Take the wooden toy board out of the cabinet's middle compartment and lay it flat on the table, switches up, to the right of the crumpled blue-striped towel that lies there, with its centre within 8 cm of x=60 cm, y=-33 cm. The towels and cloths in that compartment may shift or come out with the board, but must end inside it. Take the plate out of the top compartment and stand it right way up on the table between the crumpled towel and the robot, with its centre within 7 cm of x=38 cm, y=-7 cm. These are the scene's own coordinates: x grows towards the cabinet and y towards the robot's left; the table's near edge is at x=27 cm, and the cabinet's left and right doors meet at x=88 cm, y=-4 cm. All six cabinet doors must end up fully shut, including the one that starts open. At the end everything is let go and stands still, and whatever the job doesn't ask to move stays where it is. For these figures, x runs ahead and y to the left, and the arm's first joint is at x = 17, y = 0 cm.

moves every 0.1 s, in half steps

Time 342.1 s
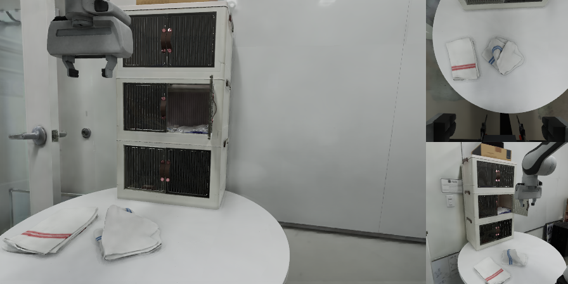C506 R427478376499600499598501478078e406390264

R505484517507494513500
R509468536512486527500
R511456550516480540500
R512452560518478546500
R514454564515476549500
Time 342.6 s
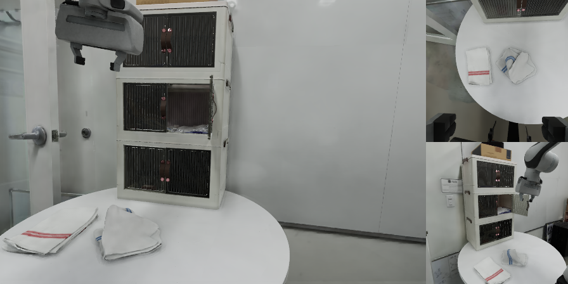C506 R429470381482598509597519488078e410389264

R511458567513474549500
R512460571511474547500
R512460574513474546500
R513460575513474546500
R516458576514474544500
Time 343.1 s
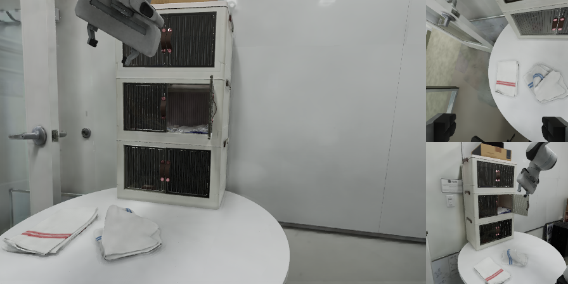C506 R431461390455588515589545505078e418387271

R517454580520476542500
R521450584526478539500
R523450586534486528500
R521450584540496517500
R517456574542506504500
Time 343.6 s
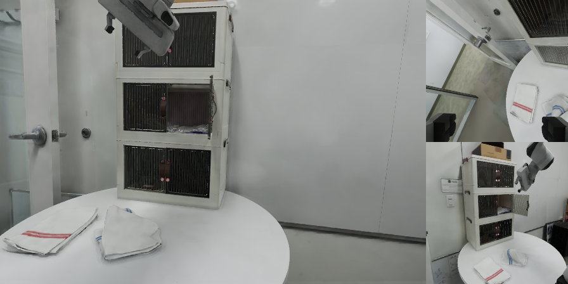C506 R434450403435572525576560525078e423385282

R515462566544514494500
R514468556544520489500
R507468546546522487500
R502468534546524487500
R499468525546524487500
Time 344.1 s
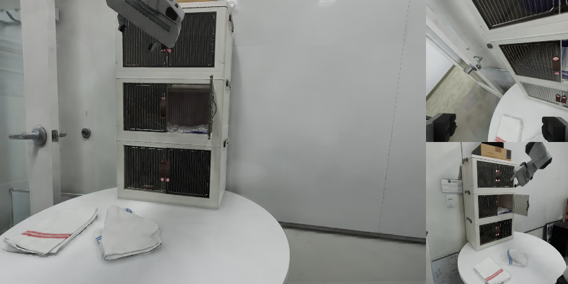C506 R439442417447565555585544529078e423385281

R498470521546524484500
R499470520546524484500
R499472520546524484500
R501472521543524484500
R504474521543526484500
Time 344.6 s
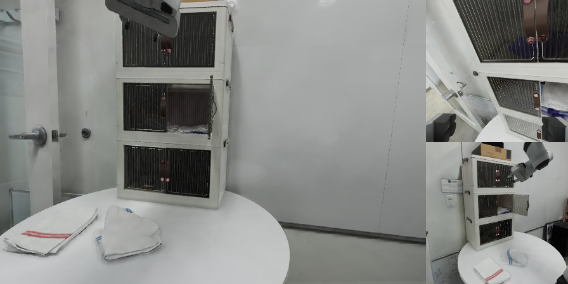C506 R441436424464551578593528525078e424386277

R504472521543526484500
R505474523542524483500
R508474520536520486500
R509476519527516488500
R515472522527516488500
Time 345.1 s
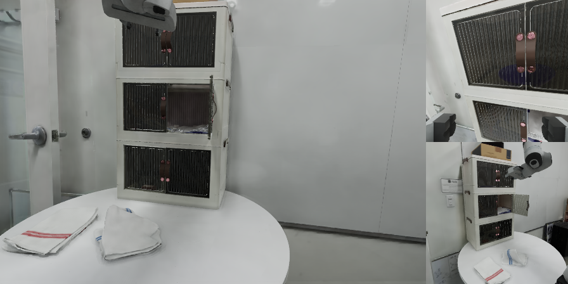C506 R441431428482530594598512515078e431387280

R515476519522514491500
R518476527526520487500
R519476540530524485500
R521476552535528481500
R523492547523522484500
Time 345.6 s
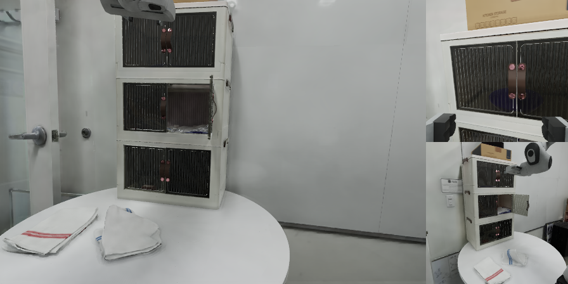C506 R443423431495509599600504505078e425385280

R520506539509514489500
R513512529500506494500
R508508520
R507504516
R505506514
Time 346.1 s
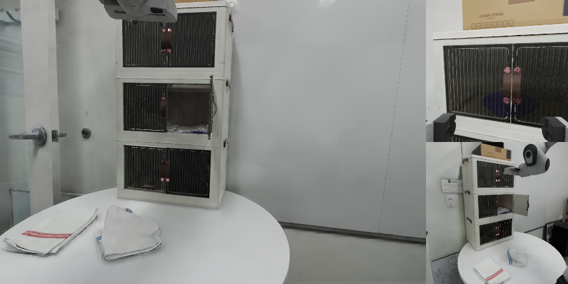C506 R444423433498507600600501502078e421384284

R505506514
R502506511
R503506509
R501502504
hold
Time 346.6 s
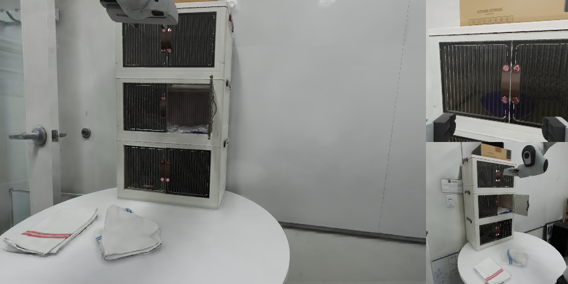C506 R445424435500508600600500501078e420384286

R500498497
R499496496
R499498496
R499498496
R503496524
R507496554503498500500
R509498565
R513506587
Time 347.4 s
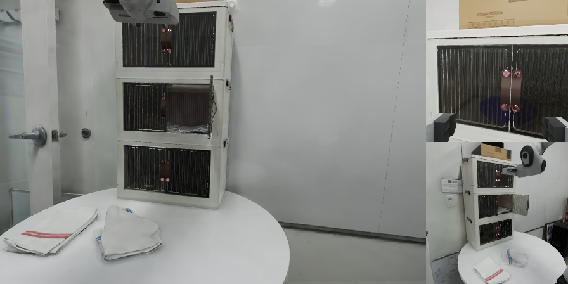C506 R445422439499505600600499501078e420384289

R517510600498498504500
R517508591
R517508588499496501500
R517504580
R516502570
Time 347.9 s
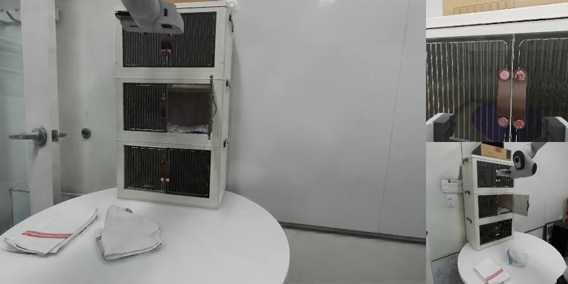C506 R447423454499504600600500501078e418384305

R515500560
R511498544
R510498537
R509498530
R509498527
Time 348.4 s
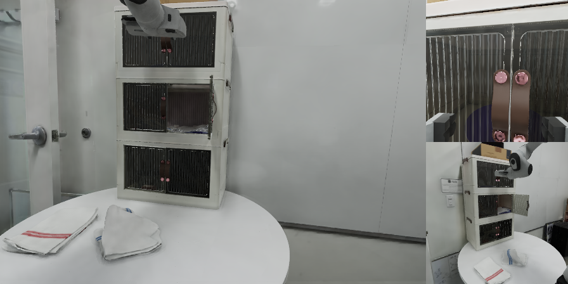C506 R448424462499504600600500501078e416385313

R509498527
R506498524
R506498524
R506500524
R505500520
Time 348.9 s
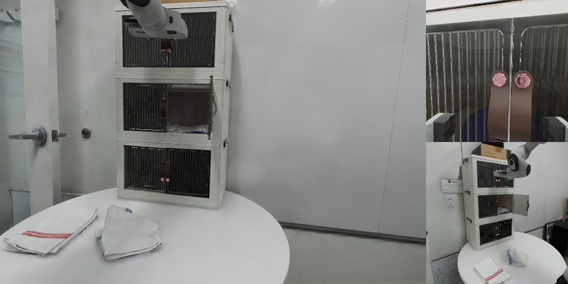C506 R448424465499504600600500501078e416386316

R504498516
R504498510
R504498507
R504498504
R504498504
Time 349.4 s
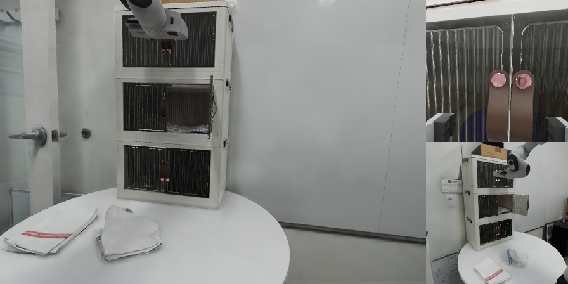C506 R449424466498505600600500502078e416386318

R504498504
R501498504
hold
R496500501
R496502501
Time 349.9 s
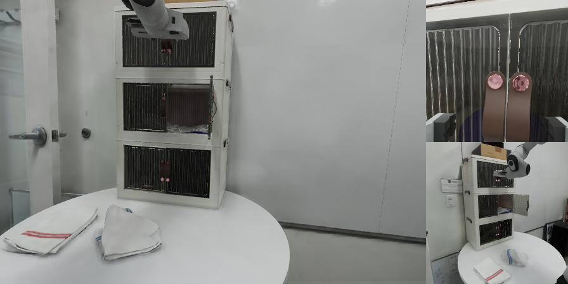C506 R449423467497505600600500503078e416386318

hold
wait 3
R500498503
R501498507
R501500510
R501500513
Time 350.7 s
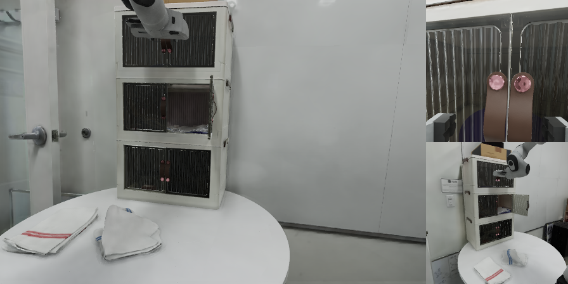C506 R449423467497505600600500503078e416386319

R500500500
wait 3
R482502501
R463502502
R450502503
R438502504
R445502497
R455502490
R461502482
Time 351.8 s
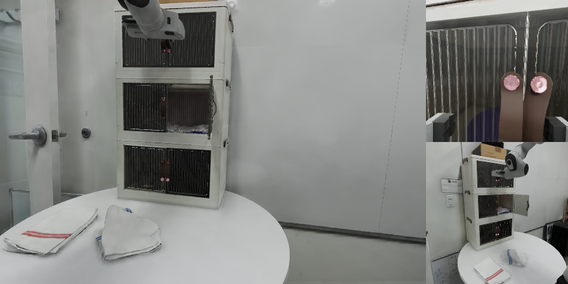C506 R445423468497505600600499503079e415386319

R463502475
R463502461
R466502447
R470502430
R474502414
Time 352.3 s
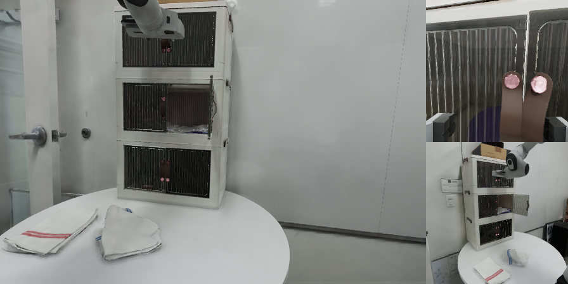C506 R445423467497505600600499503079e415386317

R481500400
R488500393
R494500394
R498502395
R496502416
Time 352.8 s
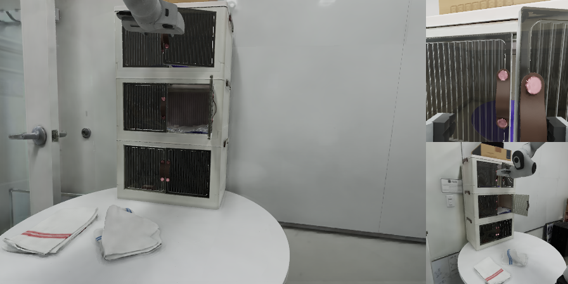C506 R447423454498505600600501502079e418384305

R497502423
R498502431
R498502436
R502500443
R503500451
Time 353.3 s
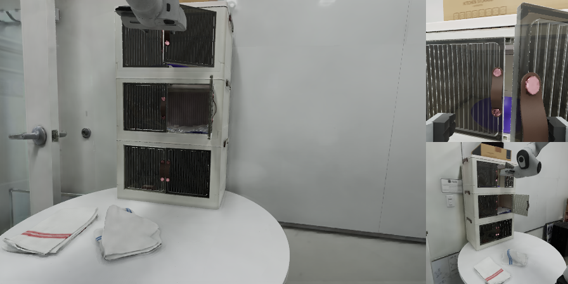C506 R450424447498506600600500502079e419383299

R504500455
R506498459
R510498461
R511496462
R507496463
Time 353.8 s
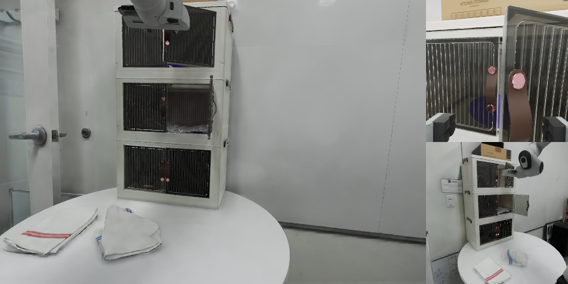C506 R453424445498507600600499502079e420383297

R501496466
R495496469
R493496469
R491494470
R492494471
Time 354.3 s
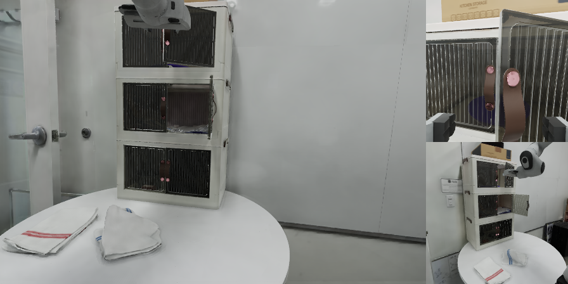C506 R453424443498506600600500502079e420383295

R494494479
R493496487
R496498496
R498502504
R501504507
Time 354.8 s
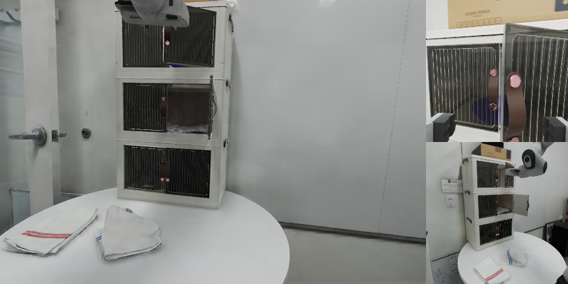C506 R452423440497505600600501503079e420383291

R503504509
R504504507
R504504507
R522504529499510499500
R538506549499520499500
R553506568500530500500
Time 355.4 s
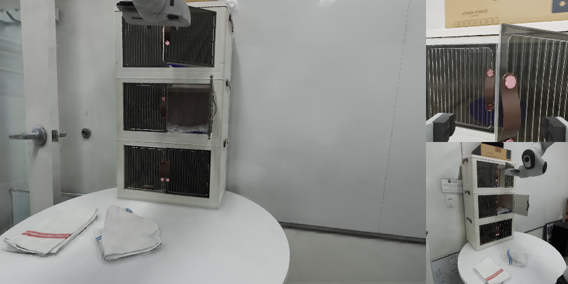C506 R454423440499504600600499501079e420383292

R561508585497536500500
R557512573496528501500
R551510554494518503500
R545506507494512503500
R542500466497512506500
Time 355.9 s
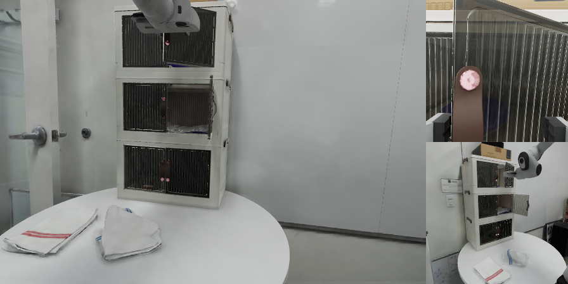C506 R463424449512504599599497488079e419384303

R547496436497514506500
R559494417497514506500
R571494403498516504500
R585494401500516503500
R595494403500516503500
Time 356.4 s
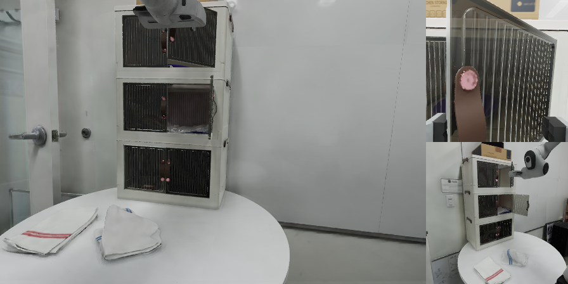C506 R469425439516505599599498484079e419383296

R595494408500514503500
R583496422501512504500
R571496433501508507500
R567496440501506507500
R572496449503506506500
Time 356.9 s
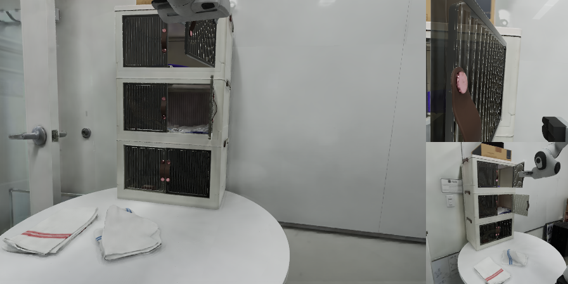C506 R489424424525506597597497475078e420384289

R578494454503506506500
R579496461503508506500
R584496473503508506500
R590496484503506506500
R598498496503506506500
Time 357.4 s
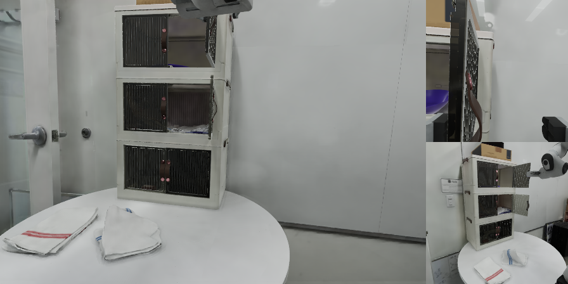C506 R504424416529505596596498471078e421384288

R566500479500506506500
R532504459498504504500
R500502442
R459500453500492506500
R425494466503484506500
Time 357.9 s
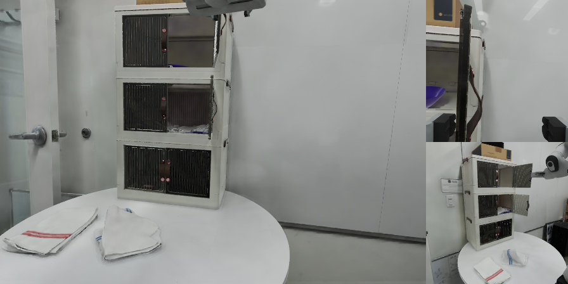C506 R510425410530506595595496470078e422384287

R400490481503478506500
R388490492503476506500
R388492498504474507500
R391494501504474507500
R394494506503472506500
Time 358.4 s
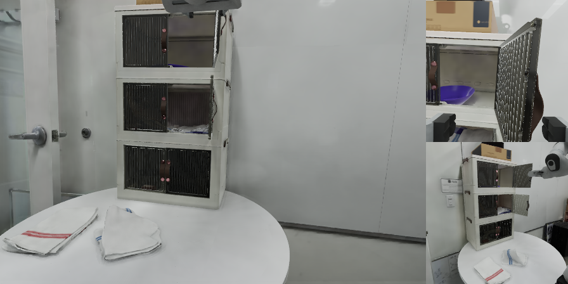C506 R490425411514506599599497486078e419385277

R394494509503472506500
R396492509503474506500
R399492518501474507500
R402492524501474507500
R406492528501474507500
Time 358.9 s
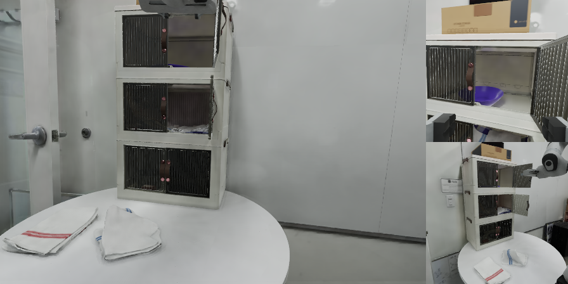C506 R472425416496506600600497504078e419386273

R411494537501474507500
R415494544501474507500
R421496550500476506500
R431500564498476504500
R441504577497476506500
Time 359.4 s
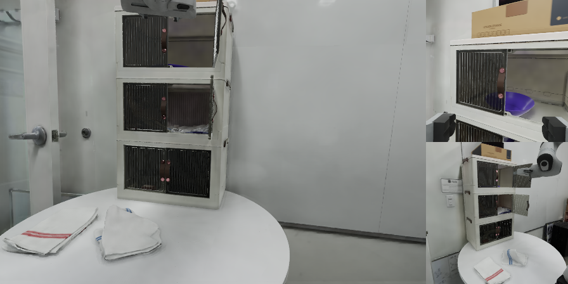C506 R455423423479504598598497521078e420386276

R452504589496478504500
R467504605496480504500
R476502615494482503500
R485502616494484503500
R496502595496490501500
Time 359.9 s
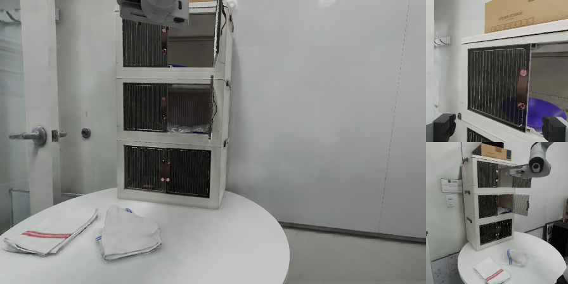C506 R447424437465504594594498535078e420384289

R502502584496492501500
R503500571497494503500
R505496564497494503500
R505494558
R505494553497496503500
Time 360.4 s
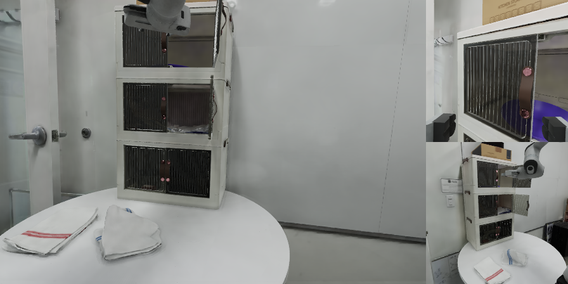C506 R446425447461505592592498539078e420383300

R506494547
R506494544499496501500
R506494541
R506494541
R506496538497498503500
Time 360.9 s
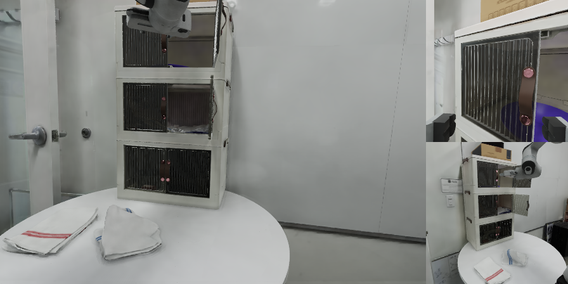C506 R445425451458505591591498542078e419384304

R506494533
R506494527
R508494523
R508494520
R506494519
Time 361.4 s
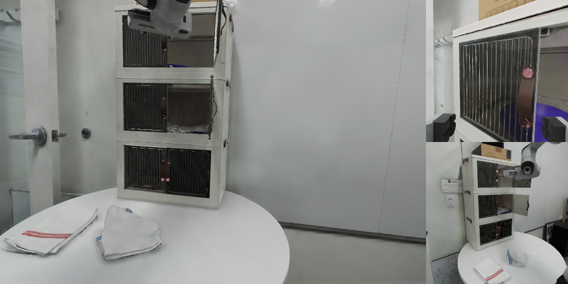C506 R445424453458505591591499542078e419384306

R505496517
R502498514
R503500509
hold
hold
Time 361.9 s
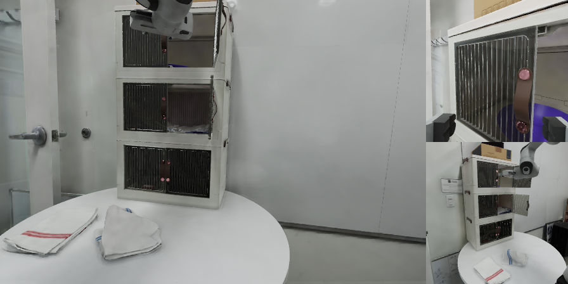C506 R446424455458506590591500542078e419384309

hold
R499498496
R499498496
R499498496
R496498525
R495498556
R495500571
R496504592
R497508605
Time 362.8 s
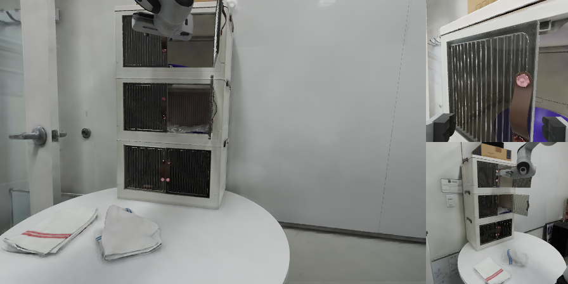C506 R445423463457507590590499543078e419386315

R497508599
R485504575
R472502549504504504500
R471496508504504504500
R477492472504506504500
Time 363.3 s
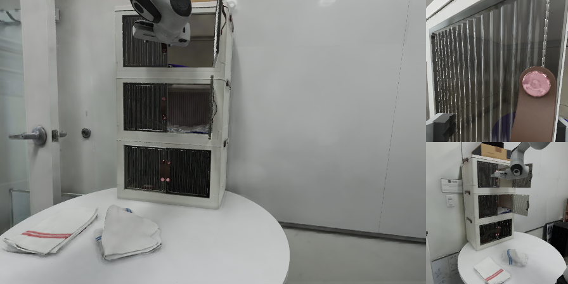C506 R441425473455509589589499545078e417388324

R479492440504506504500
R475490411507504504500
R465490390506502503500
R466490403506504503500
R455492400504502502500
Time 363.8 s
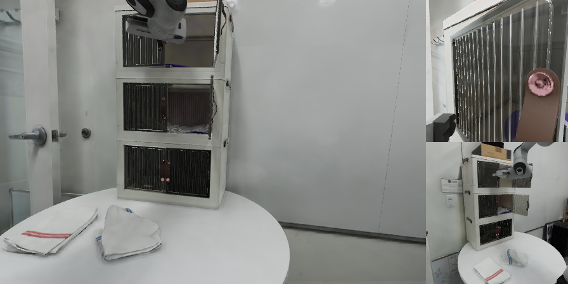C506 R438425463455507589589501546078e418386315

R448494398
R440498395
R452498414
R445498415504500499500
R439498415
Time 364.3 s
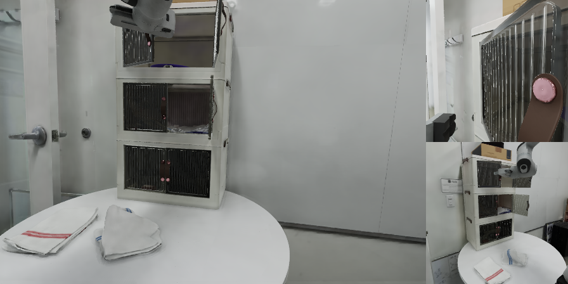C506 R430424452453507588588501547078e418383303

R428500411
R442500426
R434498427504504499500
R429498430506504500500
R417500429506502500500
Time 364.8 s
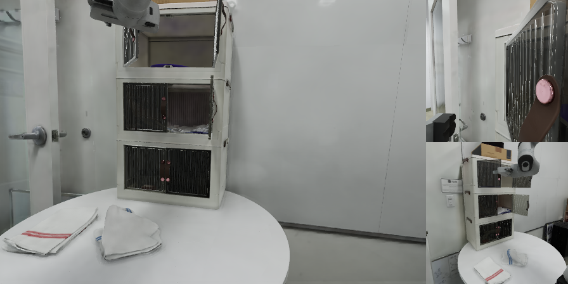C506 R419424442452507587587501548078e418383292

R435502440
R431502447
R427500451504504499500
R412502453
R432502460
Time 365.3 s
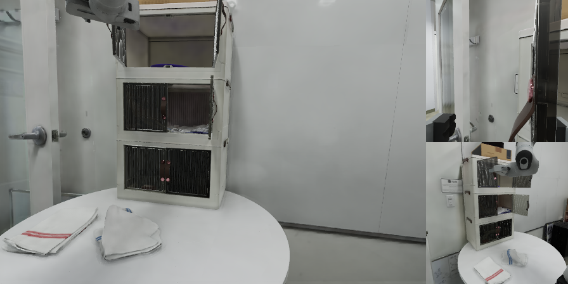C506 R404424436450506586586501550078e418384286

R429502465
R427502472503504497500
R416504477
R434504479
R431502491501502499500
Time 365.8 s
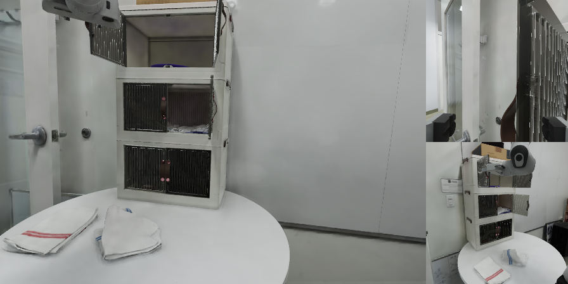C506 R389424434448506585586501552078e416384285

R429502503
R419502513
R436506516500504497500
R489512505496508496500
R541514494494512497500
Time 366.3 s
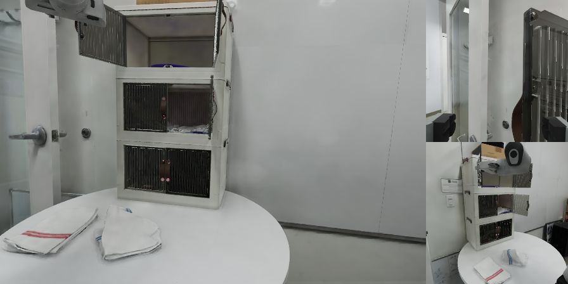C506 R379423435447505585585501553078e414383287

R578512481492514500500
R570508478494512500500
R573506464492510500500
R577504450492510500500
R587502441490510501500
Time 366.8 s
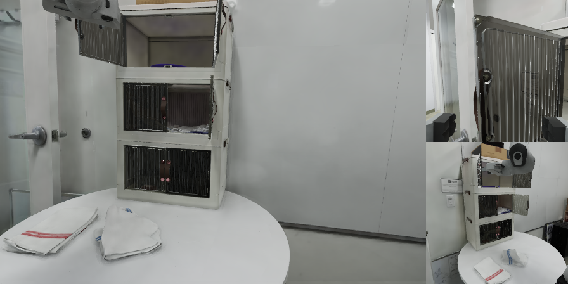C506 R393424435453509588588504547078e416384285

R567502446494508500500
R572502451492510500500
R576506459487510501500
R587506465484512501500
R567506470489510502500
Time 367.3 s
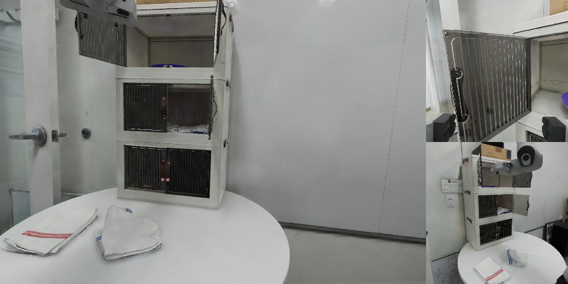C506 R408423431457514589590508542078e418385280

R569504480487510501500
R571506491482510501500
R584504498477514502500
R565500499484512501500
R568500511484514501500
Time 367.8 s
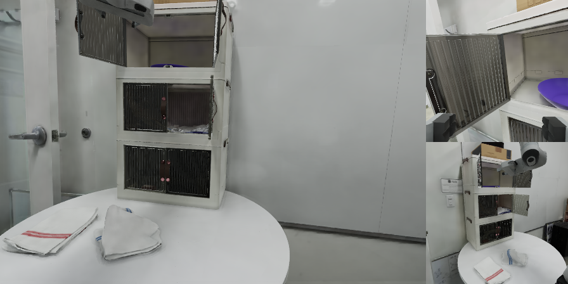C506 R421423431461523589592514536078e419385280

R571504521480514499500
R584506531476516501500
R567508530480514499500
R569512539480514499500
R572514545479514501500
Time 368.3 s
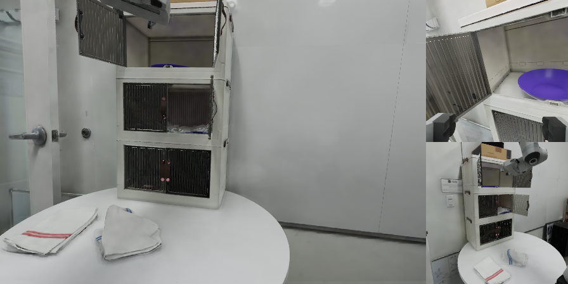C506 R434423435468534588594519527078e418384284

R583512551474516502500
R565510543480512502500
R561512553481514504500
R559514563481516504500
R564516574477520505500
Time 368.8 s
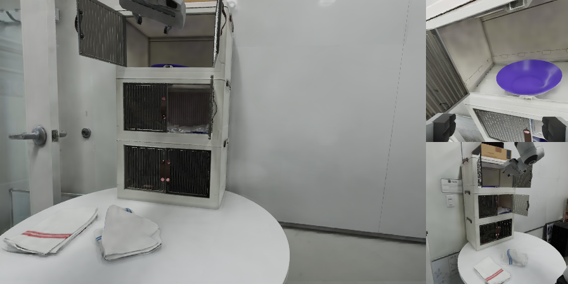C506 R445423441474544586596524516078e417383293

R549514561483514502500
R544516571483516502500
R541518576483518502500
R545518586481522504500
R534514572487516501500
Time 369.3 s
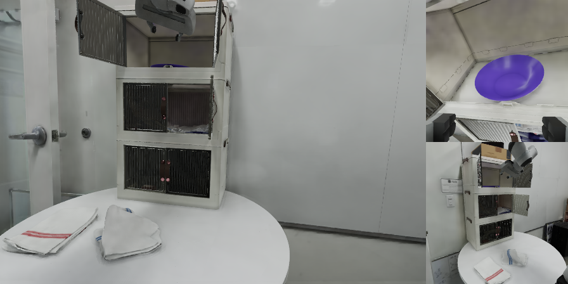C506 R454426454484555582596528501078e417384308

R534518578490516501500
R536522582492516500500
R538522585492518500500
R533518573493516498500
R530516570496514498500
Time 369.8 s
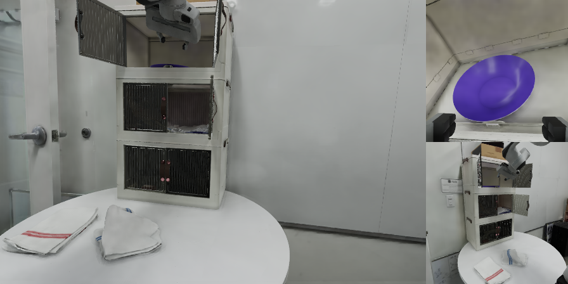C506 R459430466490561579596528490078e418387321

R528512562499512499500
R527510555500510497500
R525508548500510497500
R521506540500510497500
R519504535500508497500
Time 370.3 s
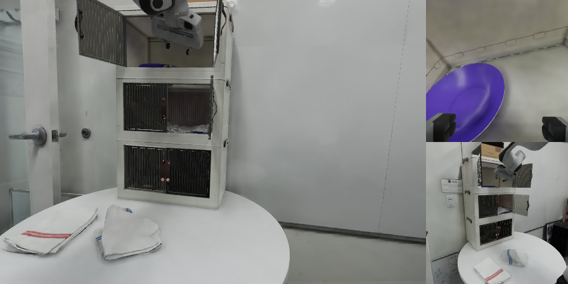C506 R462432474494563577595527485078e418391330

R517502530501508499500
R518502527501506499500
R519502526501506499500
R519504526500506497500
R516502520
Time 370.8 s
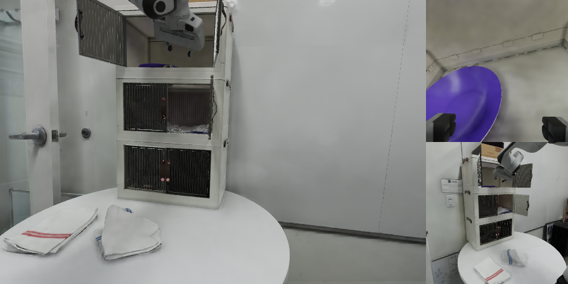C506 R463433478496564577595527482078e419392333

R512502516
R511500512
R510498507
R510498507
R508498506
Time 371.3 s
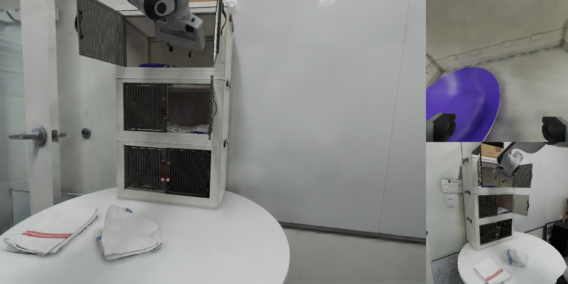C506 R464433479497564577595526482078e419393335

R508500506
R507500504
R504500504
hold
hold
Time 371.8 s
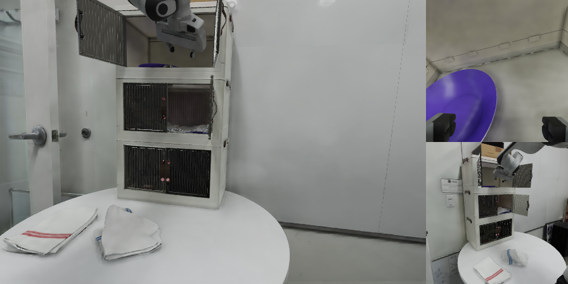C506 R465433479498564577595526481078e419394336

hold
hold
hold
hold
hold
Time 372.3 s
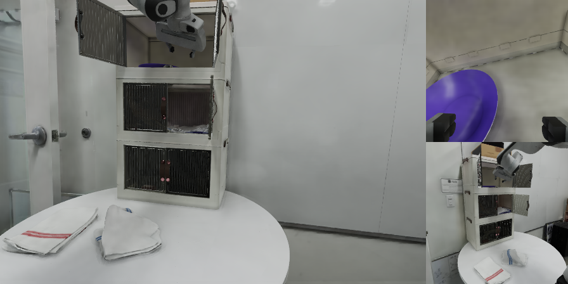C506 R465433480498563577595526481078e419394336

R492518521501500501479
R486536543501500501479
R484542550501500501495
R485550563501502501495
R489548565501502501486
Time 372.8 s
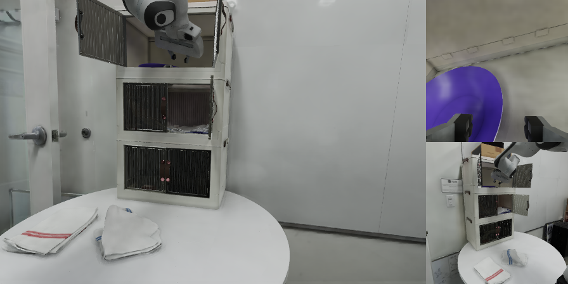C506 R462440486498564577595526481043e419397341

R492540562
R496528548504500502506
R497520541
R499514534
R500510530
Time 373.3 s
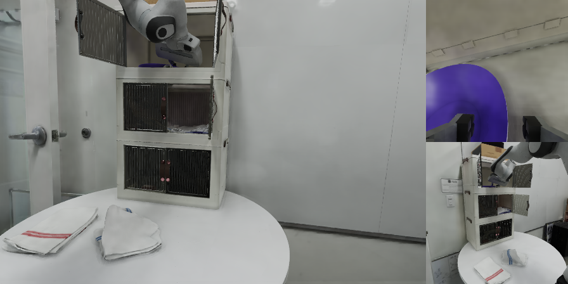C506 R462446493499564577595525481044e419403349

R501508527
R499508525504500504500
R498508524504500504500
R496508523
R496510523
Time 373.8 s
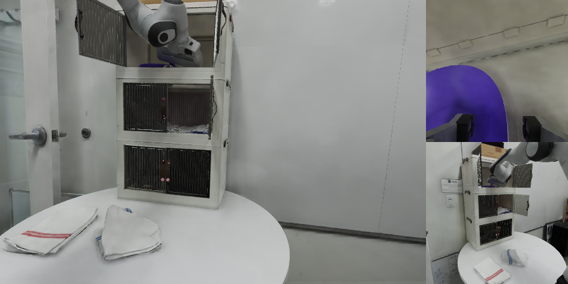C506 R462448496499564577595525480044e420406352

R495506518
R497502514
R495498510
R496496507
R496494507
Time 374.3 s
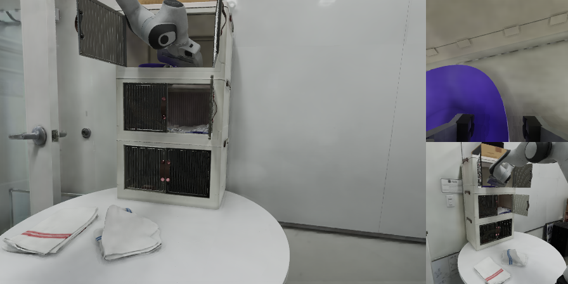C506 R462449498499564577595525480044e420407353

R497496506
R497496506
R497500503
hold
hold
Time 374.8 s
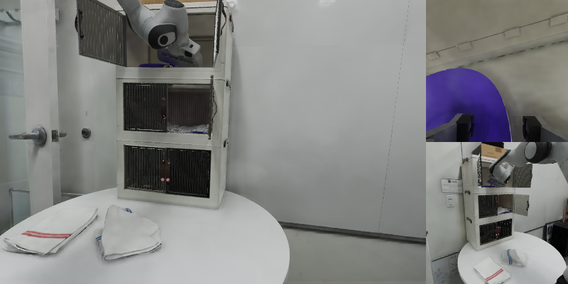C506 R462449499498563578594527480044e420407353

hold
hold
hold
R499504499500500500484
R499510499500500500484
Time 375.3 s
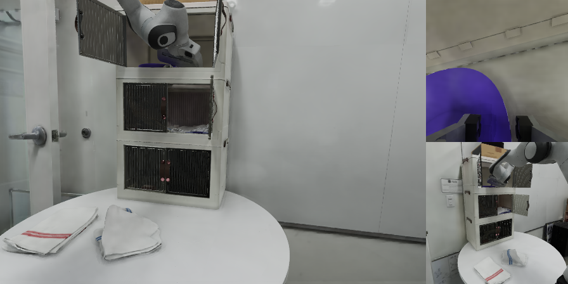C506 R462449499498563578594527481027e420407353

R499514499500500500482
R499518499500500500491
R501514499500502500481
R501516499499500499487
R501516499499500499487
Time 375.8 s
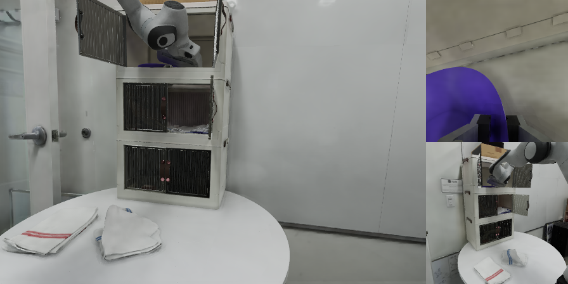C506 R461449499497562578594528481013e420407354

R501516499499500499488
R503516497
R501488499510504505490
R501458501522508515490
R502426493532506519490
R502404482537502522489
R502394443540500520491
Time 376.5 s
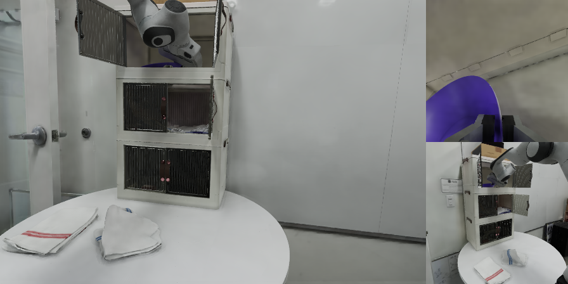C506 R461443500495549587590539483006e422407353

R500392409542500518494
R495408387528498512500
R486422374515496508500
R477432371505494506500
R471452396501492504496
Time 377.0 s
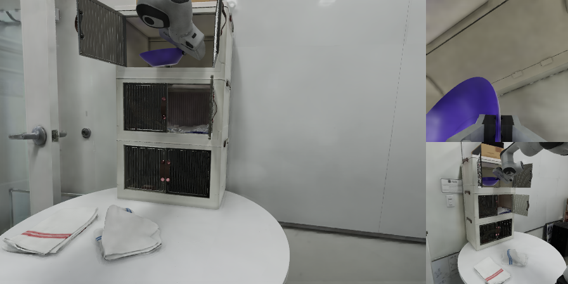C506 R465430488493531595587549490004e425397340

R467464394500490506496
R468476390498490507496
R470478380497488508496
R474480399498490507496
R472478392498490507496
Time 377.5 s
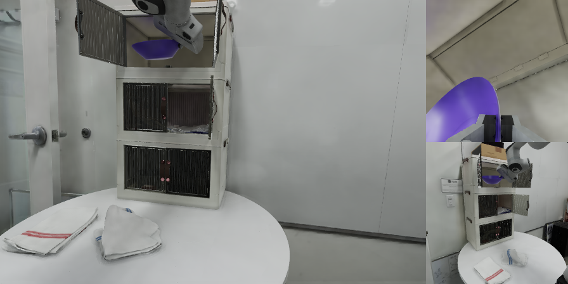C506 R462427472489532594586551493004e421389326

R470480386498490507496
R469482376497488508496
R472482394500490508496
R472482389500492508496
R473484383498492510496
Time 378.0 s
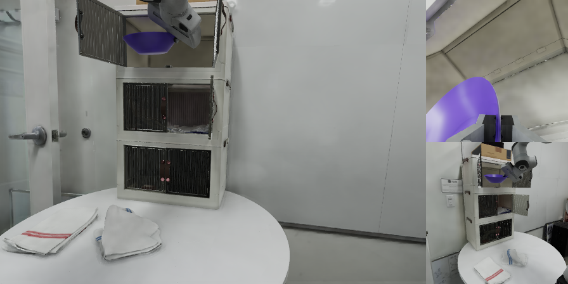C506 R460426458485533593585552495004e417385313

R470486375498490510496
R474486393498492510496
R472486389498492510496
R471488384497490511496
R470490380495490513496
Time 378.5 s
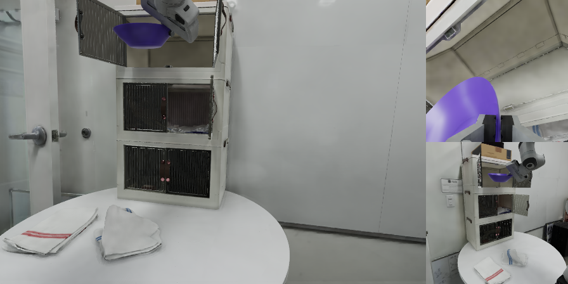C506 R458426444481533593584555498004e412383301

R471490393495492510496
R472490397495492510496
R470492407494492508496
R473494416494492508496
R476494421494492508496
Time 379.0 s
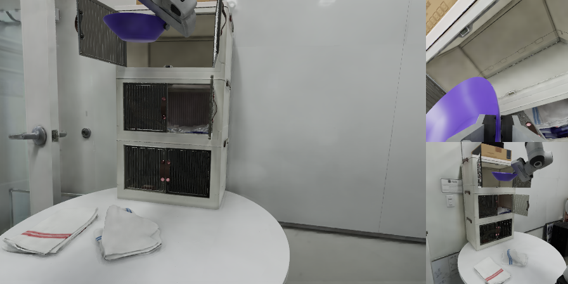C506 R457425433479533592582557499004e408383291

R478494430494492508496
R478494436494492508496
R479496440496494507496
R479496443496494507496
R479496446496494507496
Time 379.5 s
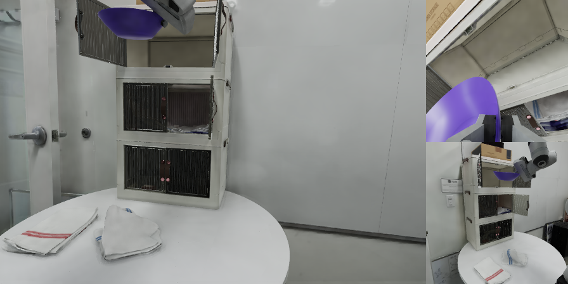C506 R456425427477533592582558500004e406384286

R481494444496494507496
R480494450496494507496
R482494454496494507496
R481496460496494507496
R483496464494494505496
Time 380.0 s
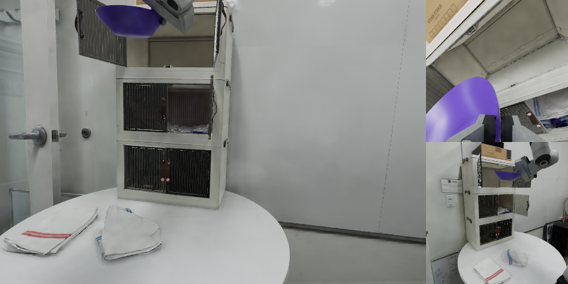C506 R456425425476533591581558501004e405384284

R483496464494496505496
R484496466496496507496
R485494467497496506496
R488492476
R493494484
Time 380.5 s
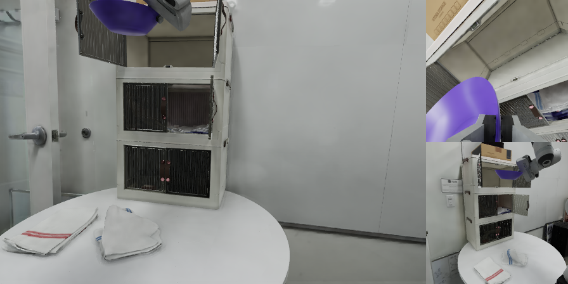C506 R454425421473534590580560501004e404385280

R496496496
hold
R503502509
R503502509
R503502509
R506528495494500500496
R508556479490498501496
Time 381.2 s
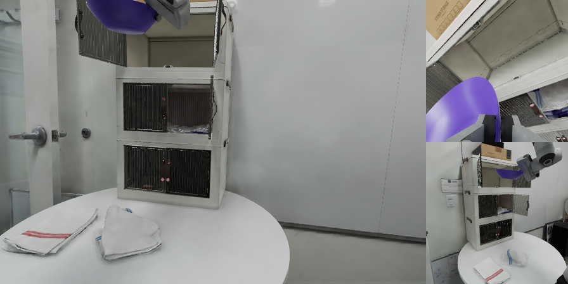C506 R453425419473535590580560501004e403385279

R511578465489496502496
R511562471491498503496
R511562465493496501496
R510564461493496498496
R510574455492494497496
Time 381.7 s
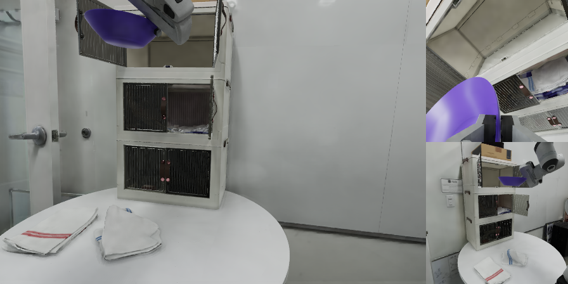C506 R455439413470541586578563497004e403385279

R508556465494496497496
R507558463494494497496
R506560459494494497496
R509572454492494497496
R507554463496496496496
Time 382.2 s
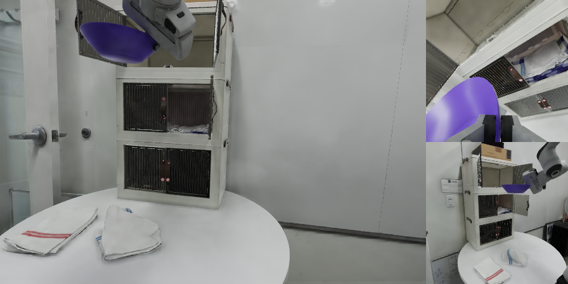C506 R456450407468546583578563495004e404385278

R508558462497494497496
R507562461497494497496
R510574455494494497496
R510558466496494496496
R509562469496494496496
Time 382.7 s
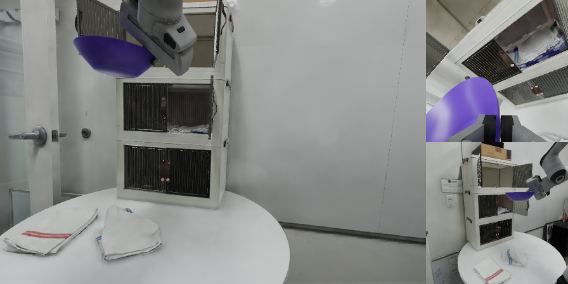C506 R456463398466550580578563494004e404385278

R511568468496492496496
R512582464496492496496
R514566474497494497496
R515572472499494496496
R514576471499492496496
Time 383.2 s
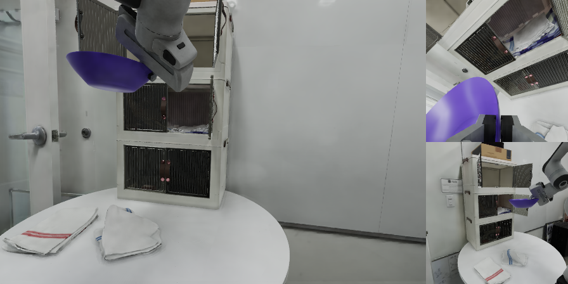C506 R456474391464553577578562494004e406385280

R514586465499492496496
R512568475499494496496
R514572474499494496496
R514576474500492494496
R512586466503490494496
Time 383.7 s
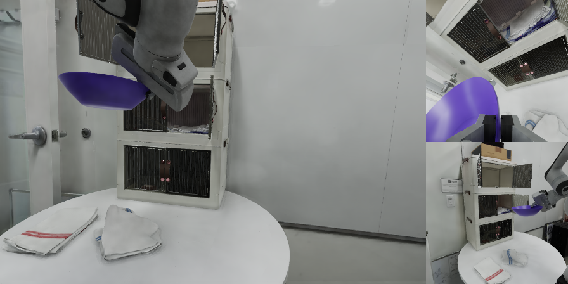C506 R457487385461554574579561497004e410384284

R513570476502494496496
R515574475503494494496
R514578474504494493496
R512588469506494495496
R512570478506496497496
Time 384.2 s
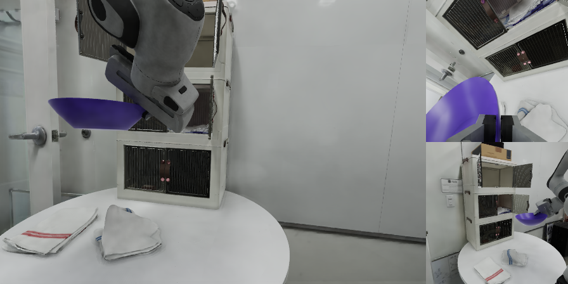C506 R457498379458556572581559501004e415383290

R515576478507498496496
R515580478507498493496
R515592472507496493496
R515574481506498495496
R515580478506498495496
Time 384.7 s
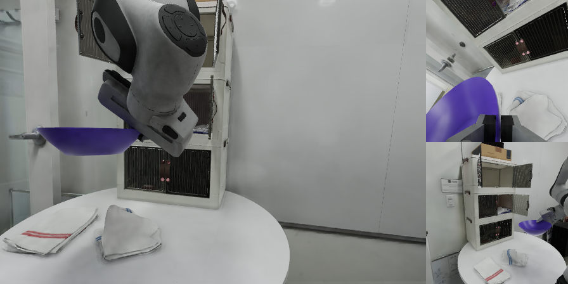C506 R456512371455555571581558506004e424384301

R518584478507498493496
R519592474509496492496
R522574482507498493496
R525582480504498493496
R525588480506498492496
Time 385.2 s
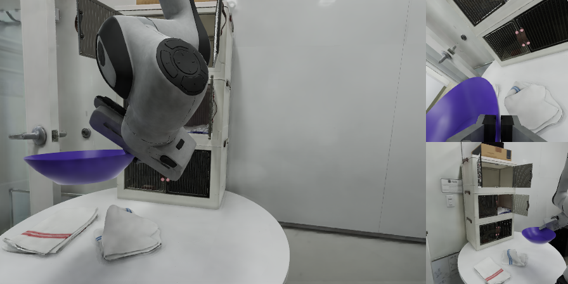C506 R455522366453554570582557511004e432387311

R523598475507496490496
R522582482506498492496
R523588478504498493496
R523594475506498492496
R522602471507498490496
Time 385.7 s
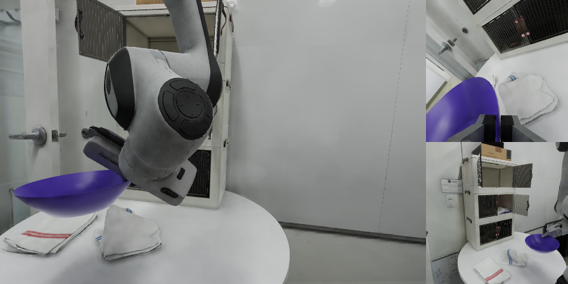C506 R456535360451553569582554516004e443395323

R521584478506500492496
R520592481504500493496
R519600485503498492496
R519610485505498490496
R514592492505498490496
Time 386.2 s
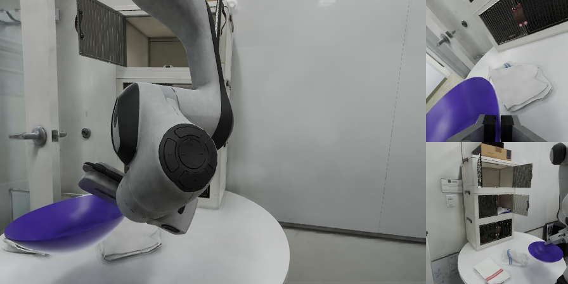C506 R457548354450553569583553519004e454405333

R513600496504500493496
R511606500504502493496
R514614503504502493496
R511596503504502493496
R511594503503502494496
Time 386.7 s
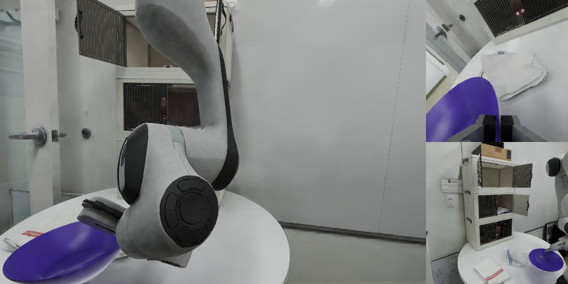C506 R457562353450553568583553520004e462418340

R511586506503502494496
R512580507504502493496
R511574509504504493496
R510566507503504492496
R510558507503504492496
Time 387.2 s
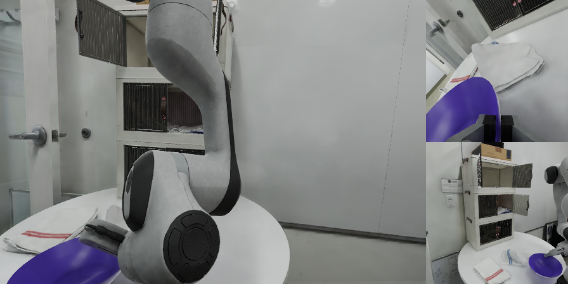C506 R457571353449553568582553521004e467428343

R508550506503504492496
R510546507503504492496
R511546506504504493496
R510546505506504492496
R510548505506504492496
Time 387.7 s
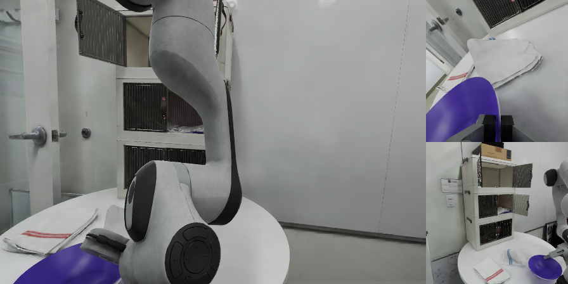C506 R457575353449553568582553521004e469431344

R507544504503504492496
R507538504503504492540
R507532507503504492540
R508528506503504492535
R508526506503506492513
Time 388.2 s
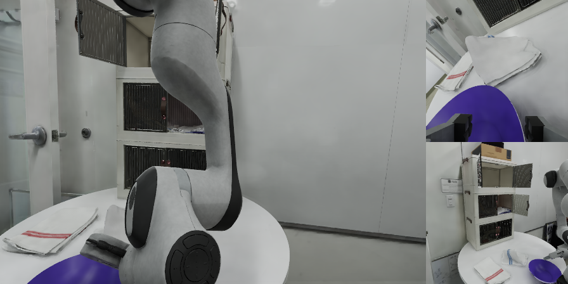C506 R458576353449553568582553521048e470434344

R508526506503506492500
R506524503502504493500
R503520500
R503514500
R503506500
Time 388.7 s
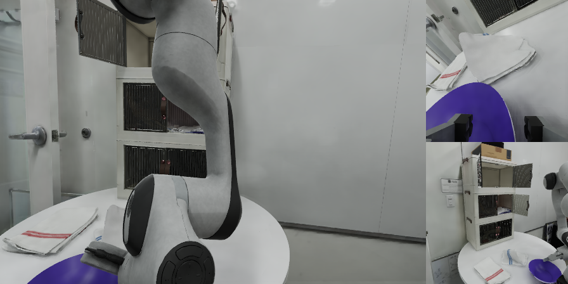C506 R458580354452553570584550520047e470436345

hold
R501496501
R500494500
R500494500
R500494500
R500494500
R500494500
R500494500
R500494500
R500494500
R500494500
R499494501
R499494501
R499494501
R497496500
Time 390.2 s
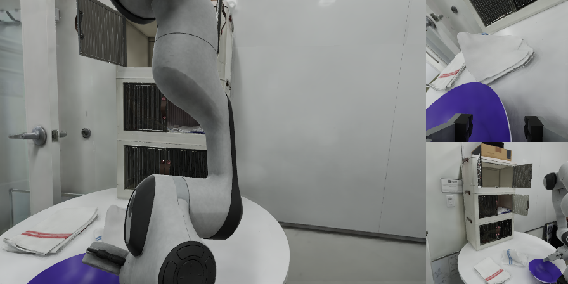C506 R459580354452554570584550520047e471436345

R497496500
hold
hold
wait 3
R521480472
R539458445
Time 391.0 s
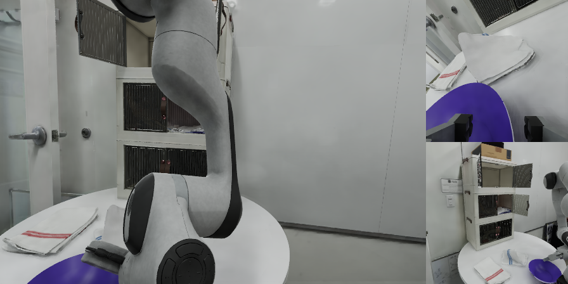C506 R458579354452554570585550519047e470436345

R543416446
R538376459
R520354501502506514506
R500348535498510524506
R484368559493514534507
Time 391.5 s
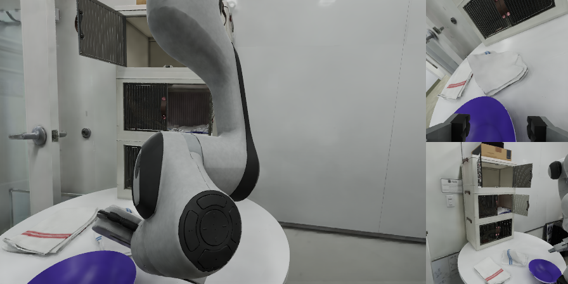C506 R466563349454554571584552514052e466420337

R474392568489516541500
R468414568486516546506
R470428567484516548500
R472434567486518549506
R475434567487520548500
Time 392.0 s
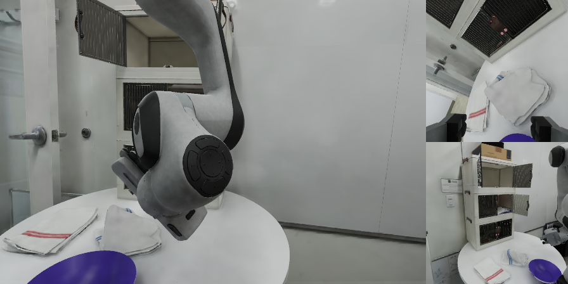C506 R462545364451547573566575496059e454406333

R479434569487522548506
R481432570486524546500
R482430574486526546506
R481430576486526546500
R479430577487526545505
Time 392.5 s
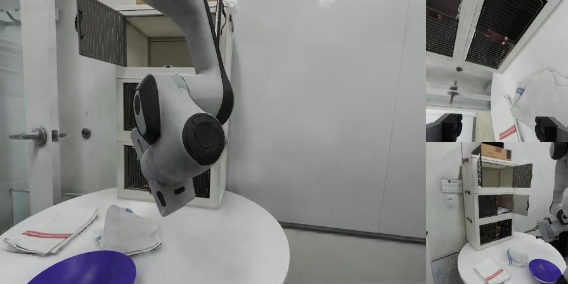C506 R459534378450541576539589478066e447400330

R481430576487526545500
R481432576486526546506
R482432574486526546505
R483434579484524545505
R483436582484524545500
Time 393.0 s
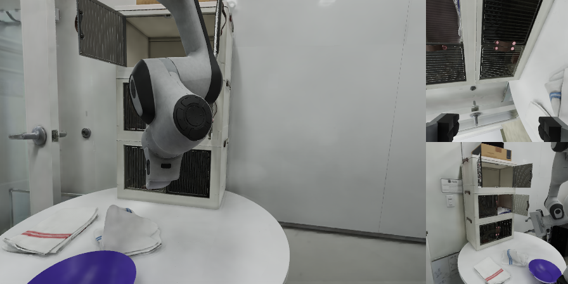C506 R456521393452533581507594465073e439394327

R483442584483522543500
R486446587485520542500
R493458572489514532500
R498462576491512531500
R499464581489514532500
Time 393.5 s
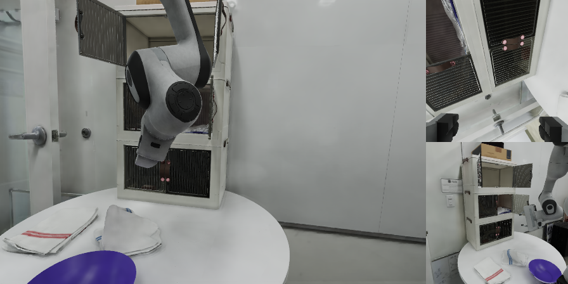C506 R452513405454530584482589459073e434392325

R499470578491512531500
R497468585491510531505
R497466590489510532505
R499470589491510531500
R498470595491510531500
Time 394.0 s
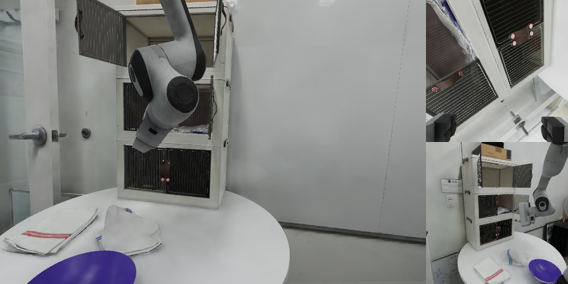C506 R451505420455525586459580455077e432392327

R497474599490510534500
R497478599490510534500
R498482603490510534500
R499488605490510534500
R501494603492510532500
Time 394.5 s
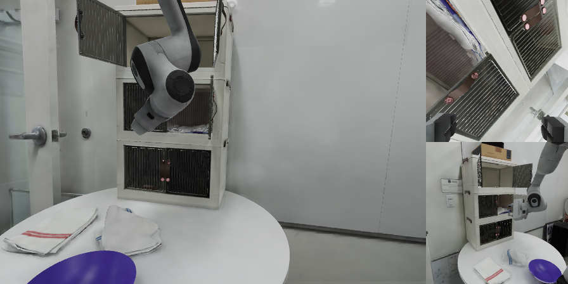C506 R449497434457521588442568455077e430392329

R504506584494506522500
R505510575494504520500
R508512567495504518500
R508510564495504518500
R507512560495504515500
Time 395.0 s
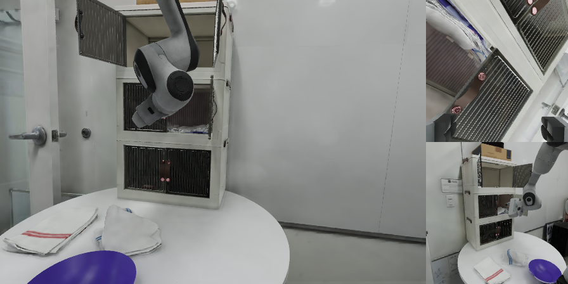C506 R448493444458519589431557455077e430394332

R505512555497504514500
R504514551497502511500
R504514545498502510500
R506516544498502510500
R506516544498502510500
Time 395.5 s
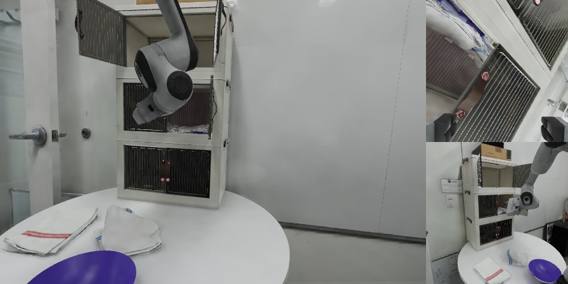C506 R448492449458518589427552456077e430395334

R506516544497502508500
R506518538500502506500
R506518533
R506520527
R508520526
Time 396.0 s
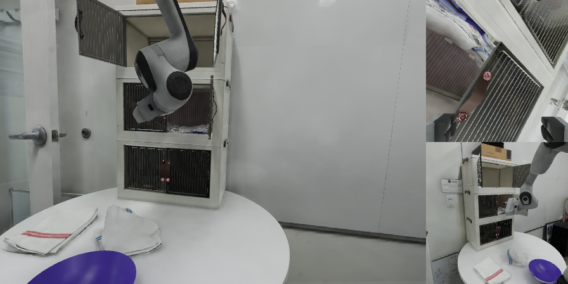C506 R448491451459517590425550456077e430395335

R508520526
R508520526
R505520523
R502516517
R501508510
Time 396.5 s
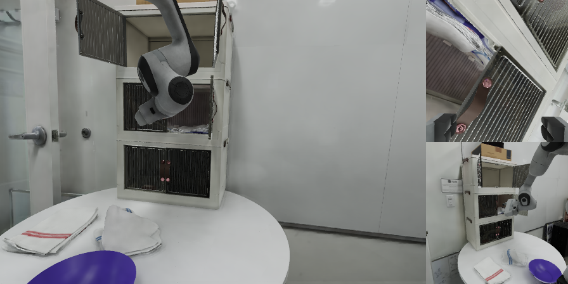C506 R448494454459517590425549456077e431397338

hold
R503494497
R502490493
R502492493
R499492493
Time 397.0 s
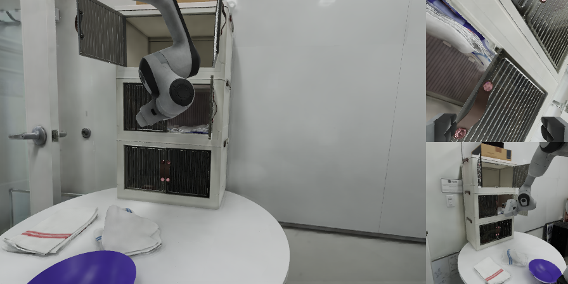C506 R449495455459517590425550456077e432398339

R499492493
R497494494
R496494493
R496496493
R496496493
R496496493
R499496493
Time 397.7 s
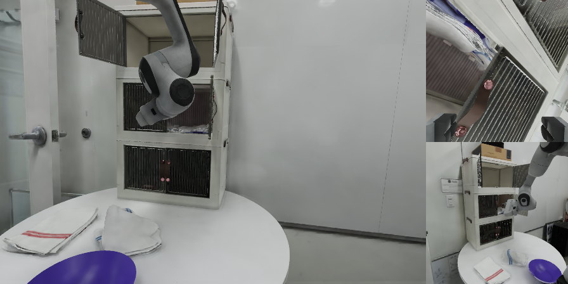C506 R449494455459517590425550456077e431398339

R499498493
R499498496
hold
hold
hold
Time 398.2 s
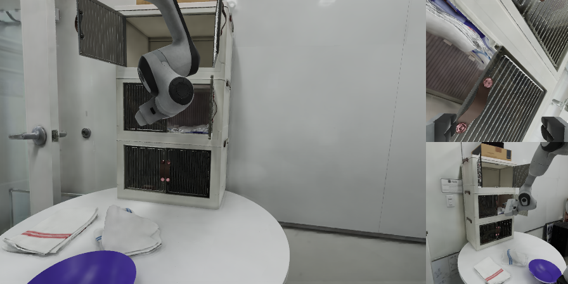C506 R448494454459517590425550456077e431398338

hold
R499502531
R497502561
R498502576
R500510599
R502520613
R504528609
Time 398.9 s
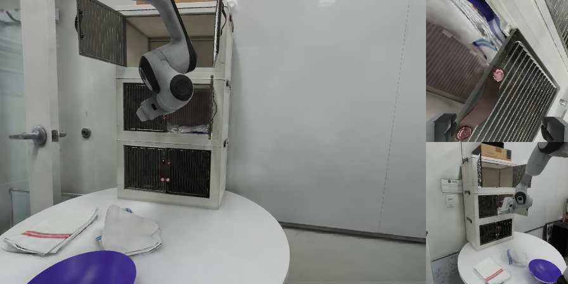C506 R446490462458516589426550456077e430399341

R492532585
R480532560
R475528520
R476524489
R467522459496500498500
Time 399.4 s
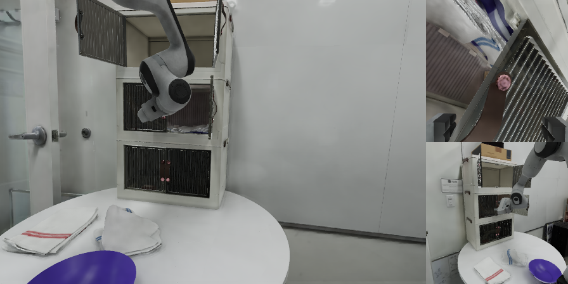C506 R445491470459516590424549457078e430403346

R457520431
R448518409496496496500
R450516421497494497500
R447506420
R450498423
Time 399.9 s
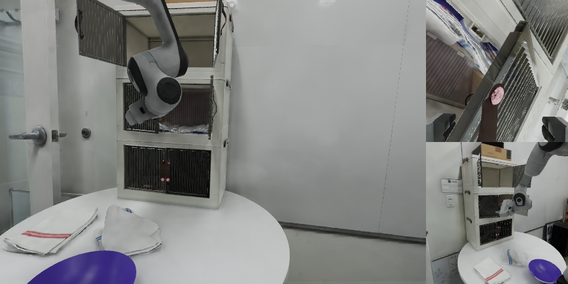C506 R437495457457518588425548454078e428397339

R449494419502498496500
R461494438
R452492440
R445492442
R433496437
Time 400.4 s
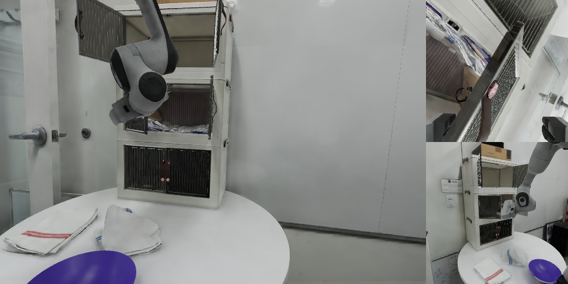C506 R430494446456519588426548453078e424393333

R445496450
R438494454
R433492458502498496500
R421494456
R439494467
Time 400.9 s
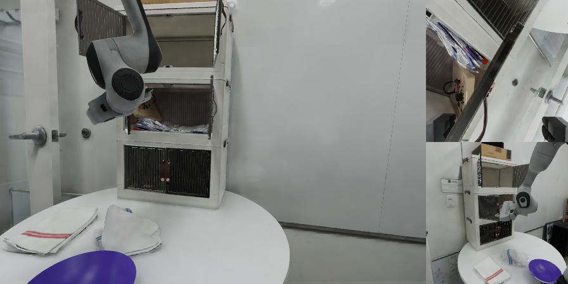C506 R418495437456519588426547452078e420389326

R433494472
R429494479
R416496480
R431498485499498493500
R428498493499498493500
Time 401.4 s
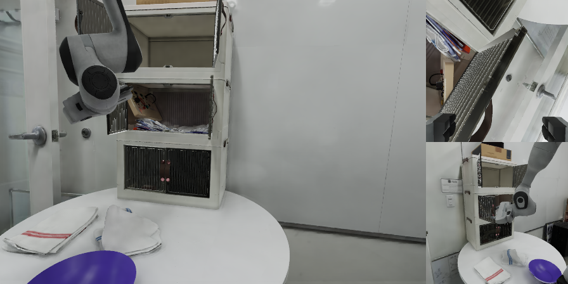C506 R402494432454518587426547452078e415388323

R428498502499500493500
R416498507499500493500
R432500506497498494500
R429498515497498494500
R427496527499500493500
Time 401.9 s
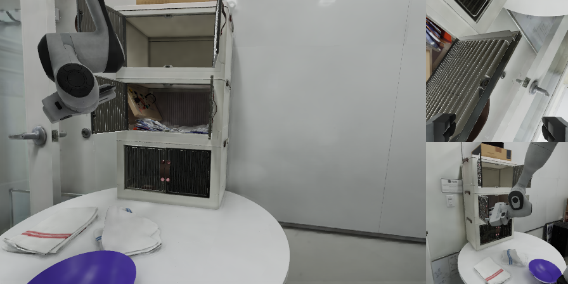C506 R390494432453519586427547450078e412387322

R417496537499500493500
R431500535499500493500
R484504518497498494490
R538510503499500496490
R577510491
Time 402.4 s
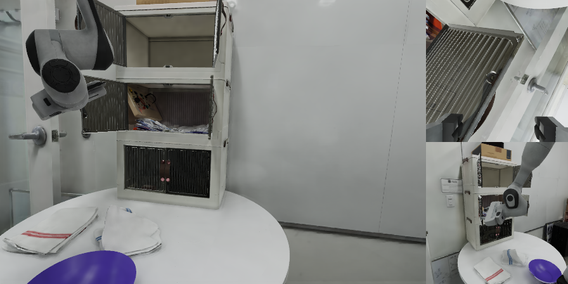C506 R383493433454520587428548451066e410387322

R594508480499500496493
R596500471499498499490
R593492465
R590484476499496501496
R589478490497496503494
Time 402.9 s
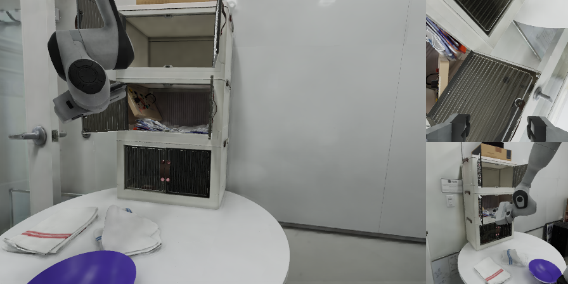C506 R402494429456522587427548452049e414386319

R589478501496496504500
R584478523494496505500
R579480544494498505500
R576480560491498505500
R574484573490498504500
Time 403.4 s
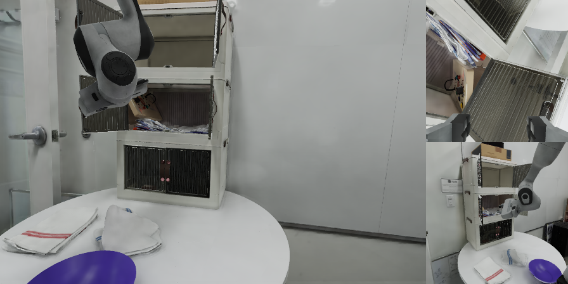C506 R417488432457522587424544452051e417386318

R575494580487498504500
R578502586486500502500
R573514593484500504500
R570520598484500504500
R563524600486500502500
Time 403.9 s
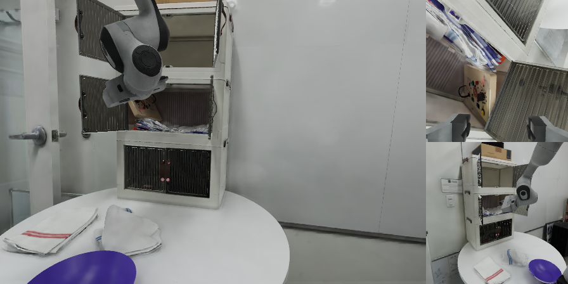C506 R429483444457524587421538451051e420388323

R548526581489498500500
R526532574490498498500
R508536567492496497500
R498536562493496498500
R492534559493496498500
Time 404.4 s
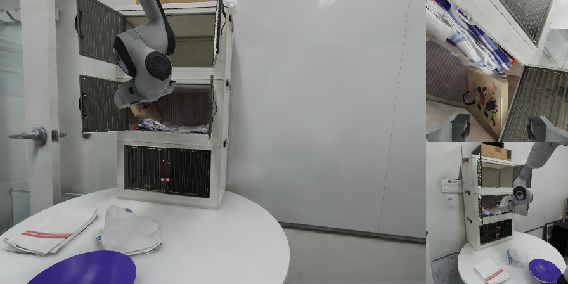C506 R432485452457526587421536451051e422391330

R491532555494496497500
R494530549494498497500
R497528547494498497500
R497526544494500497500
R497526544494500497500
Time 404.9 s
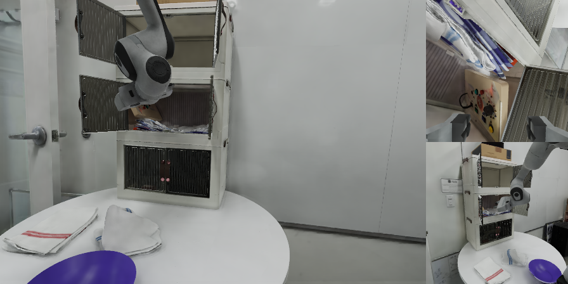C506 R430487457456526586421535449051e423393334

R497524544
R500524538
R502522534
R505522528
R505520526
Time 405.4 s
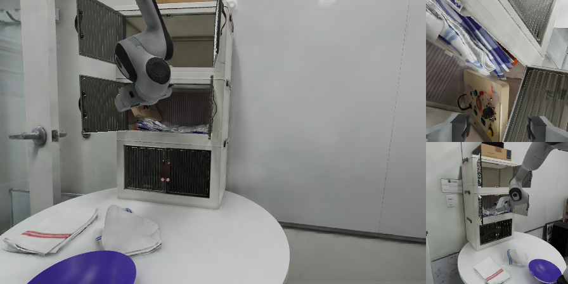C506 R429487459456527586422536449051e423394336

R505520526
R505520526
R503518524
R502514517
R504508510
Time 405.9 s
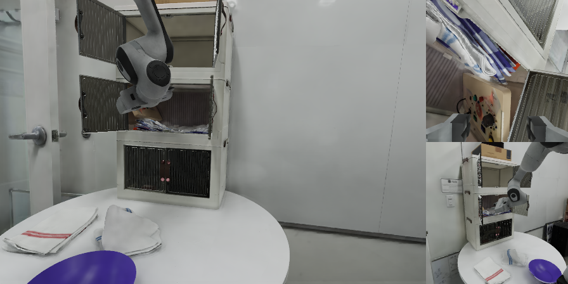C506 R429490462457529586422535449051e423396339

R504500502
R503496497
R502494493
R499494493
R499494493
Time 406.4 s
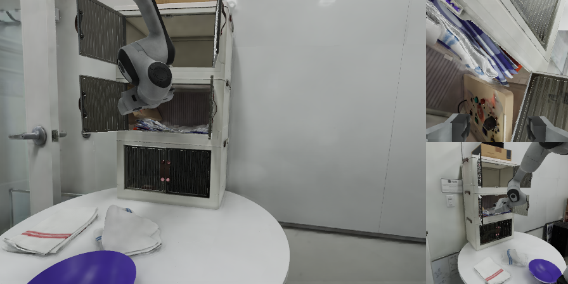C506 R430490463457529586421535449051e424397340

R497494494
R497494494
R497494494
R499494493
R499494493
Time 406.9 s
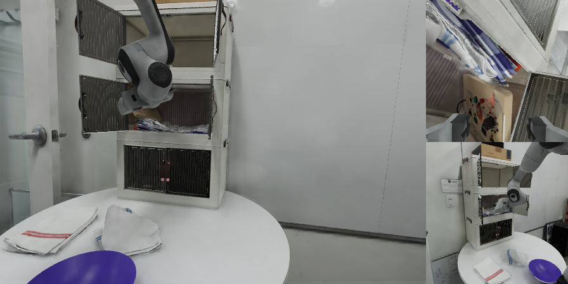C506 R430490463457529585422535449051e424397340

R500494494
R499496493
R499500493
R499502493
R499502496
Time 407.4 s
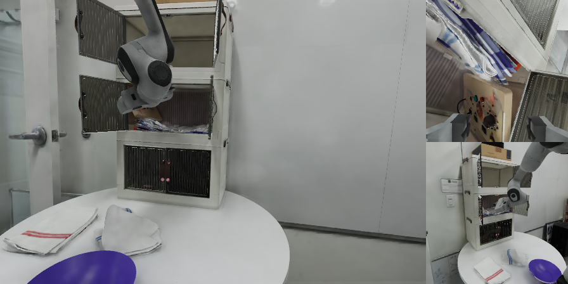C506 R430490463457529585422535449051e424396339

hold
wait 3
R488504528497500500500
R474508554
R468512565494500500500
R462522582
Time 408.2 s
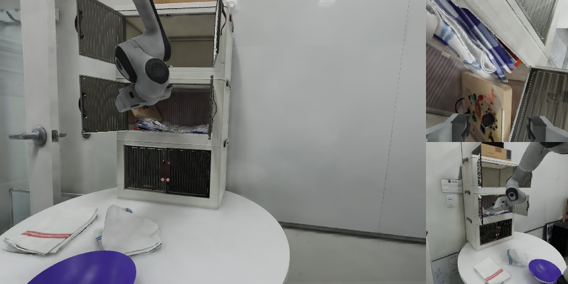C506 R428488465457530585422535448051e423396339

R465536591
R476540577
R481546576
R484544570
R484540567
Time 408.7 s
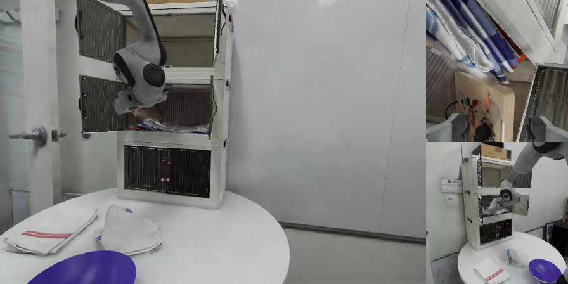C506 R422491474456531584422534447051e423401346

R485532558
R487530553
R489528549
R490528548
R489528546
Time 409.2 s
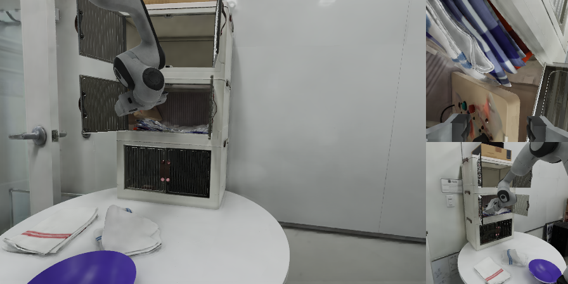C506 R420493479456531584423534447051e422404350

R489528546
R487528545
R487528545
R490528539
R493526534
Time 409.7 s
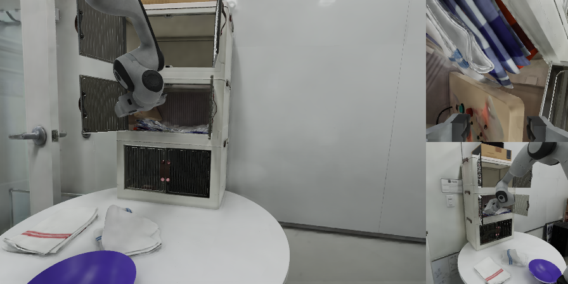C506 R419494482456531584423534447051e422407352

R495524530
R495522527
R496522525
R496520523
R498514518
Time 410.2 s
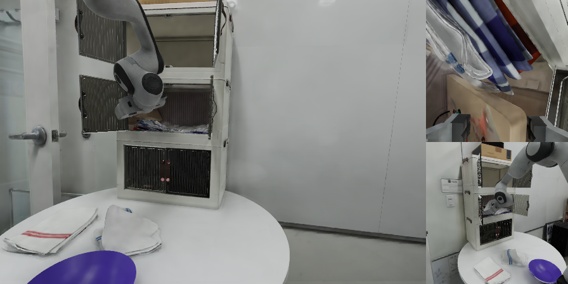C506 R418496484456532584423534446051e422409354

R501506513
R503498506
R503494500
R503492494
R503492494
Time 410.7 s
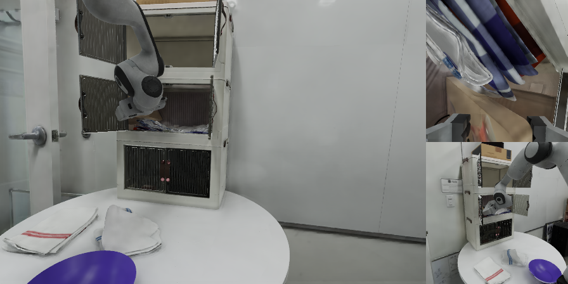C506 R418498486457531584422533447051e422411356

R509492495503502497484
R511492495507506496484
R524490494512512492493
R530488491517516489500
R536488488520518486494
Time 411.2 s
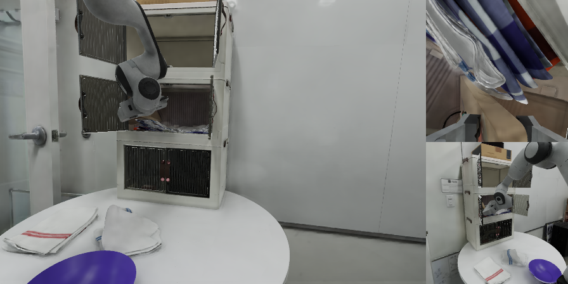C506 R421497487463528589419537454032e422411356

R537488487522518485500
R534488484522518485493
R535486481523518487495
R529486481522516488494
R523486481519512491495
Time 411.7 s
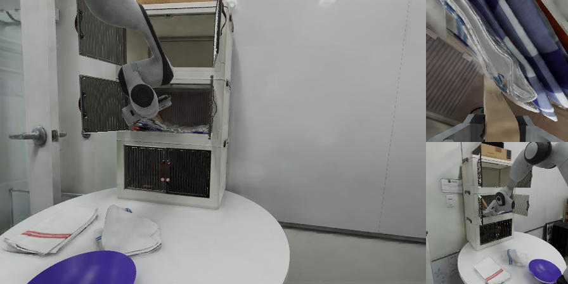C506 R429497488480519596417549473023e422411356

R512486481513506493477
R503486480507502496478
R496486481506500497479
R494488481
R494488481
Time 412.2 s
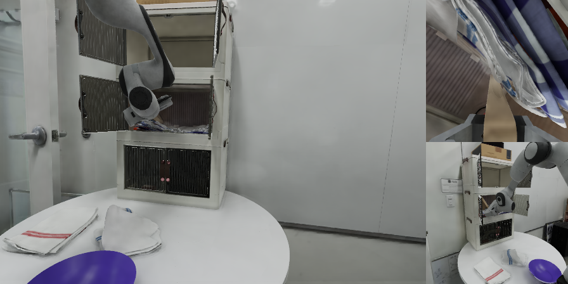C506 R431496487484516597417552478022e423410356

R504484472510498485490
R514478465515498469490
R521476458518498458490
R524474458520498454490
R524474458521498453490
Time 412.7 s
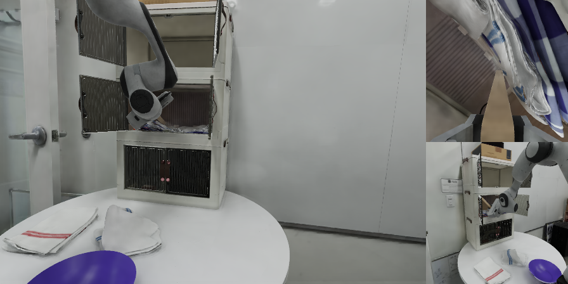C506 R436496483486510599431570483020e422408354

R525472460524500453490
R528464463521500453490
R531460463520498451490
R530456461514496451490e510468464
R528454460511494451490e510466461
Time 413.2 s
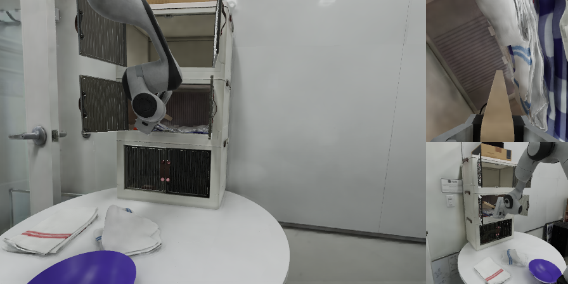C506 R442494476489505599458590490020e423405351

R525454457510492449490
R525454457510490449490
R527456453509490448490
R527458450507488449490
R525462433507488461490
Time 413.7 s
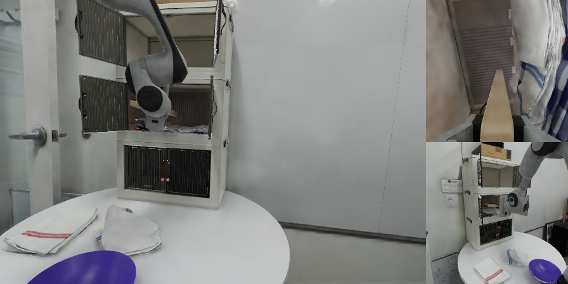C506 R449491469490507599490599492020e423401346

R518466417505488473490
R516468403505488482490
R512470396503488489490
R511468391503488494490
R508468391503490497490
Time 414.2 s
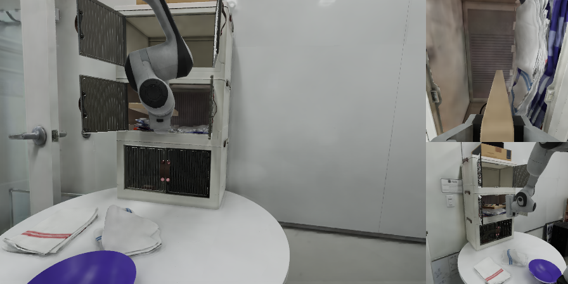C506 R454490453487509599500600491020e424395337

R503468418504490499490
R503468418504490499490
R503470415504488499490
R504470405504488499490
R504470422504490502490
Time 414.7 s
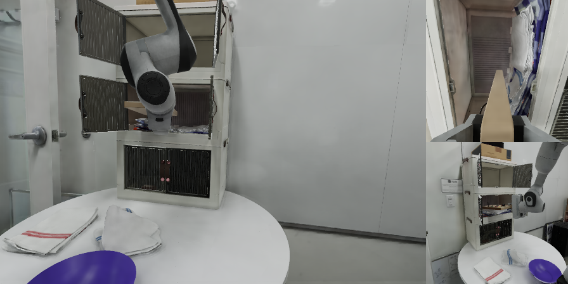C506 R456490438485510598501600491020e424390328

R505468418504492502490
R506468415504490502490
R506468410503490500490
R504468422504490502490
R502468429504490502490
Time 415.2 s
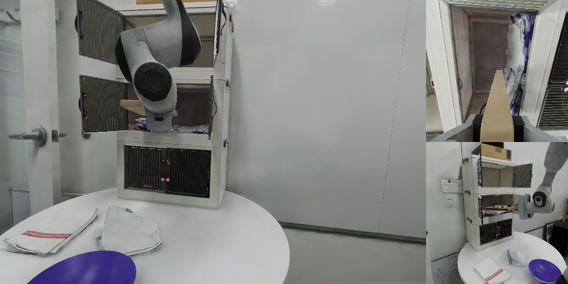C506 R459490423484511598502599489020e424387319

R499468441506490500490
R499470446504490502490
R499470455504492502490
R498470460504492502490
R498470466506492503490
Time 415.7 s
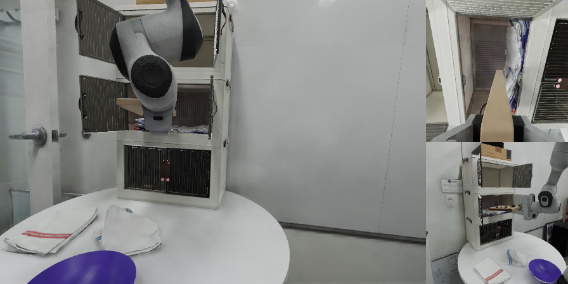C506 R460489415483511598502599489020e424386313

R498470469506492503490
R498472472506492503490
R499472473504492502490
R499472473504492502490
R499472479504492502490
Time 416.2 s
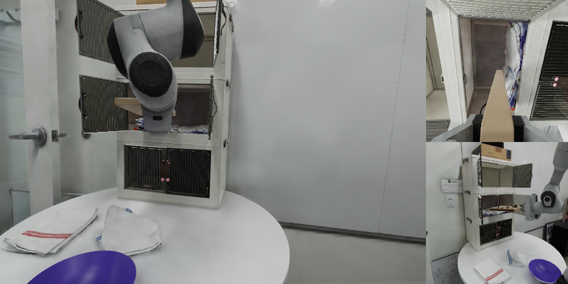C506 R460489412483511598503599489020e424385311

R498472483506492503490
R496472490506492503490
R496472493506492503490
R496474493504492502490
R496474493504492502490
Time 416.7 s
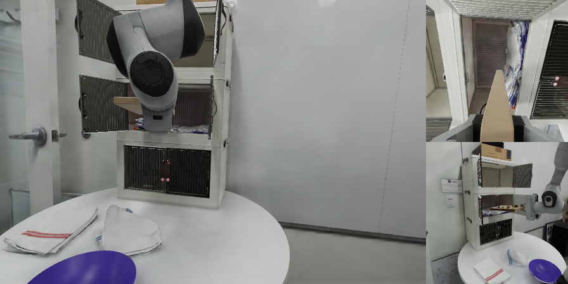C506 R460488410481510598503599490020e424385310

R499476493503494503490
R499482496
R497490497
R496498498
R496504501
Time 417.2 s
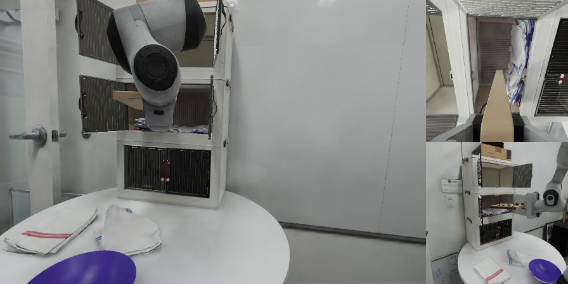C506 R460485409479509597502600492020e423384307

R497506503
R498504504
R501504504
R503504503
R506504503
R506504503
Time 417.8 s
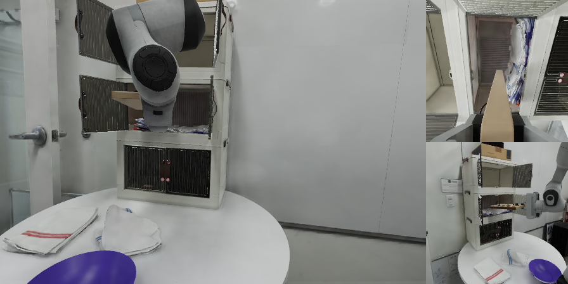C506 R459485409479509597502600491020e423384307

R503504503
R501504504
R501504504
R501504504
R503504503
R503504503
R503504503
R503504503
R503504503
R508524482
R511546462
R515564442
R512554448
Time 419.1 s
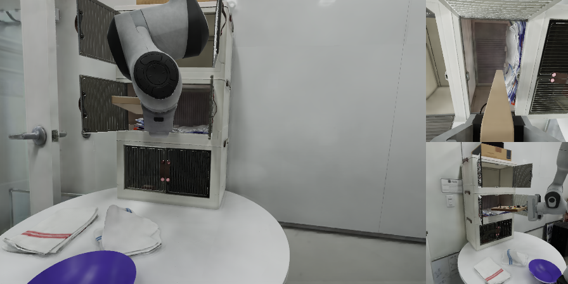C506 R461490405479510597500599490020e425385310

R512558442
R509558439502498496490
R511562432502496496490
R507548444
R514550445
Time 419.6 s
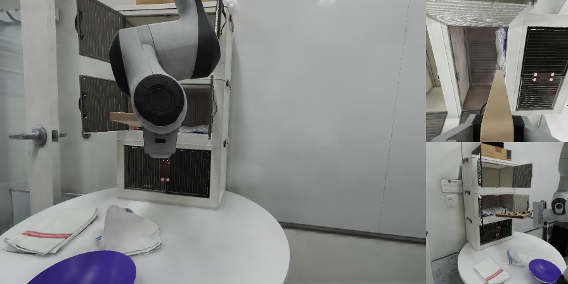C506 R465501396479511597500599489020e432388316

R520554445504498496490
R526560440504498496490
R521550453503498494490
R533552456503498494490
R538554459503496494490
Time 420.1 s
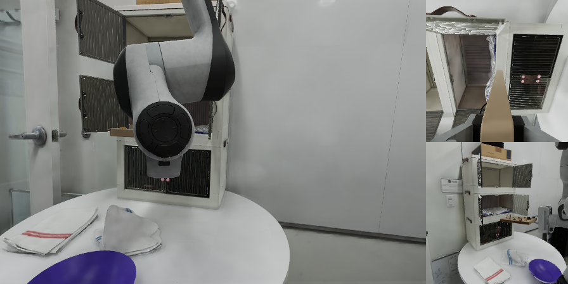C506 R469511387479511597500599489020e440393323

R548558455504496496490
R538546464504496496490
R542550463504496496490
R546554462504496496490
R554556458506496495490
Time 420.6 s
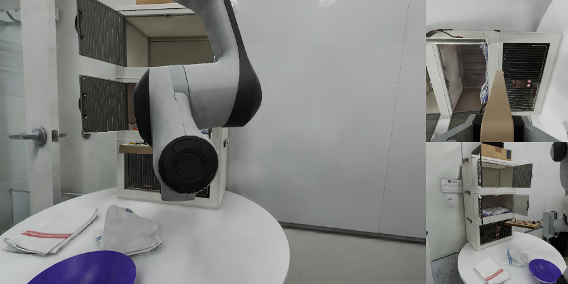C506 R478520380479510597499599489020e450401330

R542544466504496493490
R544548462504496493490
R545550460504496496490
R552554456506496495490
R541542465506496495490
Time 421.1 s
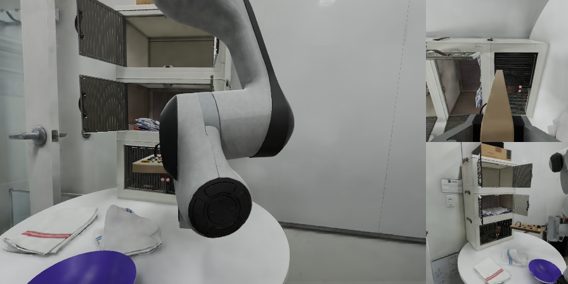C506 R488530374480510597499599490020e460412334

R544546462506496495490
R545548460506494495490
R552552456506494495490
R541540465506494495490
R544544462506496495490
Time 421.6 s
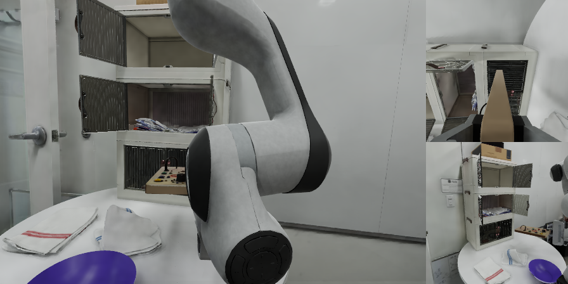C506 R497539367480509598499600491020e470423335

R545546460506496495490
R552550456504494493490
R539538466504494493490
R542542463506494495490e540558479
R546544462506494495490e542562474
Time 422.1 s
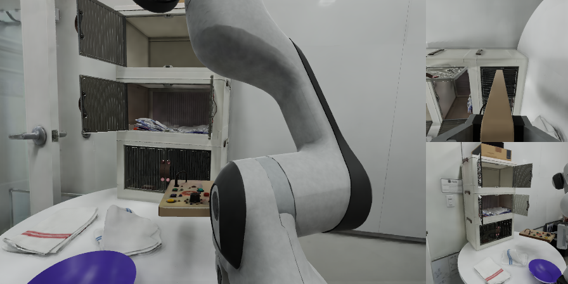C506 R506548361480509597499600491020e477434333

R554550458506496495490
R543536467507496496490
R543540467507496496490
R546544468506494497490
R554550464506494497490
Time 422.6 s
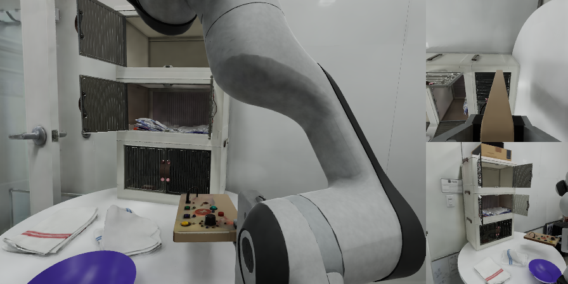C506 R514556354480508598501600492020e483444329

R543536470507494499490
R545540469507494499490
R548546469507494499490
R555554465506494500490
R543540473506496500490
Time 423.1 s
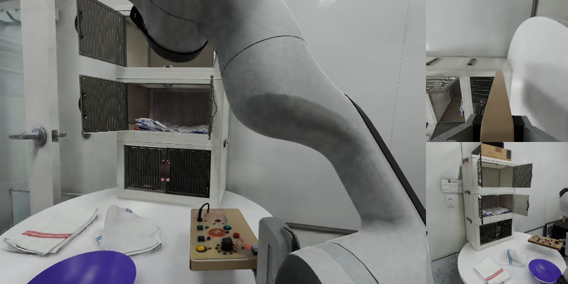C506 R523566348480508598501600492020e488456324

R537550479508496500490
R534562484508496500490
R536570488510496499490
R529558492509496497490e509576454
R526554495509498497490e506572453
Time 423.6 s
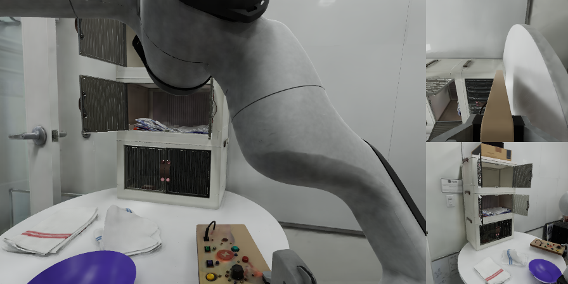C506 R528579345479505598500600495020e490471317

R524548497507498499490
R523544498
R520540498
R518534499
R517528501503496497490e500534467
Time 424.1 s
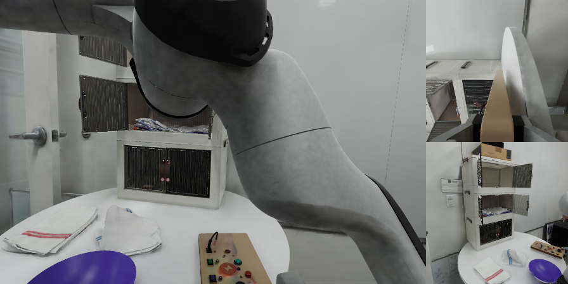C506 R530587344479502598499600497020e490480312

R516518502e501522469
R514514500
R514512498
R511514498
R508516500
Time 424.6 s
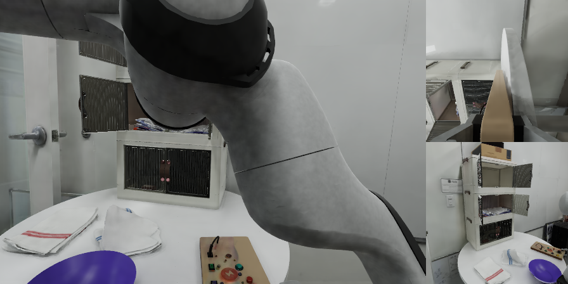C506 R531590344479501598499600499020e490484309

R507516502
R507510502500498497524e502508479
R508508500497498497524e502502482
R509506497497498497523
R509508497496500496500
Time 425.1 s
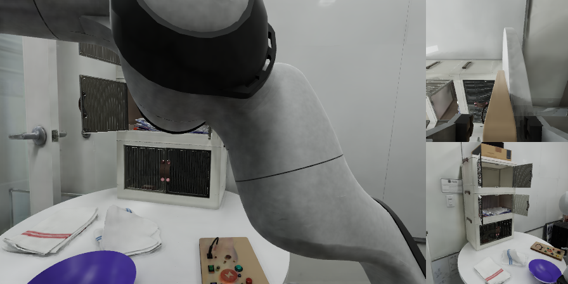C506 R531590344479498598498600501045e490486306

R506510497493498496500
R504510499493498496500
R504508499494498497500
R503504500
hold
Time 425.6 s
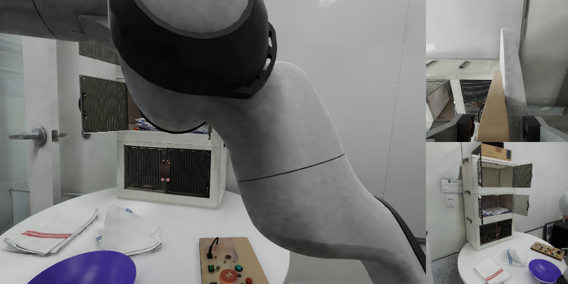C506 R532592344478501597500600498043e490486306

hold
hold
hold
R507498469
R513498441
R518498414
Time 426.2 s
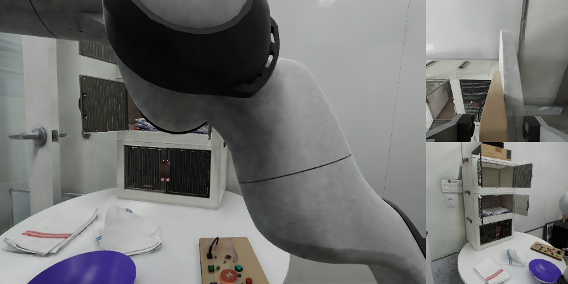C506 R533592340478503598500600497043e490485304

R515498425
R510486449489492497500e506478480
R503474480476484495500e512444516
R504454510464480490500
R506430530454480486500
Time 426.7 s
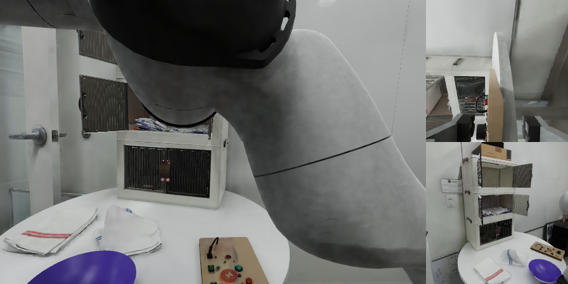C506 R536590331474514595505599487043e491482300

R489436546464484490500
R469452554476490495500
R453472552487496498500
R448492541493500501500
R454500530
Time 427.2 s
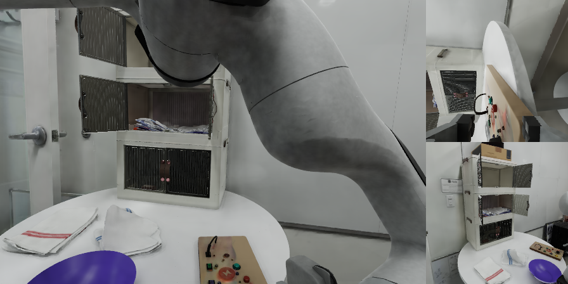C506 R534584341467527590509596475043e491468312

R467498520
R475494520500506497500
R479490522500506497500
R482490525500506497500
R482490528500506497500
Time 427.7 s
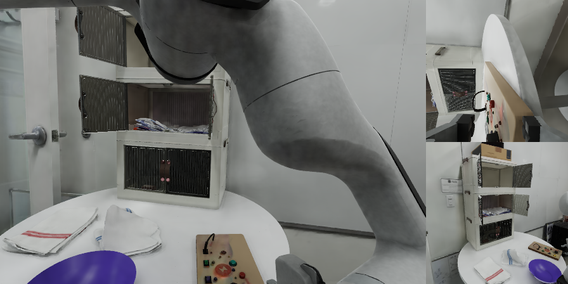C506 R530585343466527590508596474043e491467314

R482490531499506496500
R482490531499506496500
R485490528499506496500
R488488522502508496500
R492488515502508496500
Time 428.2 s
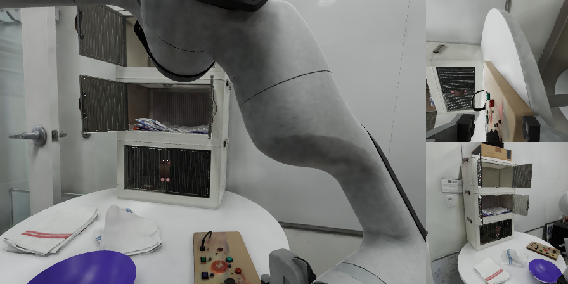C506 R528585346465527590508596474043e491466316

R494490511502508496500
R495490510502510496500
R495490510500510497500
R494490508500508497500
R494492505
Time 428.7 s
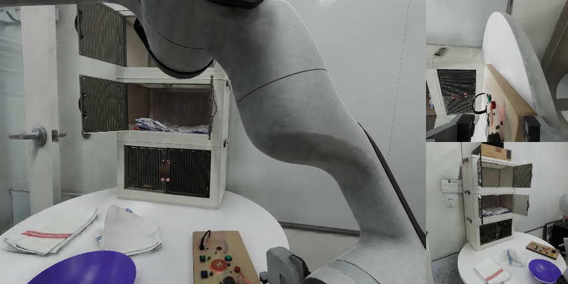C506 R528584348469527591509596475043e490465317

R496494501
R500498497
R502500496
R503502494
R502504496
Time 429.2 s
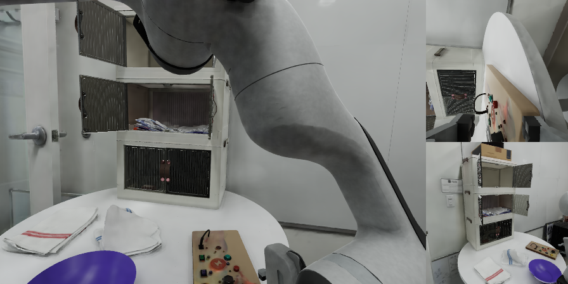C506 R528583348470528591509596474043e490463318

R500504497
R501504499
hold
hold
hold
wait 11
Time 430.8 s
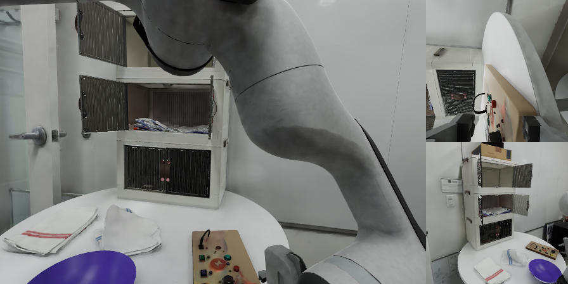C506 R528584348470528591509596474043e490464318

hold
hold
hold
hold
R506462478
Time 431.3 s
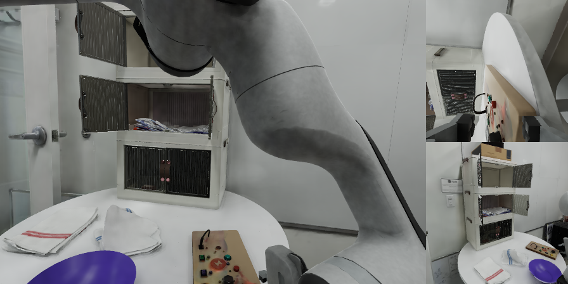C506 R528584348469527591509596474043e490463318

R514424454
R511384473504504502506
R500350500507508502506
R482332533508510506508
R467326556507510507505
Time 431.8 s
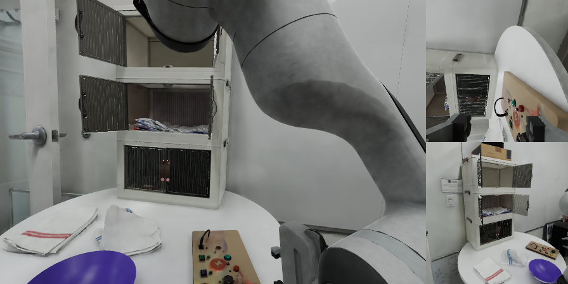C506 R532569345472522594509598480050e490455316

R462370547503508506508
R457372551504510507506e457366507
R456372552504512507500e450368500
R459360558505514509505
R460348562507516507505
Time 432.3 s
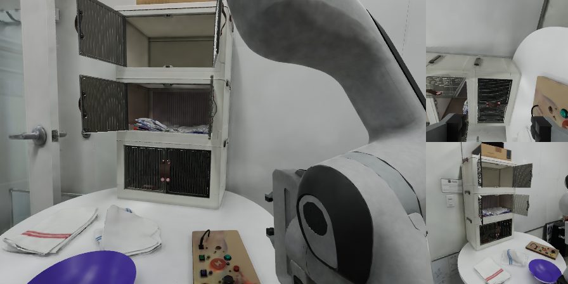C506 R530543355476513596507599488060e483433318

R458340564505516509508
R456338564504516507506
R453342564504516507508
R450344563504516507505
R447348566504516507507
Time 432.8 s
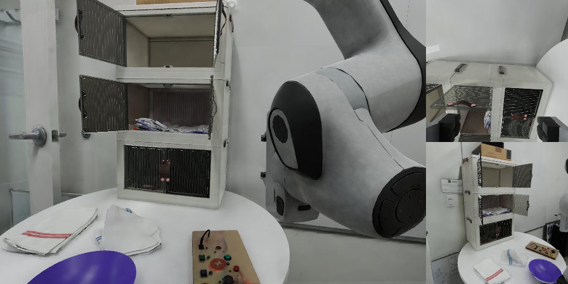C506 R528518366483505598504600496070e473415317

R445352568503514509500
R443358570501514507505
R442360573501514507500
R439366579498514507500
R438370580498514507500
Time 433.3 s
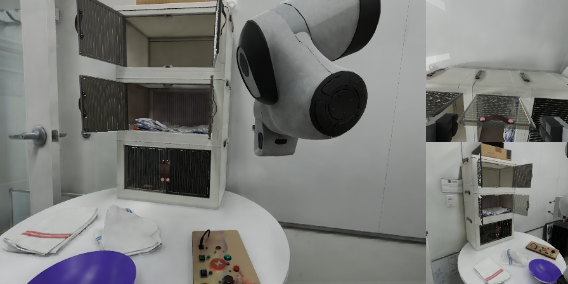C506 R525489382491498600503600502074e455398315

R436376584496514507500
R435380586496512507500
R435384586494512505500
R436388587494512505500
R442400593493512507500
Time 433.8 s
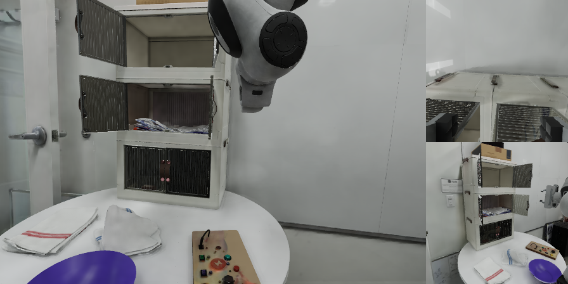C506 R520466401499497600503600503074e439389312

R446412600493510507500
R459444599494508505500
R470472597494504505500
R479494591493502504500
R457510562493500504500
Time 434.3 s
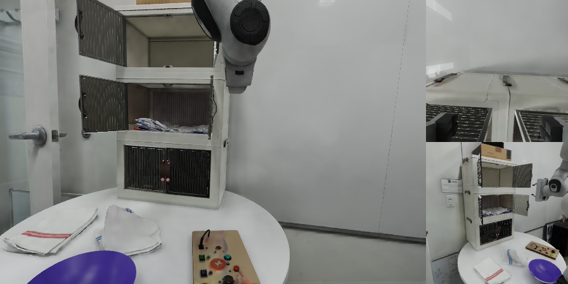C506 R515455418502497600502600503074e433387312

R434518537493500504500
R410520516493500504500
R421518500494500503500
R407512491493500501500
R396504485493498498500
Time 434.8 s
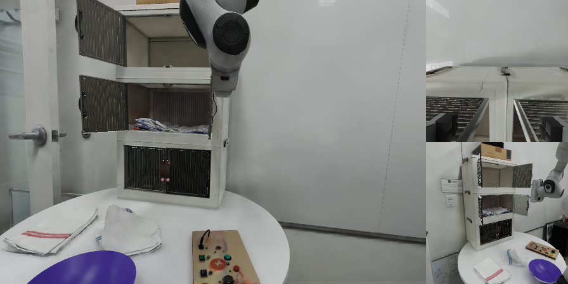C506 R505457425500497600499600503074e431387314

R379500485493498498500
R396500483493498498500
R393500491493498498500
R391502498492496497500
R384504508492496497500
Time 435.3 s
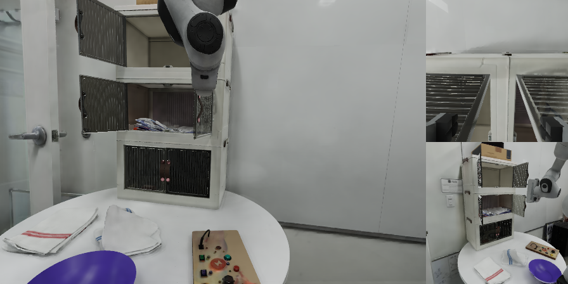C506 R490456428497497600499600503074e425385311

R404506503492496497500
R406506511492496497500
R410506518492496497500
R404506529494496497500
R419506521493496496500
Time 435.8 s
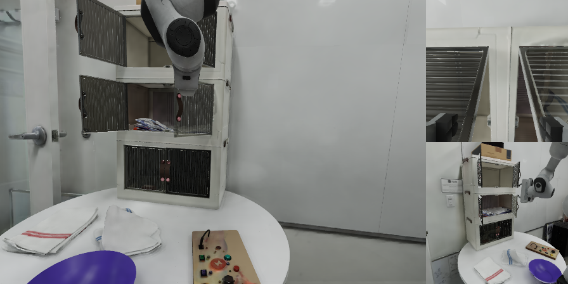C506 R477456435493496600498600504074e422385311

R425508532493496496500
R432508542492496497500
R432508559492496497500
R445512549492496497500
R447518561492496497500
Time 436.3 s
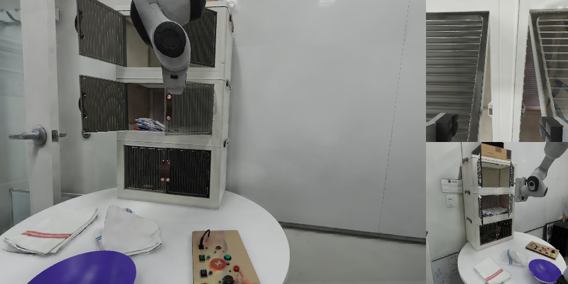C506 R466454443489496599498600504074e421385314

R451522568492494497500
R449524580493494496500
R457524565493496496500
R463524565492496497500
R468522557492496497500
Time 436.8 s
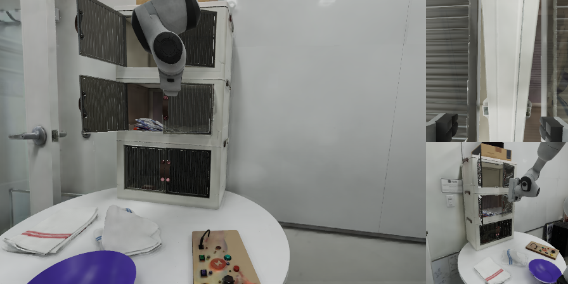C506 R460454454486496599498600504074e424388320

R471520554492498497500
R473518550493498496500
R475518537493498496500
R478518532492498494500
R481518526490500495500
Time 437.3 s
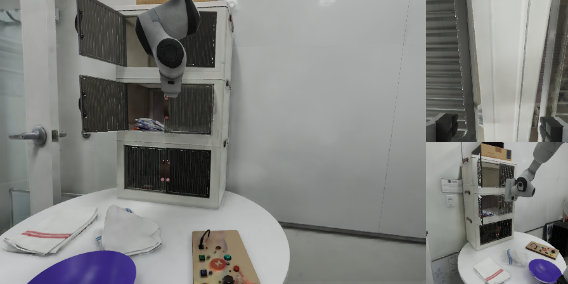C506 R458455463484496599498600504074e426390326

R482516522490500495500
R482516522493498496500
R481516523493498496500
R481516526493498496500
R481516526493498496500
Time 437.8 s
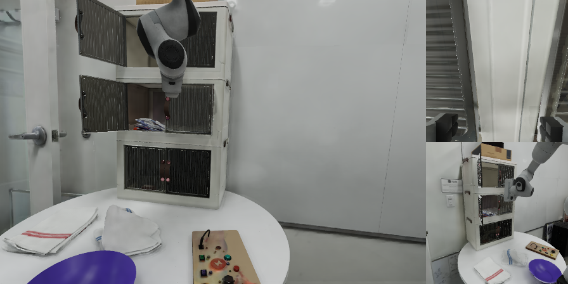C506 R459455466484496599498600504074e427391328

R481516521493498496500
R480516514490498495500
R481516506490498495500
R480516505490498495500
R480516505490498495500
R481516506490498495500
R481516506490498495500
R481516506490498495500
R467516479490496495500
R453516453490492495500
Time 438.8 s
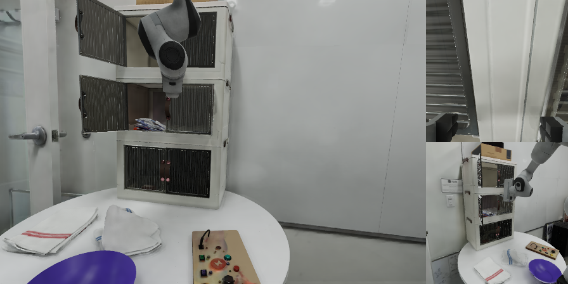C506 R459455467483496599498600504074e428392329

R440516425490490495500
R442512426492490494500
R437504406493488493500
R433498393493486493500
R429498380493484493500
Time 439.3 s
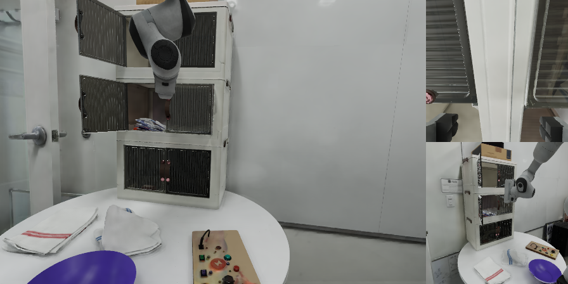C506 R452457459480497598497600503074e424389324

R441500393493486493500
R440502389495486494500
R436502388493486496500
R430506379493484496500
R441506396492486497500
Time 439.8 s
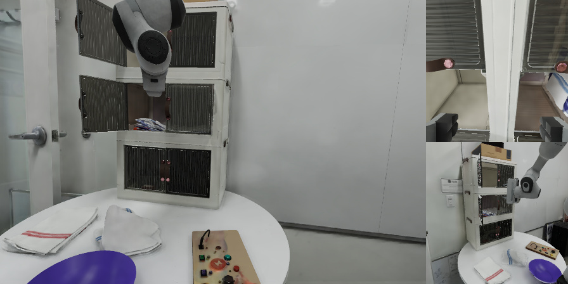C506 R445456447475496597499600504074e419385314

R432504399492486497500
R425504400492484497500
R413506395493482496500
R422508411493484496500
R411508416492482497500
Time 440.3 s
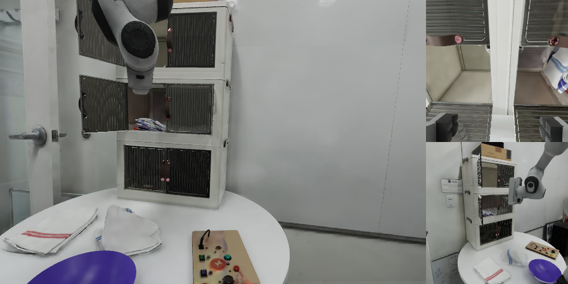C506 R436456435469496595499600504074e412383304

R401508423492480497500
R389508423492478497500
R410510433493482496500
R409510438493482496500
R403510443493482496500
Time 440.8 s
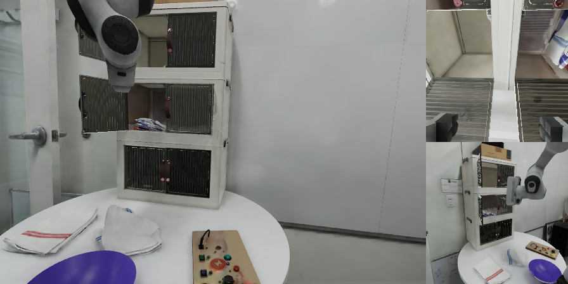C506 R423455430462496592499600504074e407383297

R391512446492480497500
R411512449492484497500
R411510455493486496500
R411510460494490497500
R401510464494490497500
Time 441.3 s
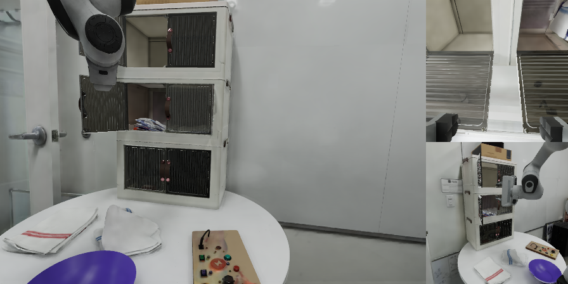C506 R405455428451496587498600503074e404383294

R419514463493492496500
R419516472492496494500
R421514481493498493500
R410514489493498493500
R428512491495498491500
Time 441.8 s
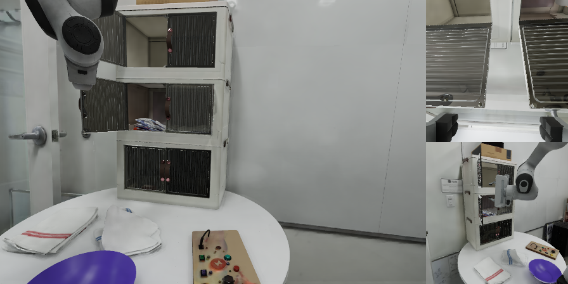C506 R392455428448496585496600503074e403383293

R429514503495500491500
R430518516495500491500
R420524529493500490500
R434530523492500491500
R442534541492500491500
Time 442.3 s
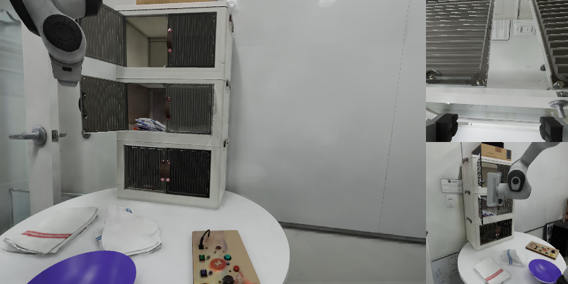C506 R377452432447495585497600503074e402383297

R449534556492500491500
R448534571493502493500
R457534557493502493500
R496536528493502493500
R537536498492502491500
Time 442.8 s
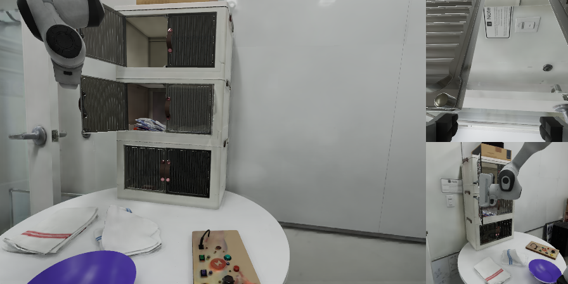C506 R373453443448495585496600503074e405384307

R569530474492504491500
R585524456493506490500
R590520443493504490500
R578518446495504491500
R587514449495506491500
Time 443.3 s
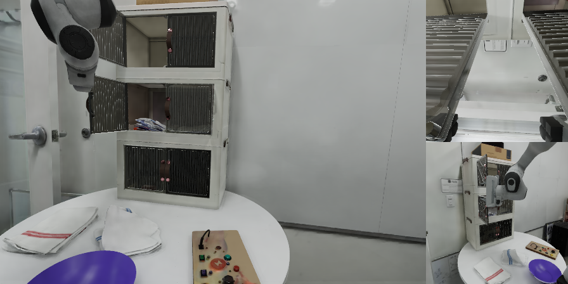C506 R387455441453496588497600503074e406384306

R585512450495506494500
R585510448495504494500
R560510450495502494500
R561510457495502494500
R563510462493502493500
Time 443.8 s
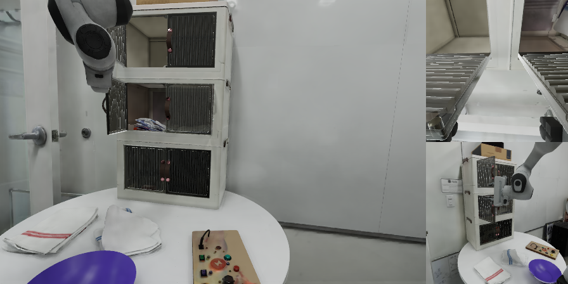C506 R401455440459496591497600503074e407383304

R575510468493502493500
R558510468493502496500
R557510479493502496500
R557512493493502496500
R565514505493504496500
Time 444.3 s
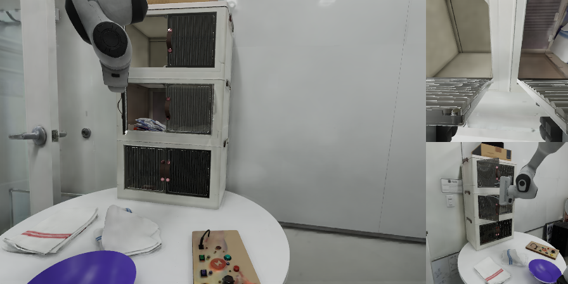C506 R417454440465496594498600504074e409383304

R549516506493502496500
R550522521492502497500
R551526537492502497500
R559528549490504495500
R545528540490502495500
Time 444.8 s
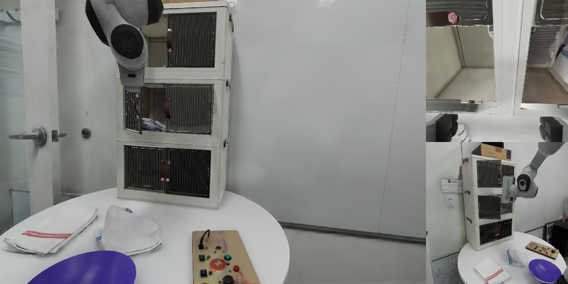C506 R428453445471494595498600505074e412384308

R541530549489504494500
R538530558489504494500
R540528569489506494500
R528526556490504493500
R525526556490506493500
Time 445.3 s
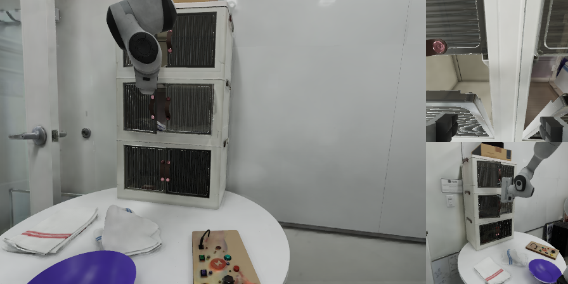C506 R438454457476495597497600504074e419386319

R518526552490506493500
R515524549490506493500
R510524543492506494500
R502524531492506494500
R498524527492506494500
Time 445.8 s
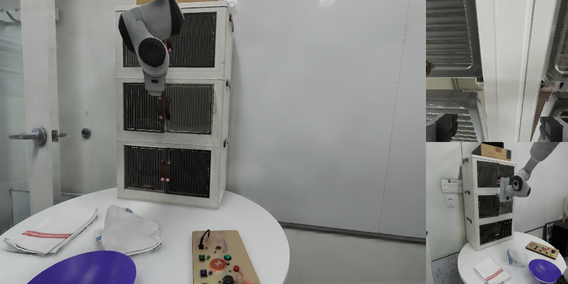C506 R443454465479495598498600504074e423389325

R492524521492504494500
R491524520492504494500
R492524521492504494500
R492524524490504495500
R494524525490504495500
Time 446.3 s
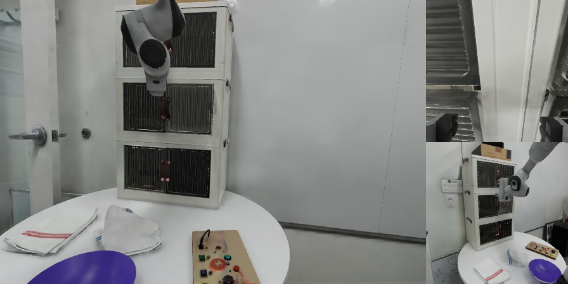C506 R444454468481496598498600504074e424390327

R491524522490504495500
R490524515492504494500
R486520508492502494500
R484520504492502494500
R484520504492502494500
R484520504492502494500
R484520504492502494500
R484520504492502494500
R484520504492502494500
R484520474492502494500
R485520443492502494500
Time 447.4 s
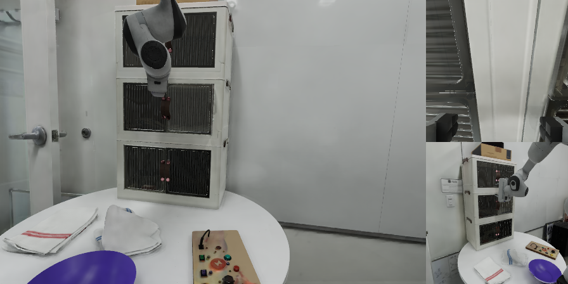C506 R445455470482496598498600503074e425391328

R484520424492502494500
R485514399493502496500
R484504383496500496500
R483496376497500494500
R479496396496500496500
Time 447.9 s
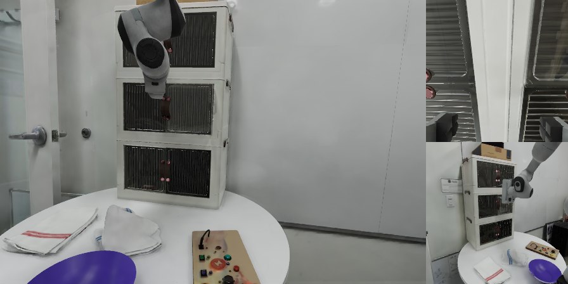C506 R446457459483498599498600502074e422388322

R479496405496500496500
R476498416
R478502421
R481504427
R481504433
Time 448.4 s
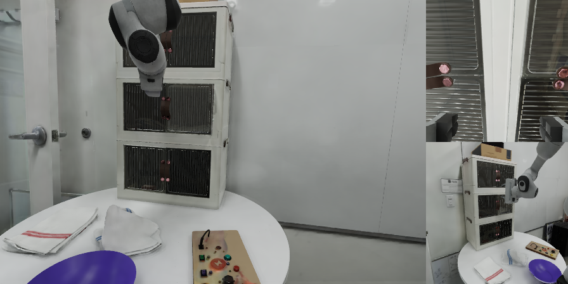C506 R445456451484498599499600502074e418386316

R481504439
R481502441
R482502443
R482502443494496500500
R482504446494496500500
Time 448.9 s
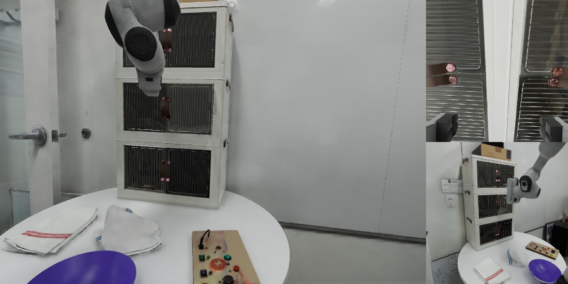C506 R446456446484497599499600503074e417385312

R480504453496496498500
R480504458494496497500
R480504461494496497500
R480504464494496497500
R480506464493496498500
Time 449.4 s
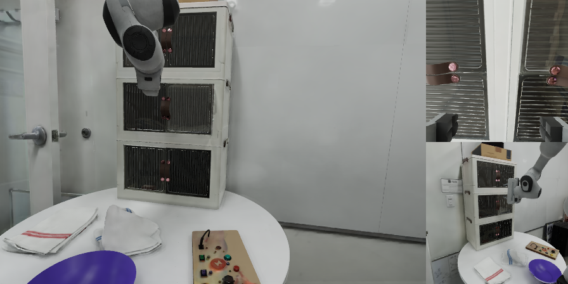C506 R445456444484497599499600502074e416384311

R483504467494496497500
R484502474496496498500
R491500484
R495500494
hold
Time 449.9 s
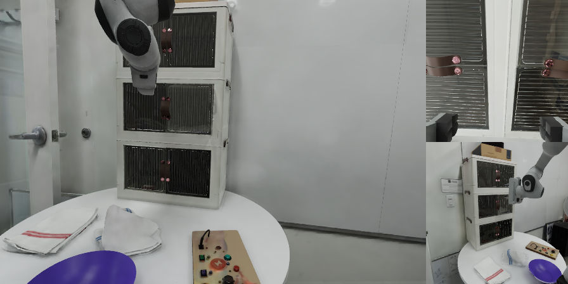C506 R443456440483499598500600501074e413384307

R501504507
R503504509
R503504509
R503504509
R503504509
R503504509
R503504509
R503504509
R501504507
R501504507
R501504507
R500504506
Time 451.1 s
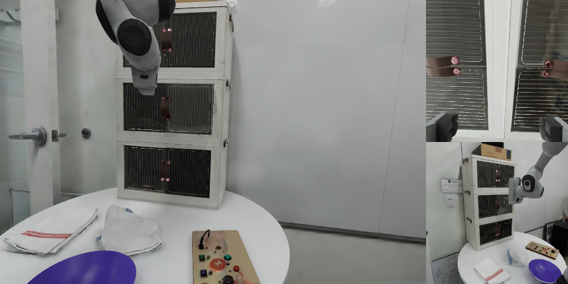C506 R443456440483499598500600501074e413384307

R500502503
hold
hold
hold
hold
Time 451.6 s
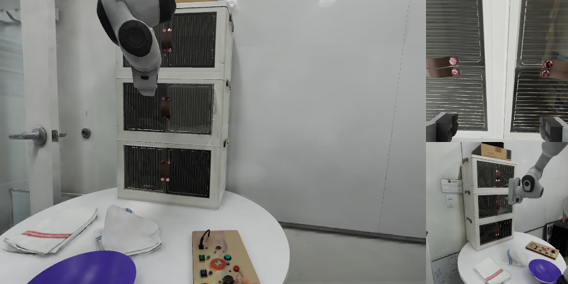C506 R443457441483500598500600500074e414384308

hold
hold
hold
hold
hold
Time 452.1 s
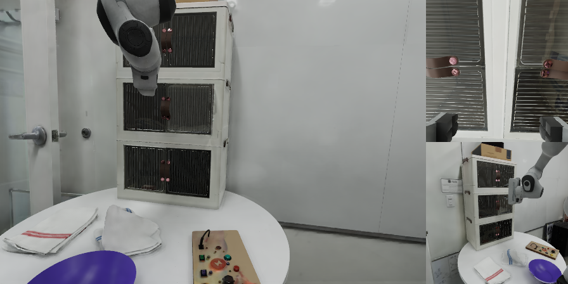C506 R443457441483500598500600500074e414384308

hold
hold
hold
hold
hold
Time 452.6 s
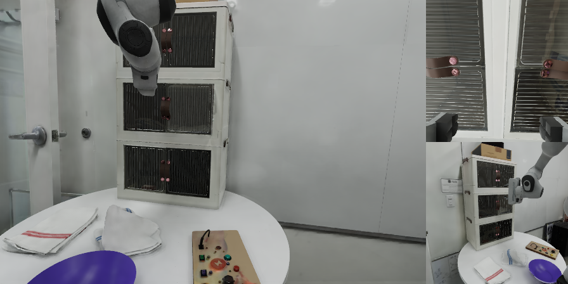C506 R443457441483500598500600500074e414384308

done
